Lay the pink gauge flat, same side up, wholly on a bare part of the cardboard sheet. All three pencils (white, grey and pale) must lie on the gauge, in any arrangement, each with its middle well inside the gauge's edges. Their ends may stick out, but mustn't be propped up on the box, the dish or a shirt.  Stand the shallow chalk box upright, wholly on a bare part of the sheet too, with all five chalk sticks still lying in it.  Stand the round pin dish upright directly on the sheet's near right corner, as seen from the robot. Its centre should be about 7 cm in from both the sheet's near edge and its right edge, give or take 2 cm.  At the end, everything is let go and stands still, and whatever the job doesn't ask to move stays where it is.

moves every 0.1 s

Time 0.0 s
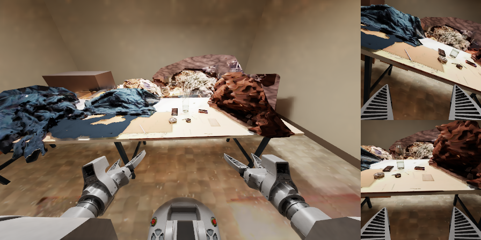C533 R568605335499537593600501501119e547561173 L439607336499537593593467514119e456562173 E500533

B505501499 E501496
B510503500
B514504500
B518506500
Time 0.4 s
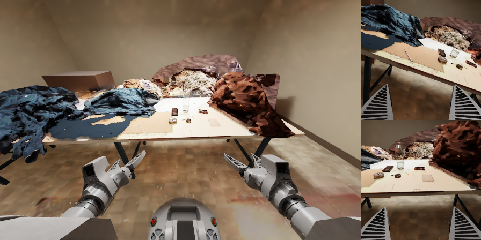C533 R568605335499537593600501501119e547561174 L439607336499537593593467514119e456562174 E500533

B520507501
B520507501
B521508501
B521508501
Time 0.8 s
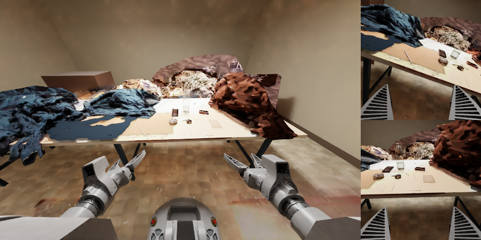C534 R571604334499537593600501501119e551561172 L442607334499537593593467514119e459561172 E500533

B521508501
B521508501
B521507501
B520507501
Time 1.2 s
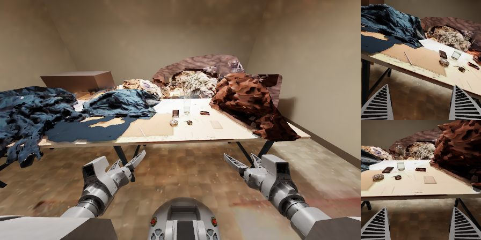C533 R570605334499537593600501501119e549561172 L440607335499537593593467514119e457562173 E500533

B520507501
B520508501
B520508502
B521508502
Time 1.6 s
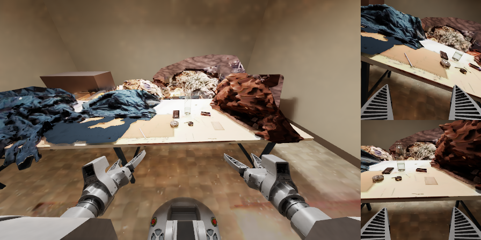C532 R568604337499537593600501501119e548560175 L439606337499537593593467514119e456561175 E500533

B521508502
B521508501
B521508501
B521508502
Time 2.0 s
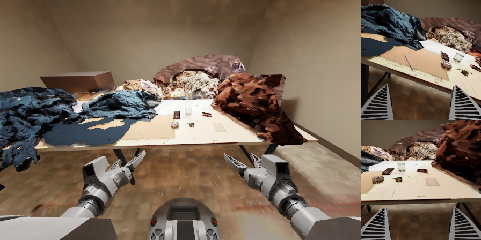C533 R568602337498537593600501502119e549559175 L439605337499537593593467515119e457559175 E500533

B521507502
B521507502
B520507502
B520508501
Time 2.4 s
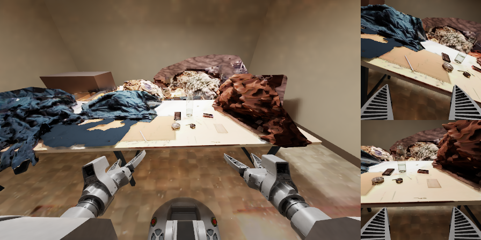C532 R569604336499537593600501501119e549561174 L440607336499537593593467514119e457561174 E500533

B520508501
B520508501
B521508502
B521508502
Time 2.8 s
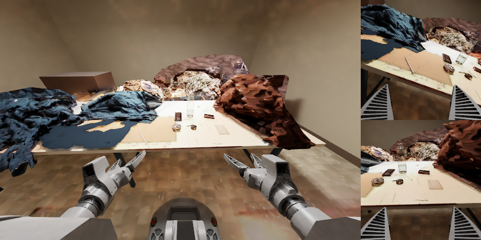C532 R571604336498537593600501502119e551560174 L442606335498537593593467515119e460561173 E500533

B521508502
B521508501
B521507501
B521507501
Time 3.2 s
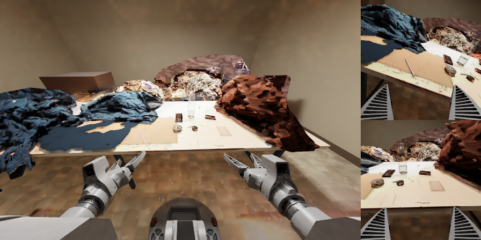C533 R569606335498537593600501502119e550563173 L439609334498537593593467515119e458563172 E500533

B521507502
B521508502
B520508502
B520508501
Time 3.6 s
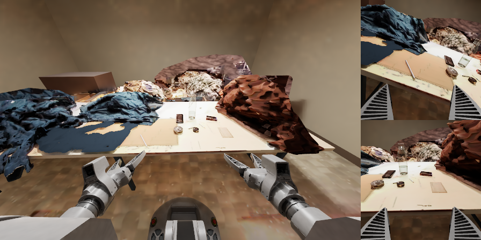C531 R571601334498537593600501502119e552558172 L442604334499537593593467515119e460558172 E500533

B520508502
B520508502
B521508501
B521507501
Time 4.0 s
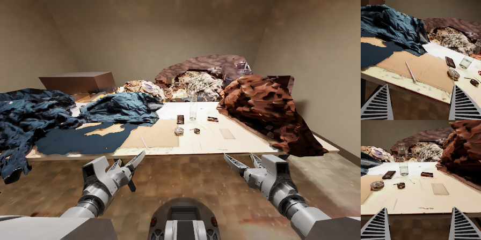C532 R571605334499537593600501501119e551561172 L442607334499537593593467514119e459562172 E500533

B521507502
B521507502
B521508502
B521508501
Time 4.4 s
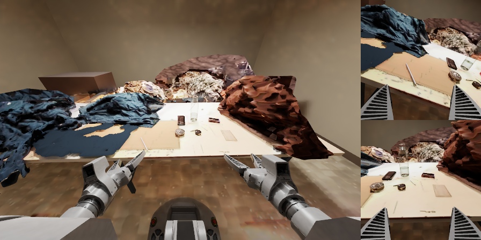C533 R570604336498537593600501502119e551561174 L441607335498537593593467515119e460561173 E500533

B521508501
B521508501
B520508502
B520508502
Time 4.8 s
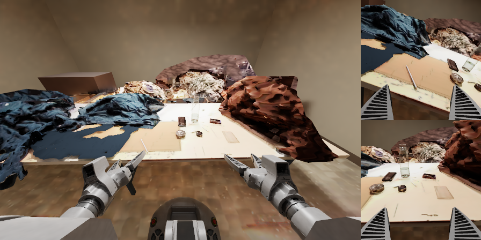C533 R569606336498537593600501502119e551563174 L440609335498537593593467515119e459563173 E500533

B520508502
B521507502
B521507501
B521507501
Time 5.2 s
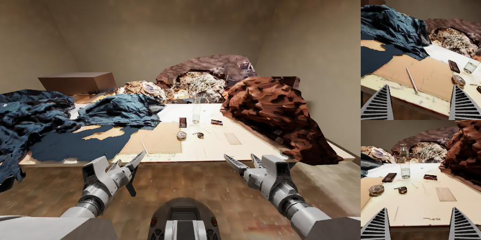C533 R569609335500537593600501500119e547565174 L440611337500537593594467513119e455566175 E500533

B521508501
B521508502
B520508502
B520508502
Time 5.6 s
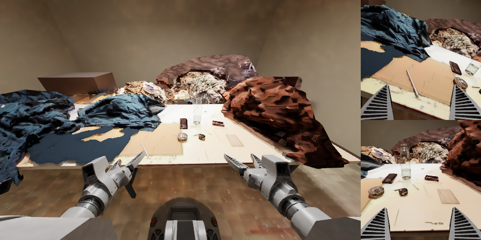C534 R567608332499537593600501501119e547564170 L438610332499537593593467514119e455565170 E500533

B520508501
B521507501
B521507501
B521507502
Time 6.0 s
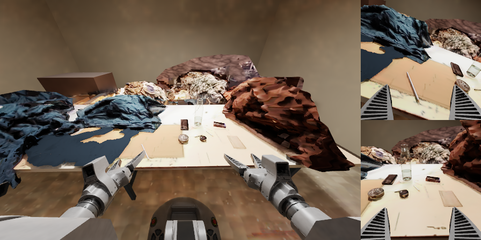C533 R570604336498537593600501502119e550560174 L440606336498537593593467515119e459561174 E500533

B521508502
B521508502
B521508502
B521508501
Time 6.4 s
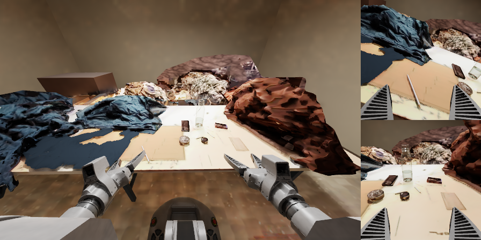C533 R566603335498537593600501501119e546559173 L437605335499537593593467514119e455560173 E500533

B521508501
B520508501
B520508502
B520507502
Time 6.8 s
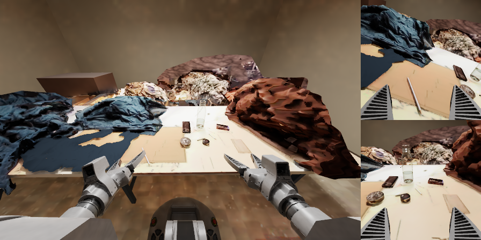C532 R571606331499537593600501501119e551562169 L442608331499537593593467514119e459563169 E500533

B520507502
B521507501
B521507501
B521508501
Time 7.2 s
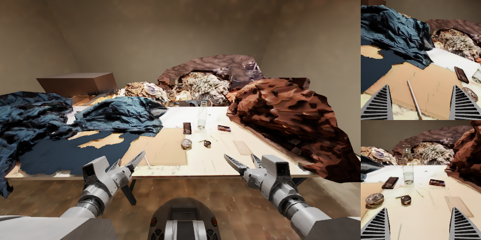C533 R569605334498537593600501502119e551562172 L440607333498537593593467515119e459562171 E500533

B521508502
B521508502
B521508502
B521508502
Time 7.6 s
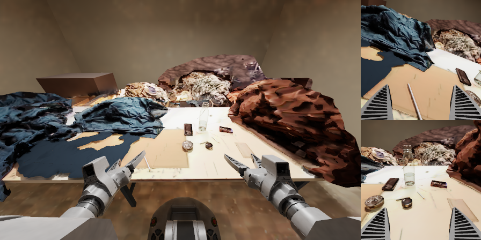C533 R571601339498537593600501502119e551558178 L442604339499537593593467515119e460558177 E500533

B521508501
B521508501
B520507501
B520507501
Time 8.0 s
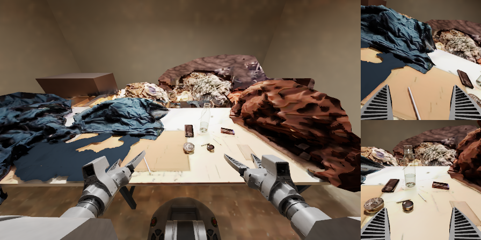C532 R571604335498537593600501501119e551560173 L441606335499537593593467514119e459561173 E500533

B520507502
B521508502
B521508502
B521508502
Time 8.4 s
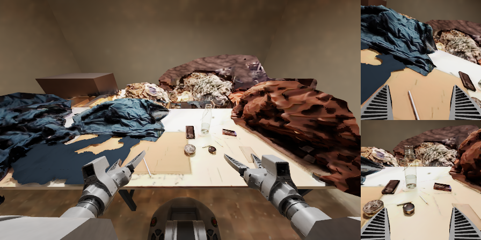C533 R565607335498537593600501502119e547563173 L436609334498537593593467515119e455564172 E500533

B521508501
B521508501
B521508502
B521508502
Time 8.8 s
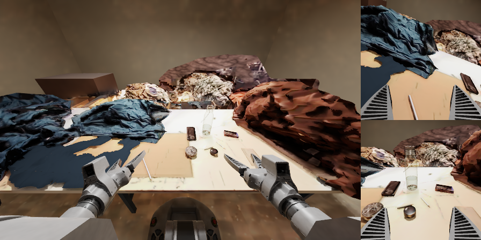C533 R570605335498537593600501502119e550562173 L441608335499537593593467515119e459562173 E500533

B521507502
B520507501
B520507501
B520508502
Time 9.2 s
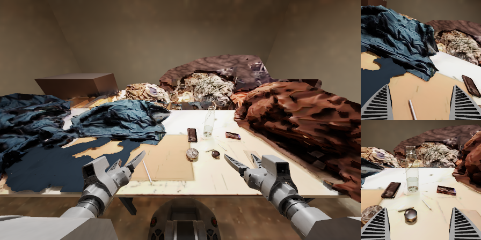C532 R569606336498537593600501502119e550562174 L440608335499537593593467515119e458563173 E500533

B521508502
B521508502
B521508501
B521508501
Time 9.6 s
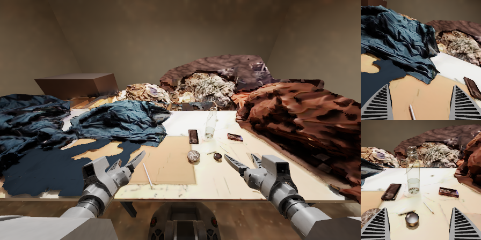C533 R572604334498537593600501502119e553561172 L443607334498537593593467515119e462561172 E500533

B516506501
B511504501
B506503501
hold
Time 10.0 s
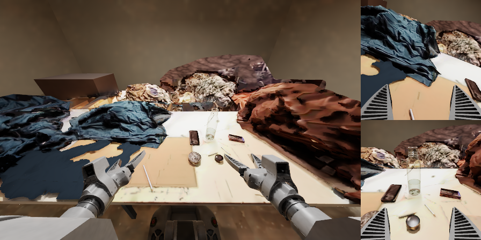C533 R570607336499537593600501501119e548563174 L440609337499537593593467514119e457564175 E500533

hold
hold
R500501502497498499500 L500500501499503502460
R500501503494497497500 L500500501497507505460
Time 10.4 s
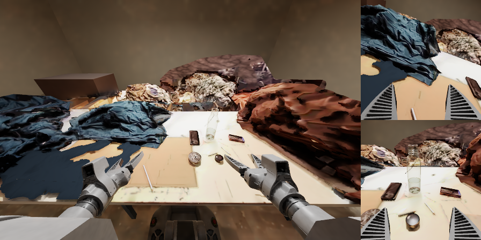C532 R568606334498540592600499503119e550564174 L438608333500539592594470513088e453563172 E500533

R499500508488494495500 L503499503496512508460e455515506
R499501511484491493500 L504498505495515511460e443520512
R499500516481486491500e638592630 L506499507492521515460
R497500512482487489500e637568632 L506498506495514509481
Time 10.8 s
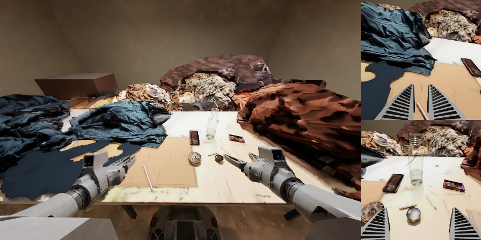C532 R568608337494552585600501507119e568580186 L438609334512549587599485495026e434570179 E500533

R499499513475482483500e685510662 L506495508496515510500
R503498514468477478500e710441681 L504499506493521514500e430516544
R511497515460472472500e709381701 L503498508491525518500e410508561
R522494518453470468500e684330718 L503499509491525519500
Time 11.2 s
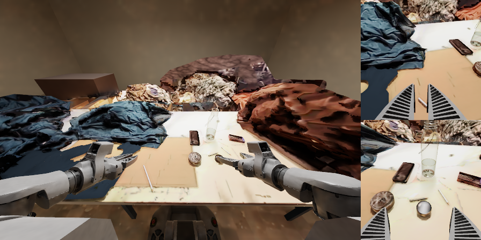C532 R562615339483565574598501521119e597584208 L440609335525561575595501468025e409574195 E500533

R532484523450470466500e644330738 L501499509491525520500
R531472526457477468500e602343720 L499497507495516512500
R561464532455481462500e566346714 L496499506495515513500
R605463537453486455500e536322705 L501501504492521515500
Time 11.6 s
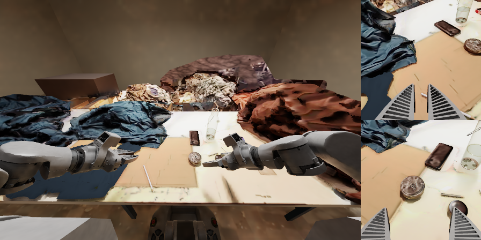C532 R539622339465580549585505552119e619574245 L440610337530574561582513444025e386561214 E500533

R624462536459494457500e526327665 L499499504494515512500e466445537
R649463540455497454500e510296658 L498499506495515513500e475437538
R668465544450500452500e488263655 L500503503492521516500
R693470543451509455500e486267629 L501504503489525519500
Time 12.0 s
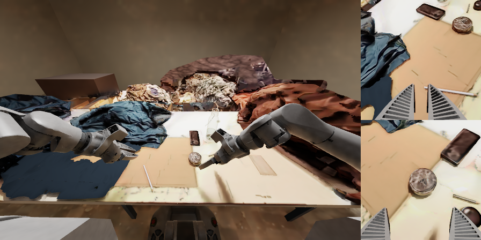C532 R536627340468590530576506565119e620565272 L439610339528585545561521424025e376536231 E500533

R715475541451518457500e485277608 L501504503489525519500
R712471538457520459500e485287587 L501502503494516512500
R703466536463522462500e484299570 L503502500498506504500
R720473531469533467500e497322539 L501503501496511507500
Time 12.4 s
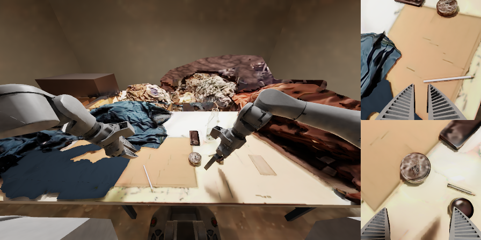C532 R544630341478597511574509567119e620548287 L439612339522592532541521411025e376522245 E500533

R711470532475533469500e496336526 L500502502496511507500
R697468532480533472500e495352516 L501492508500505503500
R706476529486541477500e506381493 L501492511499511507500
R715483528492548480500e515409473 L501502504494521514500
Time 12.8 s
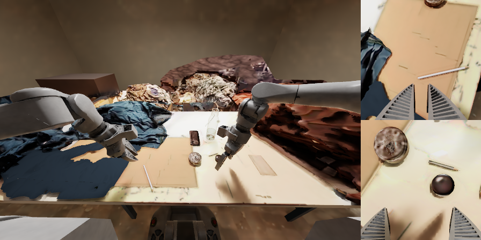C532 R563633340489599496581511557119e621528292 L439615337520595524531517406025e377522252 E500533

R719491526497553483500e522439457 L501494512494530519500e503501565
R698495522502551487500e523465454 L504490517494538521500e504480573
R654499516505543492500e519487459 L505491515493546524500e511455587
R578499512506524498500 L504493512492554527500e518439591
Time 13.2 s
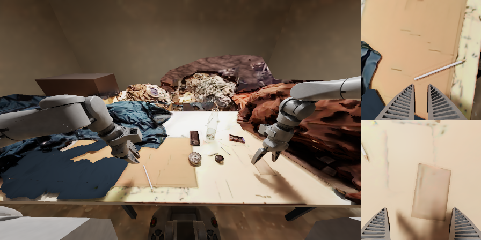C532 R620634344501600497600499510119e627516280 L442620338517597516516514402025e377525262 E500533

R528504507504511501500 L503496506491562530500e524430593
R517506501502506501500 L501501499492571531500e527428588
R514506499501505500500 L496507492493578532500e530426584
R508504499e500494499 L489515483495582531500e529428571
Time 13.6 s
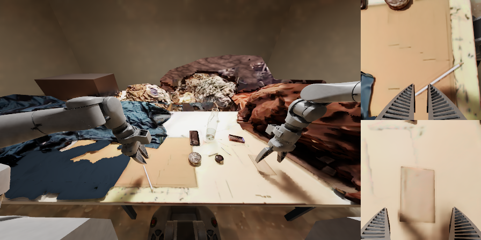C532 R626636344500600499600500501119e628518277 L452623339519598509490511401025e379524274 E500533

R503503499e499492500 L483523476497584529500e527432560
R499497506 L477527472499579526500e524437548
R498498505 L473529471499573522500e522443537
R499500502 L471526473500562518500e519450527
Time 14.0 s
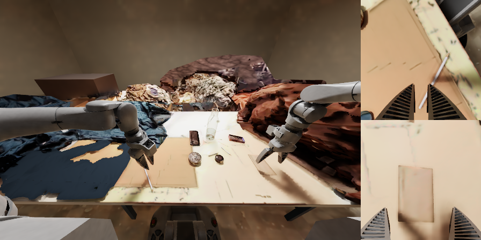C532 R627636345500600500600500500119e628516278 L455630334510600501443506418025e383517285 E500533

L472522478500551514500e516457519
L477513487501536509500e512465512
L487503498502521504500e509474507
L497494509503508501500
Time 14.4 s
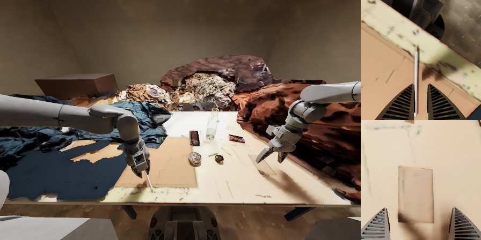C532 R627636345500600500600500500119e628516278 L450636328500600499416500446025e387507289 E500533

L500496507
L499499502
hold
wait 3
R498505504 L502507498
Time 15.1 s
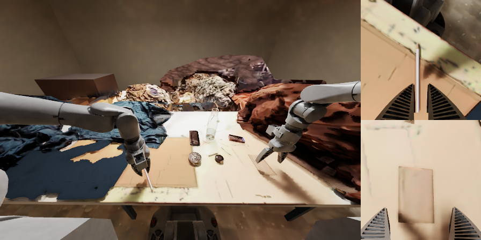C532 R627636345500600500600500500119e627516278 L450636330500600500415500447025e387506290 E500533

R496509508 L505513496
R495515512 L506517494
R494518515 L505519494e512498516
R495519511 L503517496e512496515
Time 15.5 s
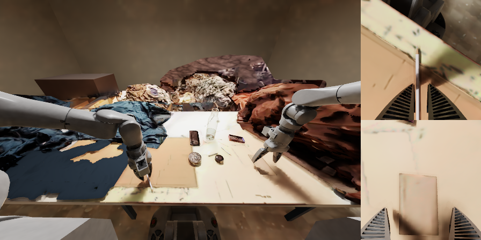C532 R625642350500600500600500500119e625517283 L451643327500600499415500447025e390507294 E500533

R496517507 L502510502
R497514504 L501508501
R498512503 L500508498
R499508502 L500505499
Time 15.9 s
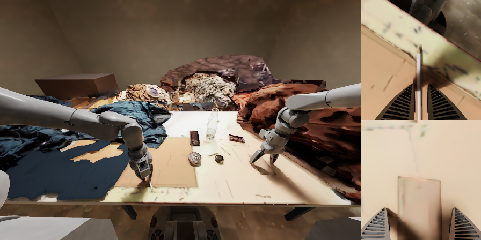C532 R625647351500600500600500500119e624519286 L452645328500600500415500447025e392506296 E500533

R499506502 L500502499
R499502502 Le504495504
R499502502 Le504495504
R499502502
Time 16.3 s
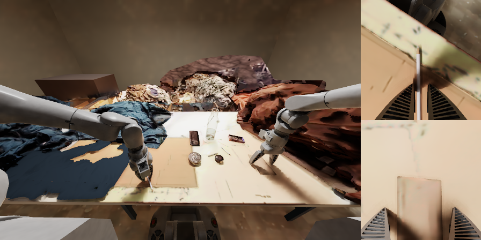C532 R626650353500600500600500499119e625522289 L453647331500600500414500448025e394507301 E500533

R499502502
R499502502
R499502502
R499502502
R499502502
R499498502 L500502500
R499494502 L500502500
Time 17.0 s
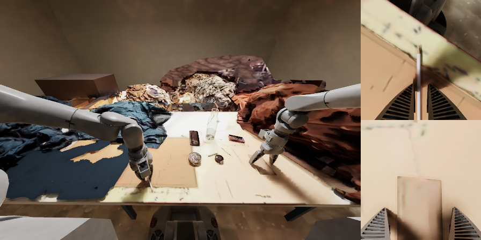C532 R626649353500600500600500499119e625522289 L453647331500600500415500448025e394507301 E500533

R499495502
R500497500
hold
hold
hold
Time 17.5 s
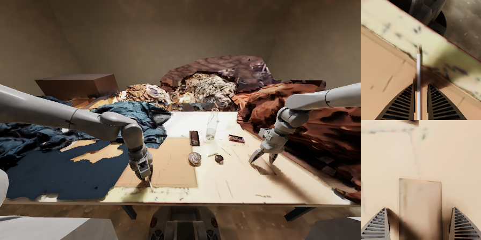C532 R626648354500600501600500499119e625521288 L453648331500600500415500448025e394507301 E500533

hold
hold
hold
R500501501
R500502501
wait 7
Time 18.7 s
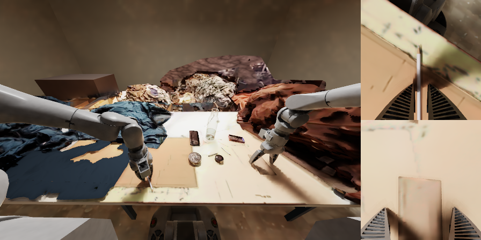C532 R626648353500600500600500499119e625521288 L453648331500600500415500448024e394507301 E500533

hold
R500500501500500500460 L500502500499500500482
R500500501500500500460 L500502500499500500482
R500500501500500500473 L501502500500501500492
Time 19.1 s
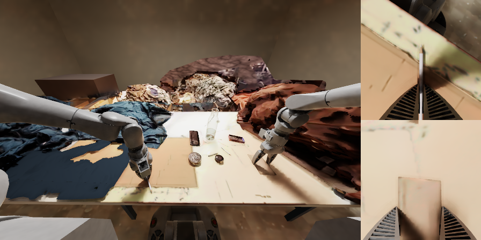C532 R626648353500600500600500499080e625521288 L453648332500600499415499447006e394507301 E500533

R500501501500500500495 L501500499
R500501501500500500495
R500501500500500500495
R500500500500500500505 L500500500500500500506
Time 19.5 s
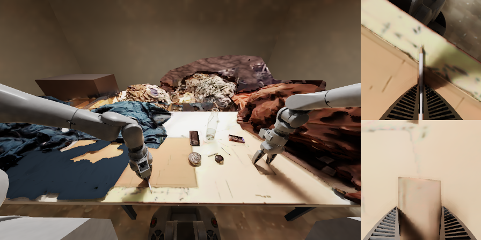C532 R626648353500600500600500499080e625521288 L453648331500600499415499448006e394507301 E500533

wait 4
R501493500 L499493501
R501486500 L500484501
R496474499500498500500 L500470502500497500500
R491465498499497500500 L499460503500494500500
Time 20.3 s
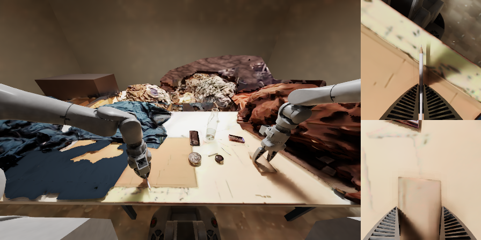C533 R625641354500600501600500501080e626518287 L452640331499600499416498446006e393504298 E500533

R475470499499491500500 L496463511501486499500
R460478500499487500500 L493471515501479499500e497483488
R444489501500481500500 L489482517500473500500e502485495
R435495502500478500500 L487486521501471501500
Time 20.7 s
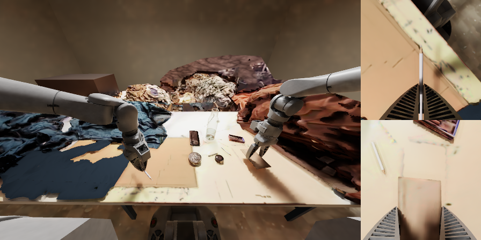C533 R607634354500600501598500521080e624513290 L449630335500600498436499423006e391499293 E500533

R433499503500477500500 L487493521501469500500
R434501502499477499500 L487497519501468500500
R433503501499477499500 L485500517500468500500e504500506
R432503500499477500500 L485502516500468500500
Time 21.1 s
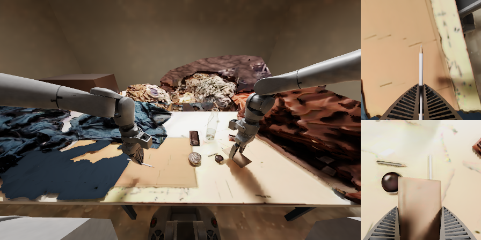C533 R581633357500600501587500550080e616509300 L444628343501600500475500403006e392499294 E500533

R433503500499477500500 L485501519500467501500
R434504500499476499500 L484502516499467501500
R433504499499476499500 L483504514499468501500
R433504498499477499500e459507531 L484504513499468500500
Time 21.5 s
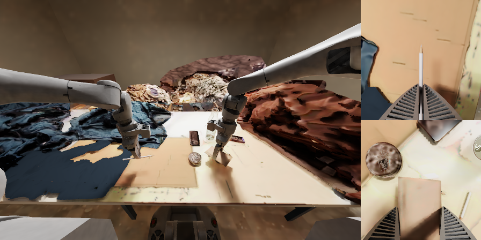C533 R553632359499600501566500575080e602508312 L439627351501600501521501402006e393501297 E500533

R434504500500477499500e456509528 L484505512498468500500
R437506497499477499500 L484506511498469501500
R435505497498477499500 L486507508498474501500
R434504498499477498500 L487508504498479501500
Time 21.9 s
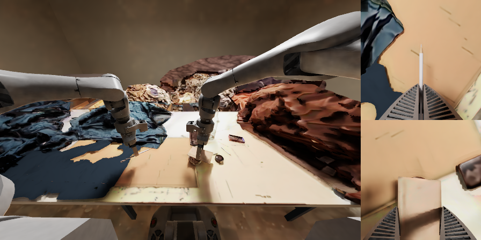C533 R526633360499600501540500592080e583510322 L434629355501600500557499418006e394506300 E500533

R435504499499477498500 L492502507499485500500
R435504499499477499500 L494498508500489501500
R438508499500479500500 L496499505500492500500
R442511499500481500500 L497499505500493500500
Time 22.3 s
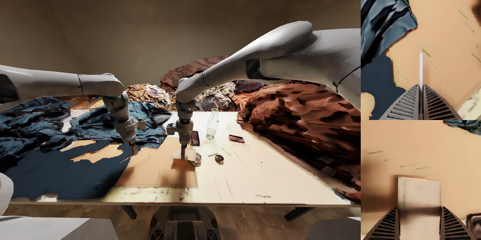C533 R502634361499600501511500599080e563513326 L432629357501600500569500427006e396504302 E500533

R460520498500487499500 L499499502500496500500e506490503
R474528498500492499500e476528501 Le507487503
R491529497499496499500e489528501 L503495506
R496526495 L504496505
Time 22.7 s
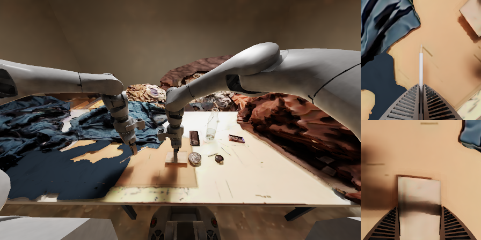C533 R493643362500600501501499600080e553521326 L431629358500600500570500429006e398501302 E500533

R500519497 L503499501
R501514498 Le508486503
R502508500 Le508486503
R502505500 L503494509
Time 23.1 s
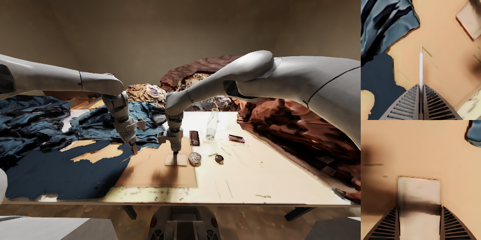C533 R492646361500600500501500600080e553524326 L432628358500600500570500429006e399498303 E500533

R502503500
R502503500 L497503496
R503503500 L497502497
R503503500
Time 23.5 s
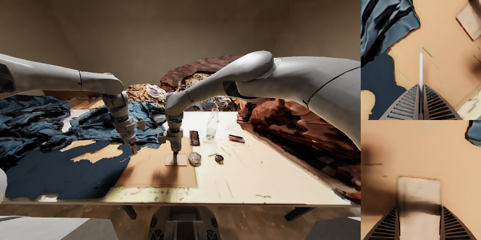C533 R492647361500600500501500600080e553524326 L431629358500600500570500429006e399498303 E500533

R502502501
hold
hold
hold
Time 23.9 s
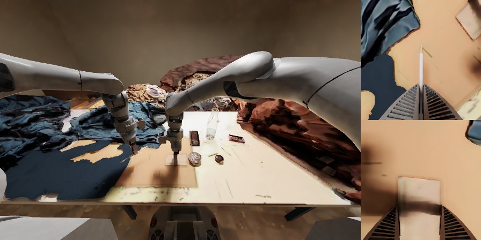C533 R493647361500600500501500600080e553525326 L431629358500600500570500429006e400497303 E500533

hold
R500500500500500500518
R500500500500500500518
R500492500500500500513
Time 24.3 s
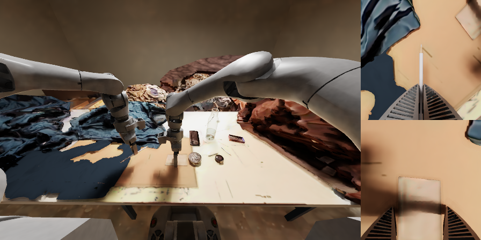C533 R493647361500600500501500600095e553524326 L431629358500600500570500429006e400497303 E500533

R500484500 Le509487502
R509474502 Le511484503
R517469502500502501500 L502494509
R537476506500505501500
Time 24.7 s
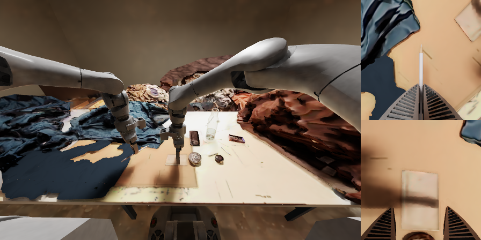C533 R498639361500600500501500600096e559518326 L432628358501600501570500429006e402494304 E500533

R552485509500506500500 L497502497
R565493510500507500500e556494496 L506503498e515487506
R566495511500507501500e559499492 L515503500e520486510
R570497511500507501500 L532500509
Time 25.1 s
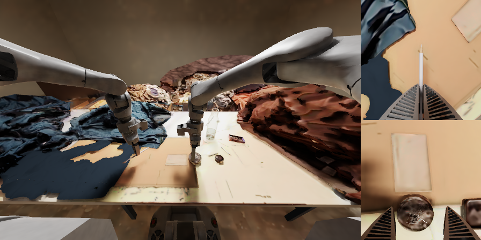C533 R523637364500600500509500600096e579514324 L436629357501600499570499429006e407491306 E500533

R571498510500507500500 L543504507
R568496511500507501500 L556509505
R567496512500507501500e548502478 L563511504
R566496513501507501500e545505476 L567512504
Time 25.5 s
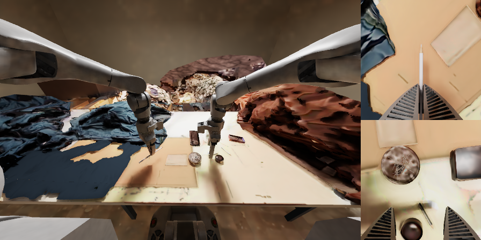C533 R551637368501600500517500599096e597513316 L460632359501600500571499429006e421492315 E500533

R567498511500507501500 L567512505
R567498513500507501500 L564512505
R566495519501507501500 L561513505
R565495523501507501500 L547518505
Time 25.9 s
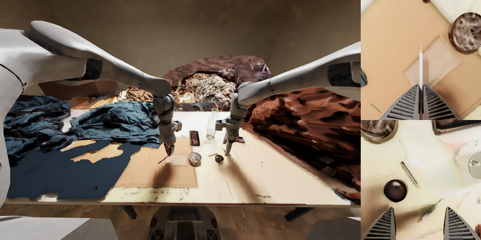C533 R578637373501600499525501597096e609515308 L485636360501600499570499429006e441495322 E500533

R564495526501507501500e517515486 L534523504
R560495528501506501500e511519492 L517525502
R555499525500507501500 L508524501
R544500522500505501500 L500519502e502515505
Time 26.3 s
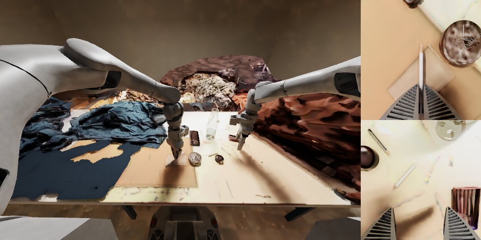C533 R602635382500600499533501594096e613520305 L493644359501600499570499429006e449501325 E500533

R535499520501504500500 L497514504e499512504
R524499516 L496508503
R518499513500502500500 L495504503
R512499509 L495501504
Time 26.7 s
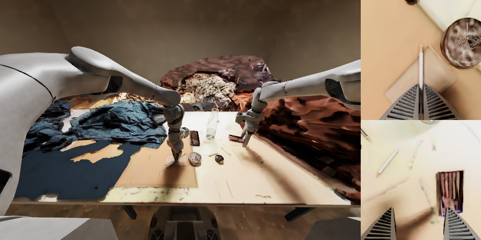C533 R612635387500600499537500593096e611524307 L493647359501600499570498429006e448504325 E500533

R508500507 L495500504
R502499504 L496500503
R499499503 L498500503
R497499502
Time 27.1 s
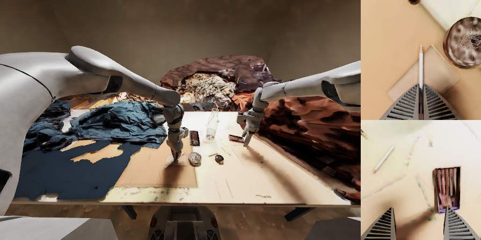C533 R614635388501600499537500593096e611525308 L492647360500600500570500429006e449504325 E500533

R497499502
R497499503
R498499503
R499499501
hold
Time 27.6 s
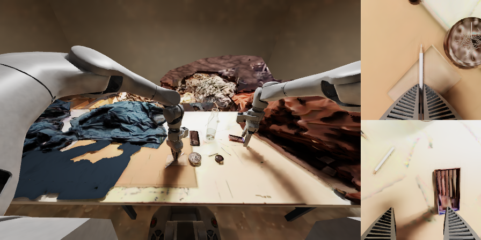C533 R614635388500600499537500593096e610526308 L492647360500600500570500429006e449504325 E500533

hold
hold
hold
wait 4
L500500500500500500514
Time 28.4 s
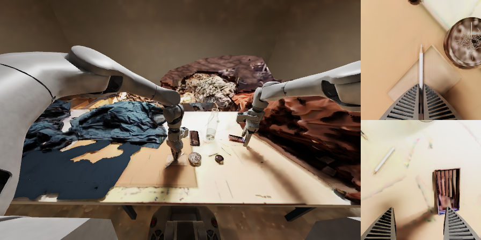C533 R614635389500600500537500593096e610525308 L492647360500600500570500429007e449504325 E500533

L500500500500500500514
L500493500500500500511
L500486500
L494475498
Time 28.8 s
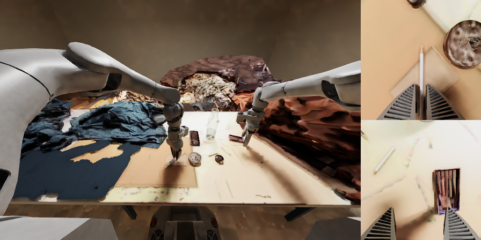C533 R614635389500600500537500593096e610525308 L491643361500600500570500429018e447502324 E500533

L489468498
L473470499
L459476498
L444485497
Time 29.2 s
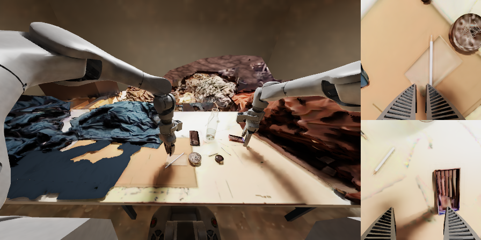C533 R614635389500600500537500593096e610525308 L480633360500600500570500428018e437494321 E500533

L437490496
L434493495
L435493494
L440494494
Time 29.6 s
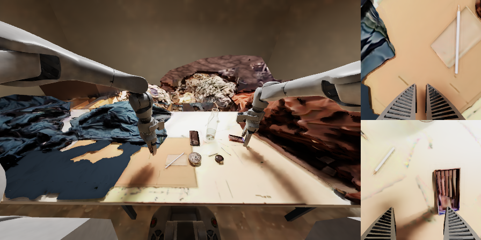C533 R614635389500600500537500593096e610525308 L454631359500600501570500428018e417493314 E500533

L445494494
L455495495
L463496495
L474497497e490492488
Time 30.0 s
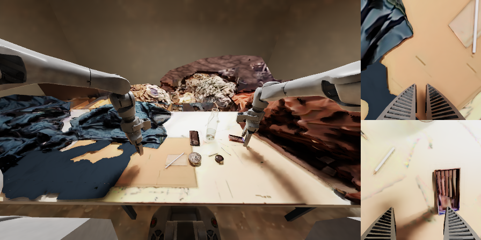C533 R614635389500600500537500593096e610525308 L437630357500600500570499429018e406493307 E500533

L480498497e497490492
L488495504
L490496503
L494498501
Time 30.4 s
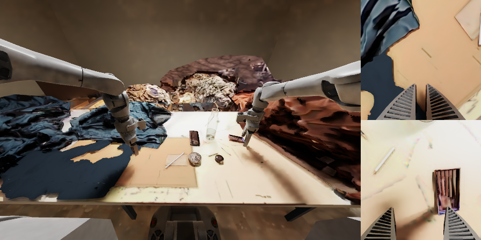C533 R614635389500600500537500593096e610525308 L432629357500600500570500429018e405491304 E500533

Le502496499
hold
L502499501
L503500500
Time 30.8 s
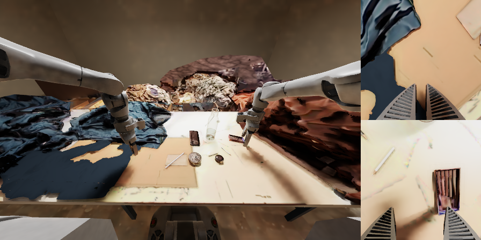C533 R614635389500600500537500593096e610525308 L431629358500600500570500429018e405490304 E500533

L502500499
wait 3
B506500500
B510499500
B515498500
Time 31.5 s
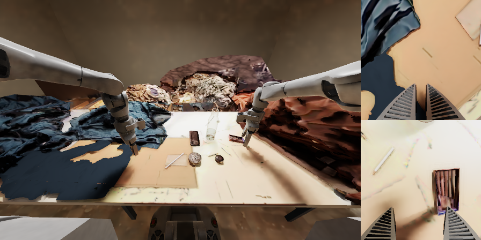C532 R612633387500600500536500593096e609523306 L430627354500600500571500429018e404488301 E500533

B518498500
B519497500
B520496500
B520496500
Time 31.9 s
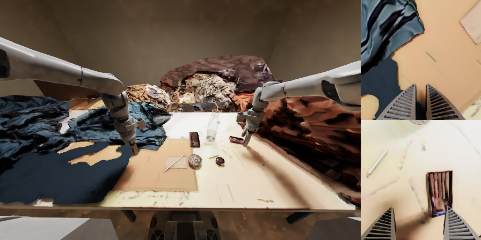C532 R612631388500600500535500594096e611522307 L431625353500600500572500430018e406486299 E500533

B520495500
B520495501
B520495501
B520495500
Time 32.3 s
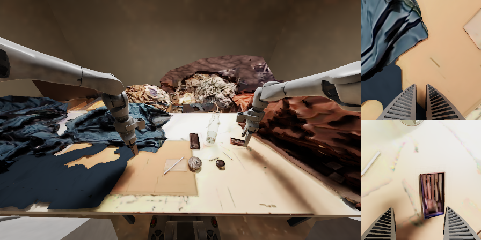C532 R616632385500600500537500593096e612522304 L433626353500600500570500429018e407487300 E500533

B520495500
B519495500
B519495501
B519495501
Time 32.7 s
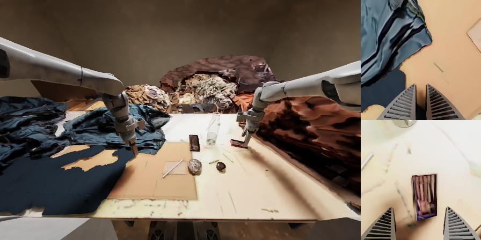C532 R609636391500600500535500594096e608526310 L428630356500600500572500431018e403491302 E500533

B515496500
B511496500
B506497500
hold
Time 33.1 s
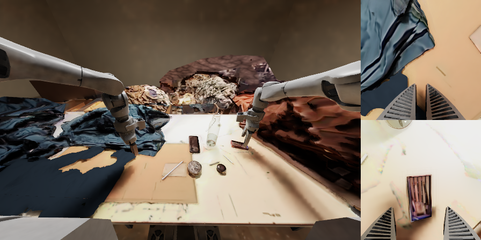C532 R613630388500600500536500593096e610521308 L431624356500600500571500429018e405485303 E500533

hold
hold
R495505503501499500486
R489509505501498500486
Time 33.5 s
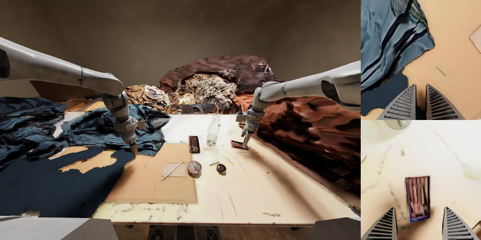C532 R612631389500600501536499593086e610522308 L431624356500600500571500429018e405485303 E500533

R485518505500498501492
R483524505499497501500
R487526502
R492524500
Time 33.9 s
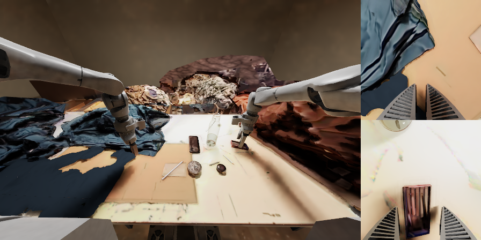C532 R608638392500600501533499594081e607526311 L431624356500600500571500429018e405485303 E500533

R496518498
R496514498
R495508499
R495504500
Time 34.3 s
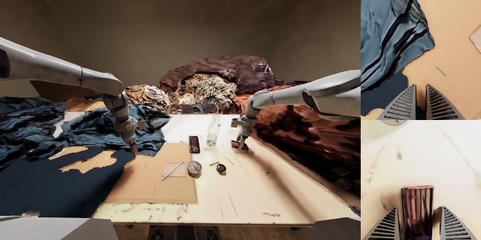C532 R608642391501600500533499594081e606529311 L431624356500600500571500429018e405485303 E500533

R496502500
R496502500
R496502499
R496501499
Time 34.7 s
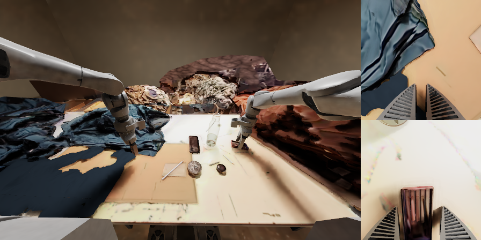C532 R608643391500600500533500594081e606529311 L431624356500600500571500429018e405485303 E500533

R497501499
R498501500
hold
hold
hold
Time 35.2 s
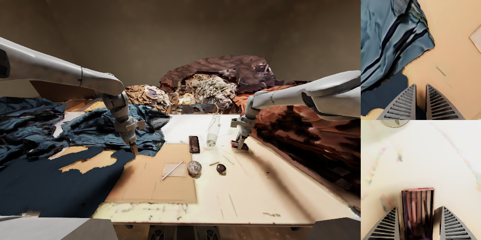C532 R607643391500600500533500594081e606529311 L431624356500600500571500429018e405485303 E500533

R500500500500500500469
R500500500500500500469
R500500500500500500484
R500500500500500500494
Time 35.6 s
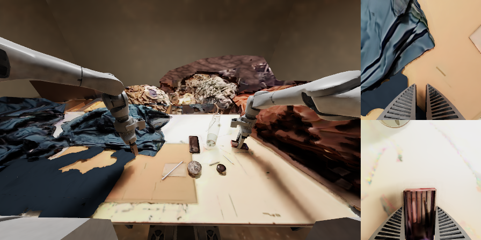C532 R607643391500600500533500594057e606529311 L431624356500600500571500429018e405485303 E500533

R500500500500500500494
R500500500500500500494
R500500500500500500504
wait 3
R500493500 L499500492
R500485500 L498500484
R500473496 L495500473
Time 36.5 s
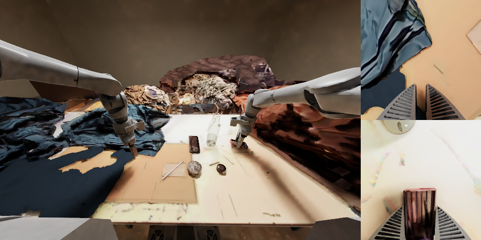C532 R605639391499600500532500595057e607526310 L431624352500600501570500429018e402485300 E500533

R501466491 L493500466
R494470477500499499500 L495500469
R488478464501498499500 L496499475e490493483
R480487452501497499500 L497499483e497490488
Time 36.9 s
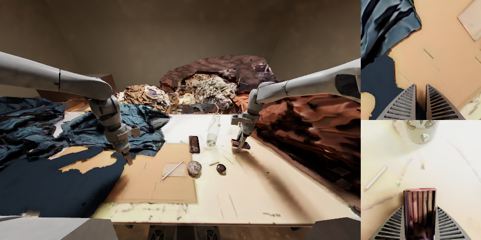C532 R600631379499600500530501595057e614516303 L428625340500600499571499429018e397485294 E500533

R476492447501496499500 L500496493
R465495451501495499500 L500498497
R457496457501495499500e510500486 L499500498
R447498469500495500500e498506504 Le505493500
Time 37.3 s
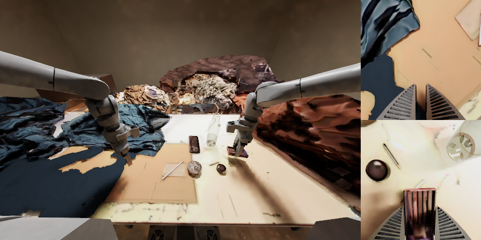C532 R583629362499600501523499597057e619511296 L428624339500600500570500429018e396483292 E500533

R443501480500496499500 L499501498e506492501
R439504489499496499500 L500499502
R438504495498495498500
R438505500499495498500
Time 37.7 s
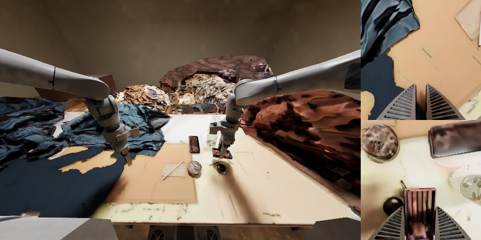C532 R557628359499600501518499598057e610513307 L429624340501600500571500429018e397482292 E500533

R438505503499495498500e458514536
R438505506499495499500e453515533
R438506506499495499500
R437505509499495499500
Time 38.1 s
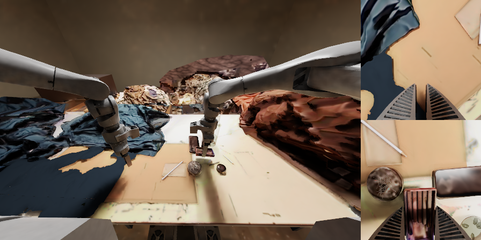C532 R532628363499600501511499599057e591517320 L428624339500600500571500429018e398482292 E500533

R436503511499495499500
R435503511500495499500
R435502512500495499500
R440505512500495499500
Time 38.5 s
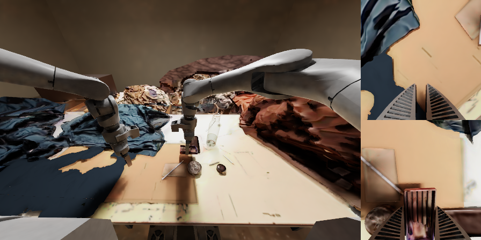C532 R507629368499600499506501600057e568521326 L428624339500600500571500429018e398482292 E500533

R442508513501495499500
R459517509501496499500
R474525505501497499500
R490526503
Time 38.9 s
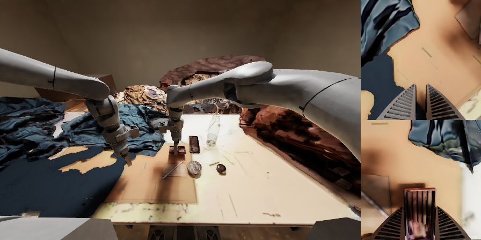C532 R491635371499600500501500600057e552527325 L428624339500600500571500429018e398482292 E500533

R497524501
R502518502
R503513502
R503507503
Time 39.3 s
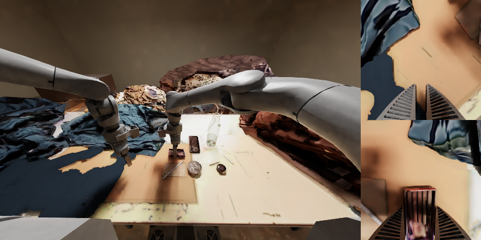C532 R490641371499600499501501600057e550531324 L428624339500600500571500429018e398481292 E500533

R504504503
R504502504
R504501504
R504501504
R504501504
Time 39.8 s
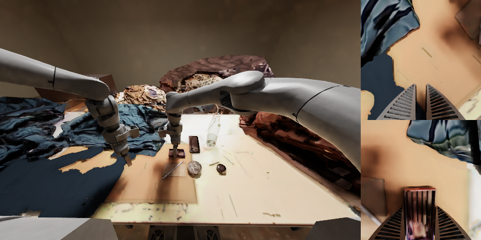C532 R491641371499600500501500600057e550531324 L428624339500600500571500429018e398481292 E500533

R502501502
hold
hold
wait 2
R500500500500500500516
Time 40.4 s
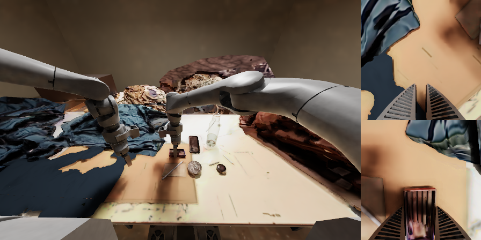C532 R491641372500600500501500600059e550531324 L428624339500600500571500429018e398482292 E500533

R500500500500500500516
R500492500500500500512
R500485499
R509476494500502500500
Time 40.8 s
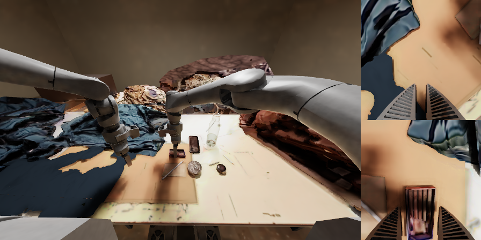C532 R492638371500600500500500600071e552529325 L428624339500600500571500429018e398482292 E500533

R516471486500503500500
R532475475500506500500
R543482465500507501500
R552489460499508500500
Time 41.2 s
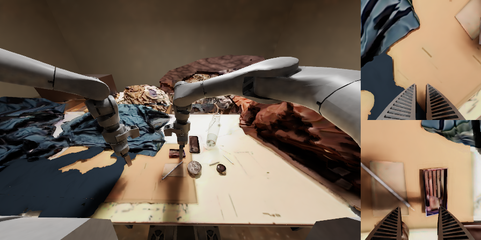C532 R503630360499600501507499600072e567524326 L428624339500600500571500429018e398481292 E500533

R552493459499508500500e556499493
R545496464499507499500e545498492
R536494474500506499500
R525494481500504500500
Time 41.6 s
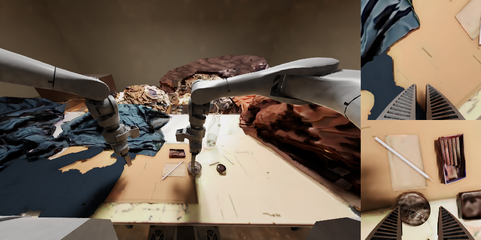C532 R519629347500600501515499599072e583524323 L428624339500600500571500429018e398481292 E500533

R520496483499503500500
R513497488e514484495
R510497493500502500500e510479496
R502494500
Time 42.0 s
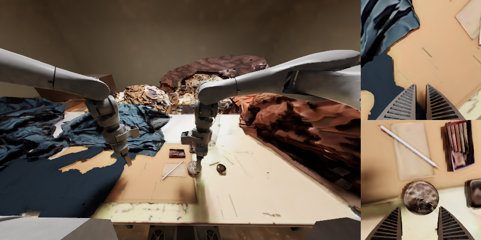C532 R524629342500600500518500598072e589520321 L428624339500600500571500429018e398482292 E500533

R500495502
R500498500
hold
R500498499
R500498499
hold
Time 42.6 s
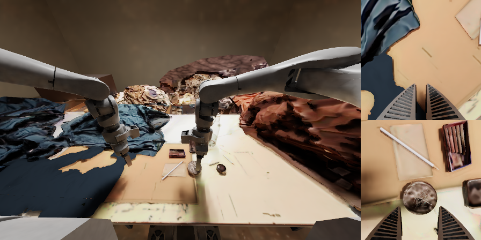C532 R524628343500600500518500598072e589519321 L428624339500600500571500429018e398482292 E500533

hold
hold
hold
R496506501500500500540
R492511503500500500540
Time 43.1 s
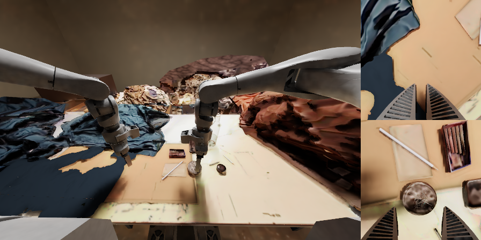C532 R523629343500600500519500598097e588519321 L428624339500600500571500429018e398482292 E500533

R488521502500500500523
R487526504e484499505
R492526502e487495504
R492517503
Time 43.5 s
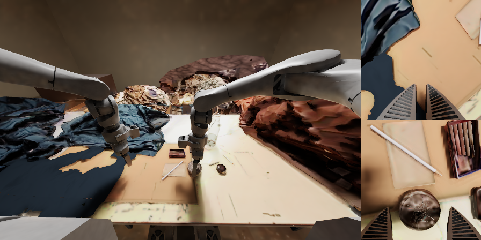C532 R520638344500600500519500598110e584520323 L428624339500600500571500429018e398482292 E500533

R496513501
R499511501
R500507502e496492501
R500504501e496490501
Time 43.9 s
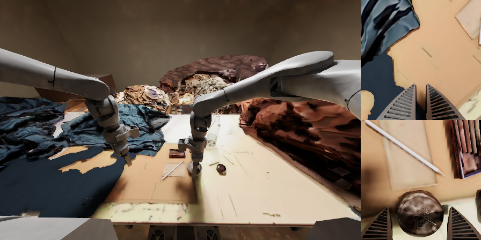C532 R520642343500600500519500598110e583521323 L428624339500600500571500429018e398482292 E500533

R497498503
R498499501
hold
hold
hold
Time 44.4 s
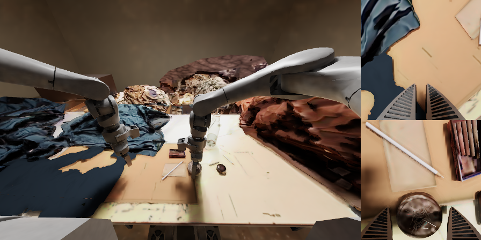C532 R519642344500600500518500598110e582519323 L428624339500600500571500429018e398482292 E500533

R500500500500500500466
R500500500500500500466
R500500500500500500482
R500500501500500500491
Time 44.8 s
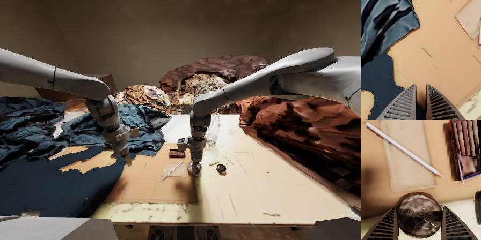C532 R519642344500600500518500598085e582519323 L428624339500600500571500429018e398482292 E500533

R500500501500499500491
R500500501500499500491
hold
hold
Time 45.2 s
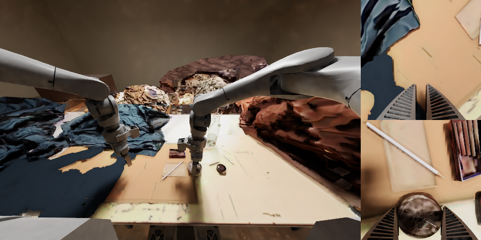C532 R519642344500600500518500598085e582519323 L428624339500600500571500429018e398482292 E500533

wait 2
R500493501
R500486501
R496478494500502500490
R492473486500505500490e496474499
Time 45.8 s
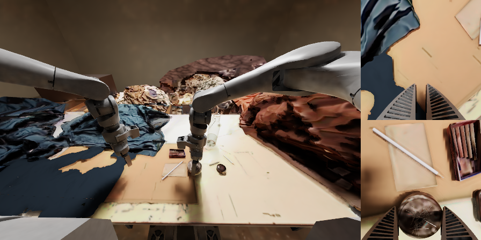C532 R518637342500600499520501598085e582515323 L428624339500600500571500429018e398482292 E500533

R484479472500508500490e490475500
R476486464501511500490
R473495457501511500490
R475500458501511500490
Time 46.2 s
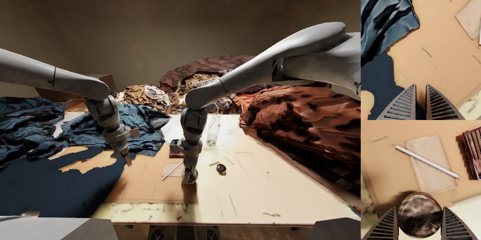C532 R509632327500600500535500594085e577509324 L428624339500600500571500429018e398482292 E500533

R479507465500509500490
R484512474500506500490
R491516484500503500490
R496518489
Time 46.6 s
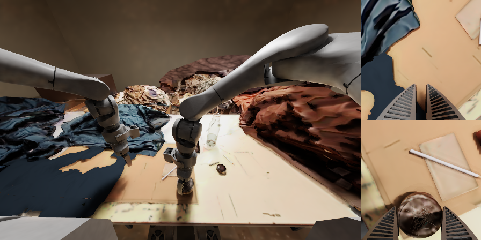C532 R504637318500600501542499591085e572509325 L428624339500600500571500429018e398482292 E500533

R499515495e500517502
R499511499e501515502
R498505499
R498500499
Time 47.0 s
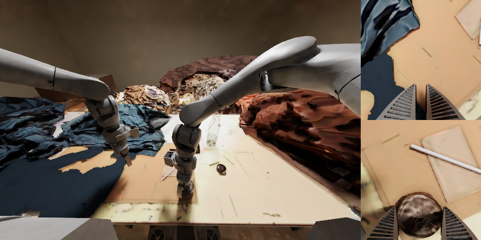C532 R504641317500600500543500590085e572514325 L428624339500600500571500429018e398482292 E500533

R498499500
R498499500
R498498500
R498498500
hold
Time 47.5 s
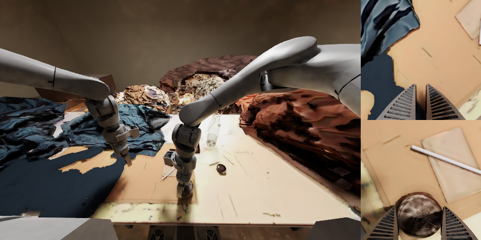C532 R504641317500600500543500590085e572514325 L428624339500600500571500429018e398482292 E500533

hold
hold
R500500500500500500521
R500500500500500500521
R500492500500501500516
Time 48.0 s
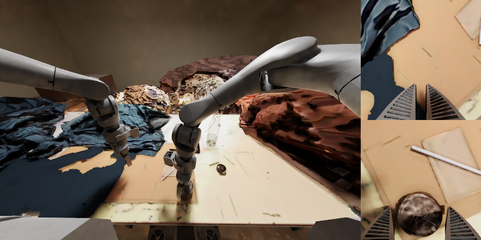C532 R504640318500600500543500590103e572513325 L428624339500600500571500429018e398482292 E500533

R501485500
R511479505500503500500
R521477510500505500500
R538484519499509500500
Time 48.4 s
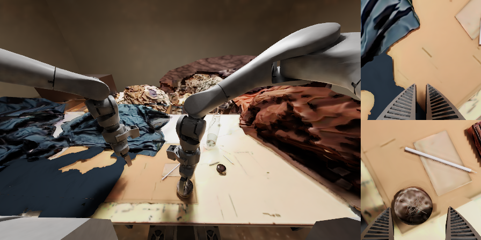C532 R509633321499600501547500588104e579509323 L428624339500600500571500429018e398482292 E500533

R552492525499512500500
R561497531500514500500
R561498531500515500500e555510476
R562499531500515500500e551514474
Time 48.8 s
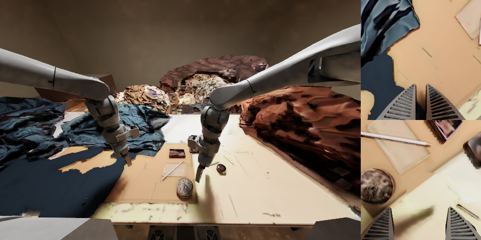C532 R532631333500600501561499579104e598509315 L428624339500600500571500429018e398482292 E500533

R563501530499515500500
R564501529499515500500
R563500531500515500500
R561500529500515500500
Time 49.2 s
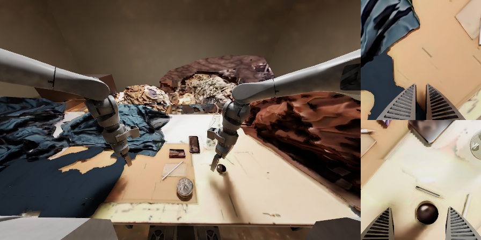C532 R556632345500600501575499566104e612513306 L428624339500600500571500429018e398482292 E500533

R559500528499515500500
R550500523499512500500
R541500518500510500500
R528501511499507500500
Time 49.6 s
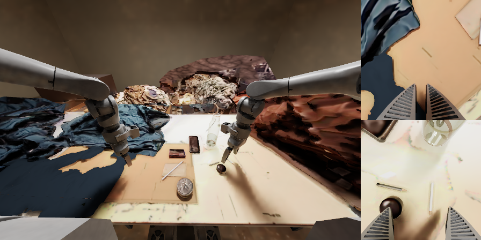C532 R574631354500600501585499553104e617515300 L428624339500600500571500429018e398482292 E500533

R520501508499505500500
R514501506500504500500
R512501505500503501500
R507501502e500494500
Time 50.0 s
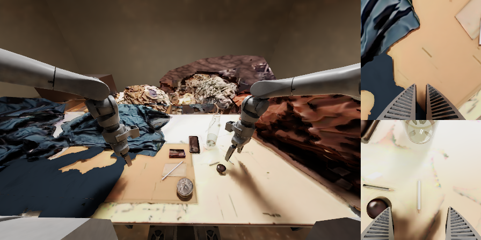C532 R580632356500600500587500549104e618516299 L428624339500600500571500429018e398482292 E500533

Re499493501
R498498504
R497498503
R498499501
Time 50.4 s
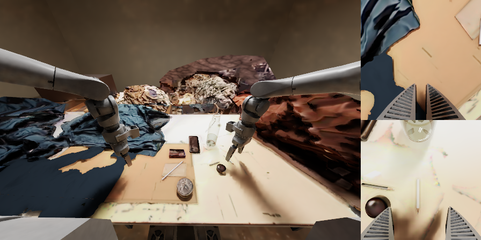C532 R581632356500600500587500549104e618514299 L428624339500600500571500429018e398482292 E500533

R498500501
hold
hold
hold
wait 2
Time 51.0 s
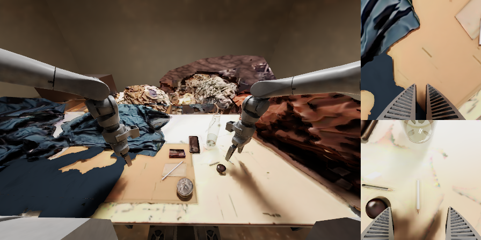C532 R581632357500600500587500549104e617514300 L428624339500600500571500429018e398482292 E500533

R496507503500500500460
R493514507500500500460
R492520507500500500460
R493521507500499500462
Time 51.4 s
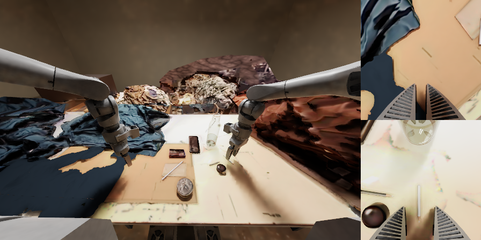C532 R579637359500600500587500549043e615516302 L428624339500600500571500429018e398482292 E500533

R495519505500499500470
R498516503500499499492e493503507
R499512502e495500505
R501508502
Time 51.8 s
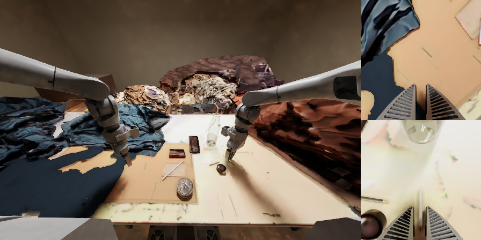C532 R577643360500600500587500549022e613518305 L428624339500600500571500429018e398482292 E500533

R500504502
R502503500
R502502500
R503501500
R503501500
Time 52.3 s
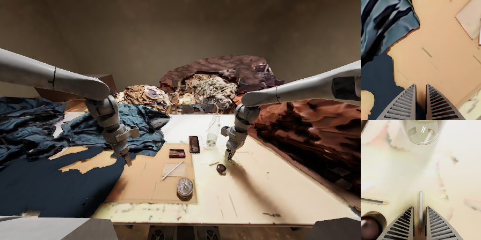C532 R577643360500600500587500549022e613518305 L428624339500600500571500429018e398482292 E500533

R502501500
hold
hold
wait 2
R500500500500500500483
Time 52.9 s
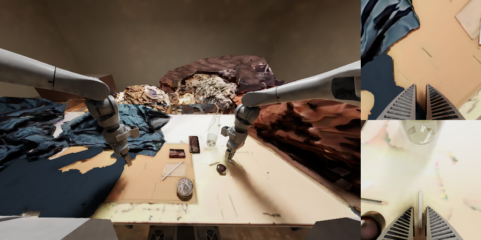C532 R577643360500600500587500550017e613518305 L428624339500600500571500429018e398482292 E500533

R500501500500500500483
R500501500500500500493
hold
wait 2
R500493500500500500505
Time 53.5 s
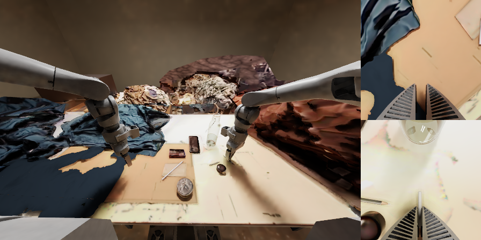C532 R577643360500600500587500550006e613518305 L428624339500600500571500429018e398482292 E500533

R500485500
R494474498500497500500
R487467495500494501500
R471474490500486501500
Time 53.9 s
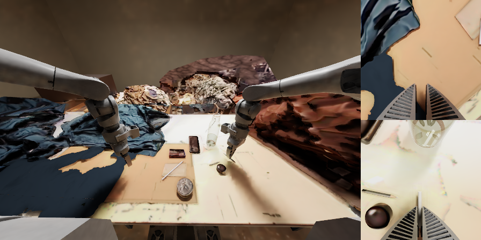C532 R575635358501600500583499555006e613514305 L428624339500600500571500429018e398482292 E500533

R459483487500479501500
R449491485500473501500
R444495485500470500500
R440498485499469500500e468489523
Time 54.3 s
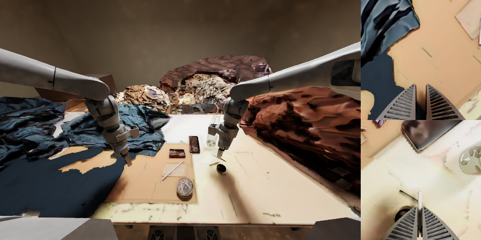C532 R556632353500600500558500582006e606510310 L428624339500600500571500429018e398482292 E500533

R439500486499468500500
R438499490500468500500
R437499490500468500500
R437499489500468500500
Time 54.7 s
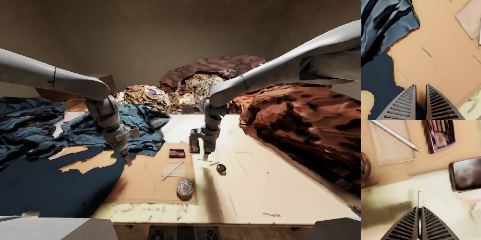C532 R533632350501600501517499599006e591507319 L428624339500600500571500429018e398482292 E500533

R437499489500469501500
R436500489499469501500
R437500490499468500500
R436499490500468500500e454505509
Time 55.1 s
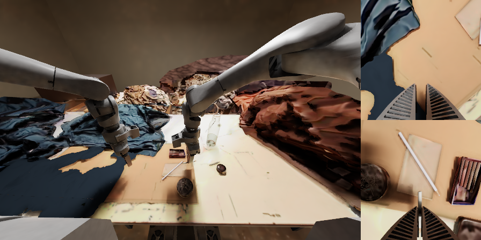C532 R509632348500600500473500596006e573506324 L428624339500600500571500429018e398482292 E500533

R436498490500468500500e456508506
R442502488499471500500
R445503488499473501500
R456509491499479501500
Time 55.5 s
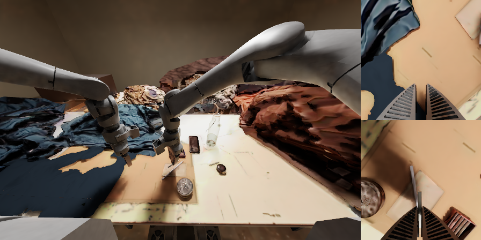C532 R487633345500600500439500579006e558508325 L428624339500600500571500429018e398482292 E500533

R466516492499484500500
R481520494500491500500
R491520495500496500500
R498516498
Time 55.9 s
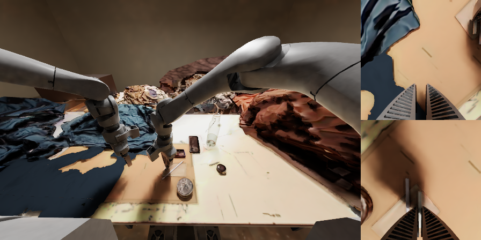C532 R481640343500600501430500572006e552514325 L428624339500600500571500429018e398482292 E500533

R498511499e500515501
R499505499e502510501
R499501498
hold
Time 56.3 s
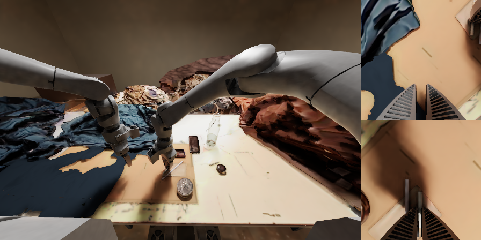C532 R481642343500600500430500571006e552517325 L428624339500600500571500429018e398482292 E500533

R499499500
R499498500
hold
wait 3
R500500500500500500514
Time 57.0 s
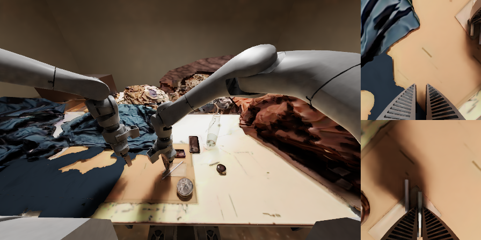C532 R480642343500600500430500571007e552517325 L428624339500600500571500429018e398482292 E500533

R500500500500500500513
R500492500500500500510
R500484500
R510477502500502500500
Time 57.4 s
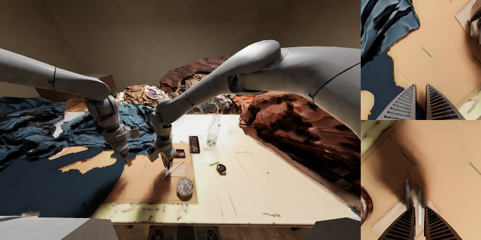C532 R481638343500600500430500571018e554514325 L428624339500600500571500429018e398482292 E500533

R521474504500504500500
R542481508500508500500
R557489510500511500500
R569497512500513500500e561496496
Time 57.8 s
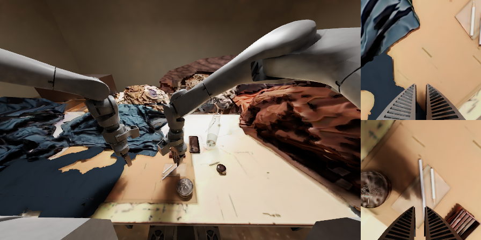C532 R498632345500600500438500578018e568507324 L428624339500600500571500429018e398482292 E500533

R570498512500513500500e564501491
R573501513500513500500
R573501512500513500500
R566498513501512501500
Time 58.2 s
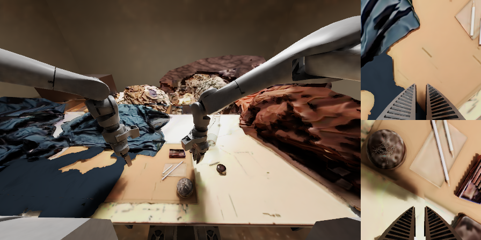C532 R526632349501600500452501588018e591507319 L428624339500600500571500429018e398482292 E500533

R560498512500511501500
R550498510500510501500e539505478
R541498508500508501500e532507480
R531501504500506500500
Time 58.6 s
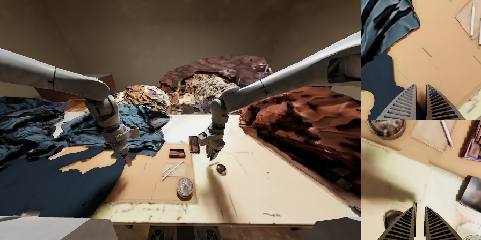C532 R545631352500600500464500593018e605507311 L428624339500600500571500429018e398482292 E500533

R523501503500504500500
R516500502
R514500502500502500500
R508501501
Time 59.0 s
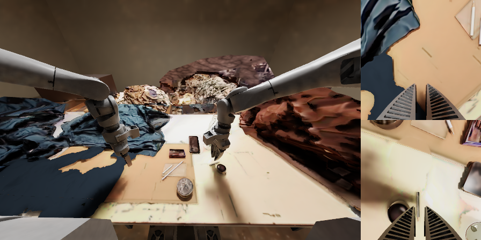C532 R551631353500600500467500594018e609507308 L428624339500600500571500429018e398482292 E500533

R504501500
R503501500
R502501500
R502501500
R502501500
hold
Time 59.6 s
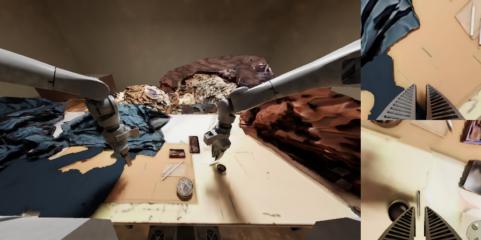C532 R551632353500600500467500595018e609507307 L428624339500600500571500429018e398482292 E500533

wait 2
R497505498500500500506
R493510496500500500506
R489516493
R486518491
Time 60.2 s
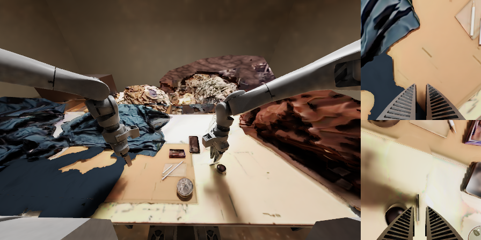C532 R549636353500600501467499594022e608509309 L428624339500600500571500429018e398482292 E500533

R489518491499499500500
R492516493
R495513496
R497512498
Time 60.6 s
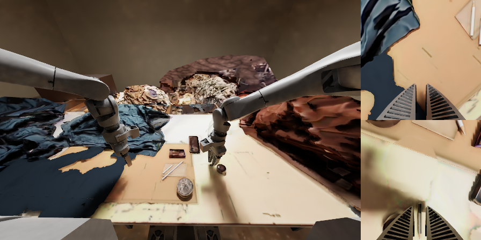C532 R547641350500600500466500594022e606512311 L428624339500600500571500429018e398482292 E500533

R498509499
R498506500
R498503500
R498501500
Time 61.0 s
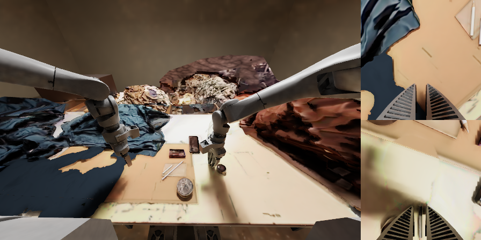C532 R547644350500600499466501594022e605514312 L428624339500600500571500429018e398482292 E500533

R498500501
R498500501
R498500500
hold
hold
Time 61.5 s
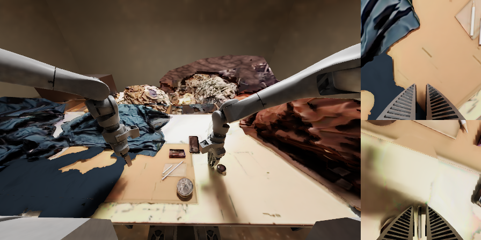C532 R547644350500600500466500594022e605514312 L428624339500600500571500429018e398482292 E500533

hold
R499500500500500500482
R500500500500500500482
R500500500500500500494
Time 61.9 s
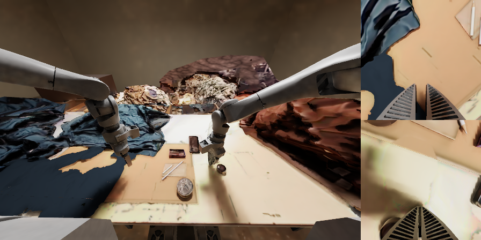C532 R546643351500600500466500594003e605514312 L428624339500600500571500429018e398481292 E500533

hold
R500500500 B500500500
R500500500
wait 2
R500500500500500500505
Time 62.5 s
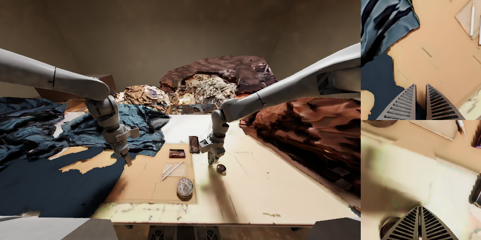C532 R546643351500600500466500594002e605514312 L428624339500600500571500429018e398481292 E500533

R500500500500500500505
hold
hold
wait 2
R500501500500500500496
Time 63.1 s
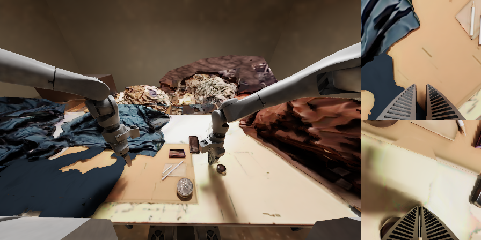C532 R546643351500600500466500594002e605514312 L428624339500600500571500429018e398481292 E500533

R500502500
hold
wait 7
R500501500500500500519
R500500500500500500519
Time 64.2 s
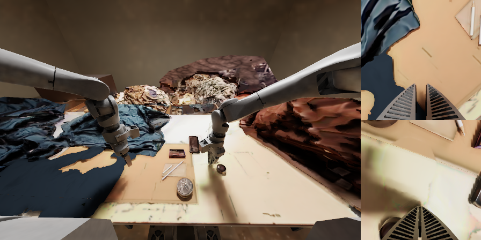C532 R546642351500600501466499594008e605514312 L428624339500600500571500429018e398481292 E500533

R501500499500500500517
R501500498
R503501500
R505502501
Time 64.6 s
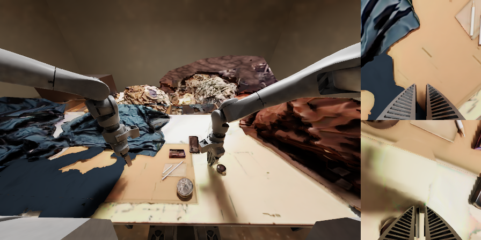C532 R546642351500600501466499594017e605514312 L428624339500600500571500429018e398481292 E500533

R506503502
R506503503
R505503503
R503503502
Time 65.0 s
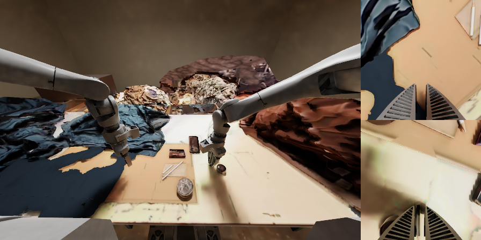C532 R547643351500600500466500594017e606514311 L428624339500600500571500429018e398481292 E500533

R502502501
R502502501
R502502501
R502502501
hold
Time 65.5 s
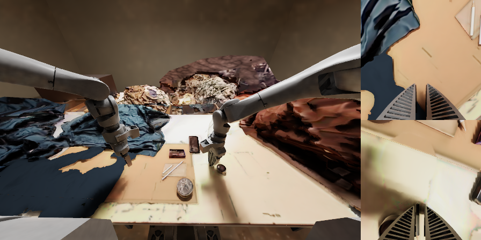C532 R547643352500600501466499594017e606514311 L428624339500600500571500429018e398481292 E500533

hold
R500502500
hold
hold
hold
hold
R500501500
R500502500
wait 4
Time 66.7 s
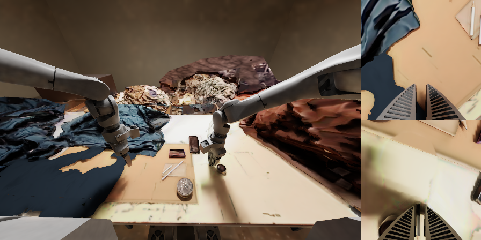C532 R548644352500600501466499594017e606514311 L428624339500600500571500429018e398481292 E500533

R500501500500500500488
R500501500500500500488
R500501500500500500495
hold
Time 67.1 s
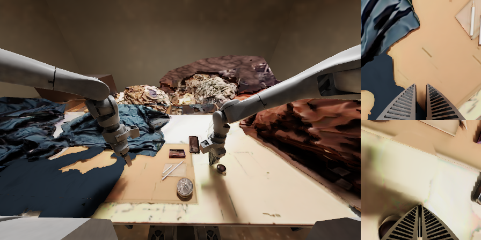C532 R548644352500600501466499594005e606514311 L428624339500600500571500429018e398481292 E500533

hold
hold
hold
R500493500
R500486500
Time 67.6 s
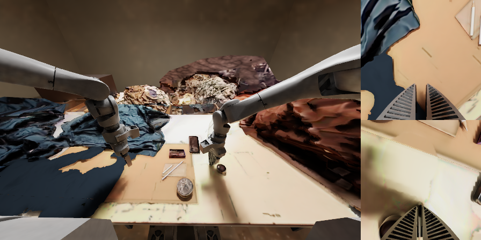C532 R547643351500600500466500594006e605513311 L428624339500600500571500429018e398481292 E500533

R495475500500499500500
R489469498499498500500
R471473495500494500500
R456480492500491500500
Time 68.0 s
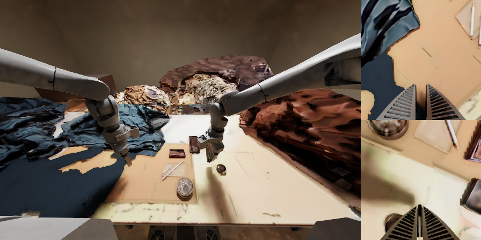C532 R540633350500600500460500592006e602509313 L428624339500600500571500429018e398481292 E500533

R444490486500487500500e468504521
R439498483500486500500e462511523
R439503480499485500500
R438502481499485499500
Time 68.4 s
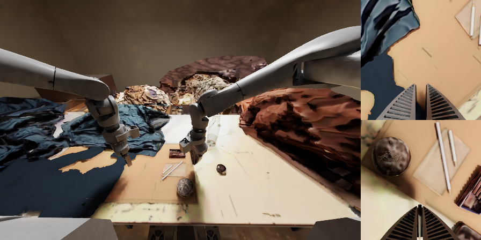C532 R516632345500600500443499582006e588511321 L428624339500600500571500429018e398481292 E500533

R441503484499486499500
R445505484499487500500e456516513
R459512488500490500500e468519508
R471519489499493500500
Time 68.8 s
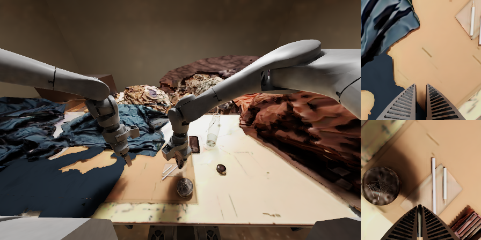C532 R498635340500600500431500572006e573516325 L428624339500600500571500429018e398481292 E500533

R484520494499497500500
R492518496
R497514498
R499511499
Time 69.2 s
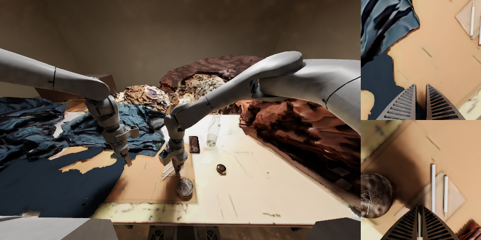C532 R495641339500600500430500571006e569521326 L428624339500600500571500429018e398481292 E500533

R500506500
R500502500
hold
hold
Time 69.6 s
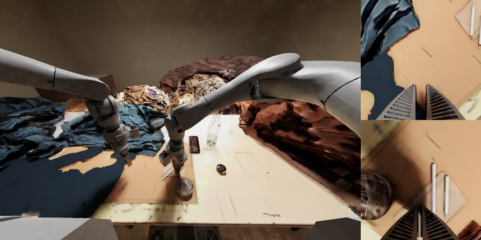C532 R495642339500600500430500571006e568521326 L428624339500600500571500429018e398481292 E500533

R500500500500500500513
R500500500500500500513
R500492500500500500509
R500484500
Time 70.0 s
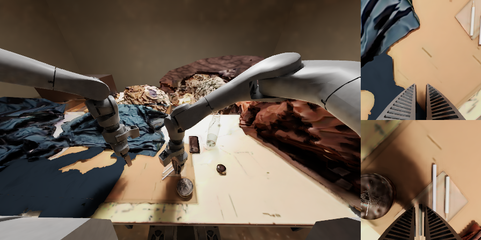C532 R495641339500600500429500571017e569520326 L428624339500600500571500429018e398481292 E500533

R506469503500503500500
R512458504500507500500
R528457509501514500500
R540461512501520500500
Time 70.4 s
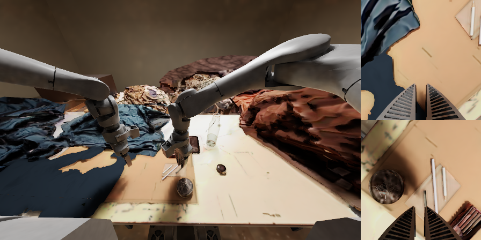C532 R502627340501600499439501579017e576513324 L428624339500600500571500429018e398481292 E500533

R540470513501520501500e539492491
R534476512500518501500e533498491
R528484507499514500500
R521488504499511500500
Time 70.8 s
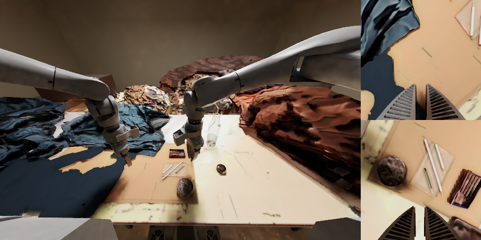C532 R515619344500600500457500590017e587510321 L428624339500600500571500429018e398481292 E500533

R514490502500508500500
R510492502500506500500
R504494501500503500500
R501496501
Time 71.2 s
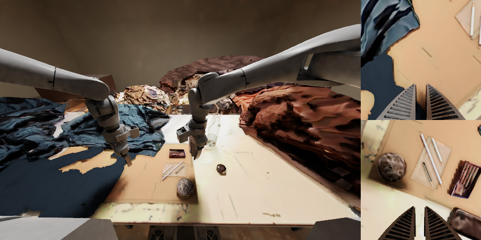C532 R518617345500600500462500593017e590510320 L428624339500600500571500429018e398481292 E500533

R500497499
R500498499
R499498499
R499498499
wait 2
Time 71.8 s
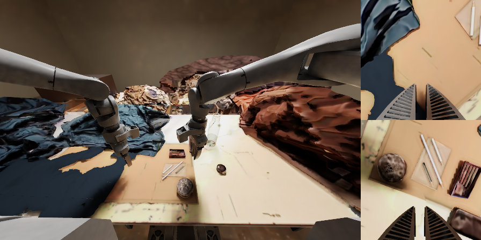C532 R518617344500600500463500593017e590509320 L428624339500600500571500429018e398481292 E500533

hold
hold
hold
hold
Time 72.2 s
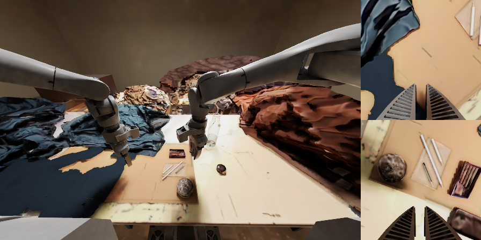C532 R518617344500600500463500593017e590509320 L428624339500600500571500429018e398481292 E500533

hold
hold
hold
hold
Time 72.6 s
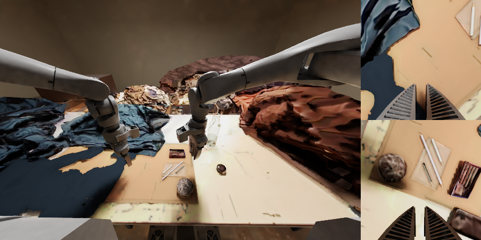C532 R518617344500600500463500593017e590509320 L428624339500600500571500429018e398481292 E500533

hold
hold
hold
hold
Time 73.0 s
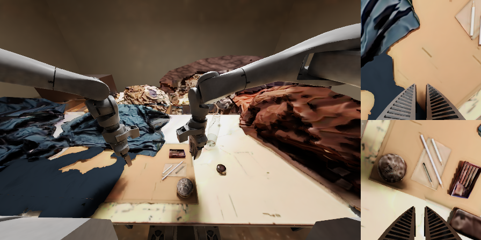C532 R518617344500600500463500593017e590509320 L428624339500600500571500429018e398481292 E500533

done
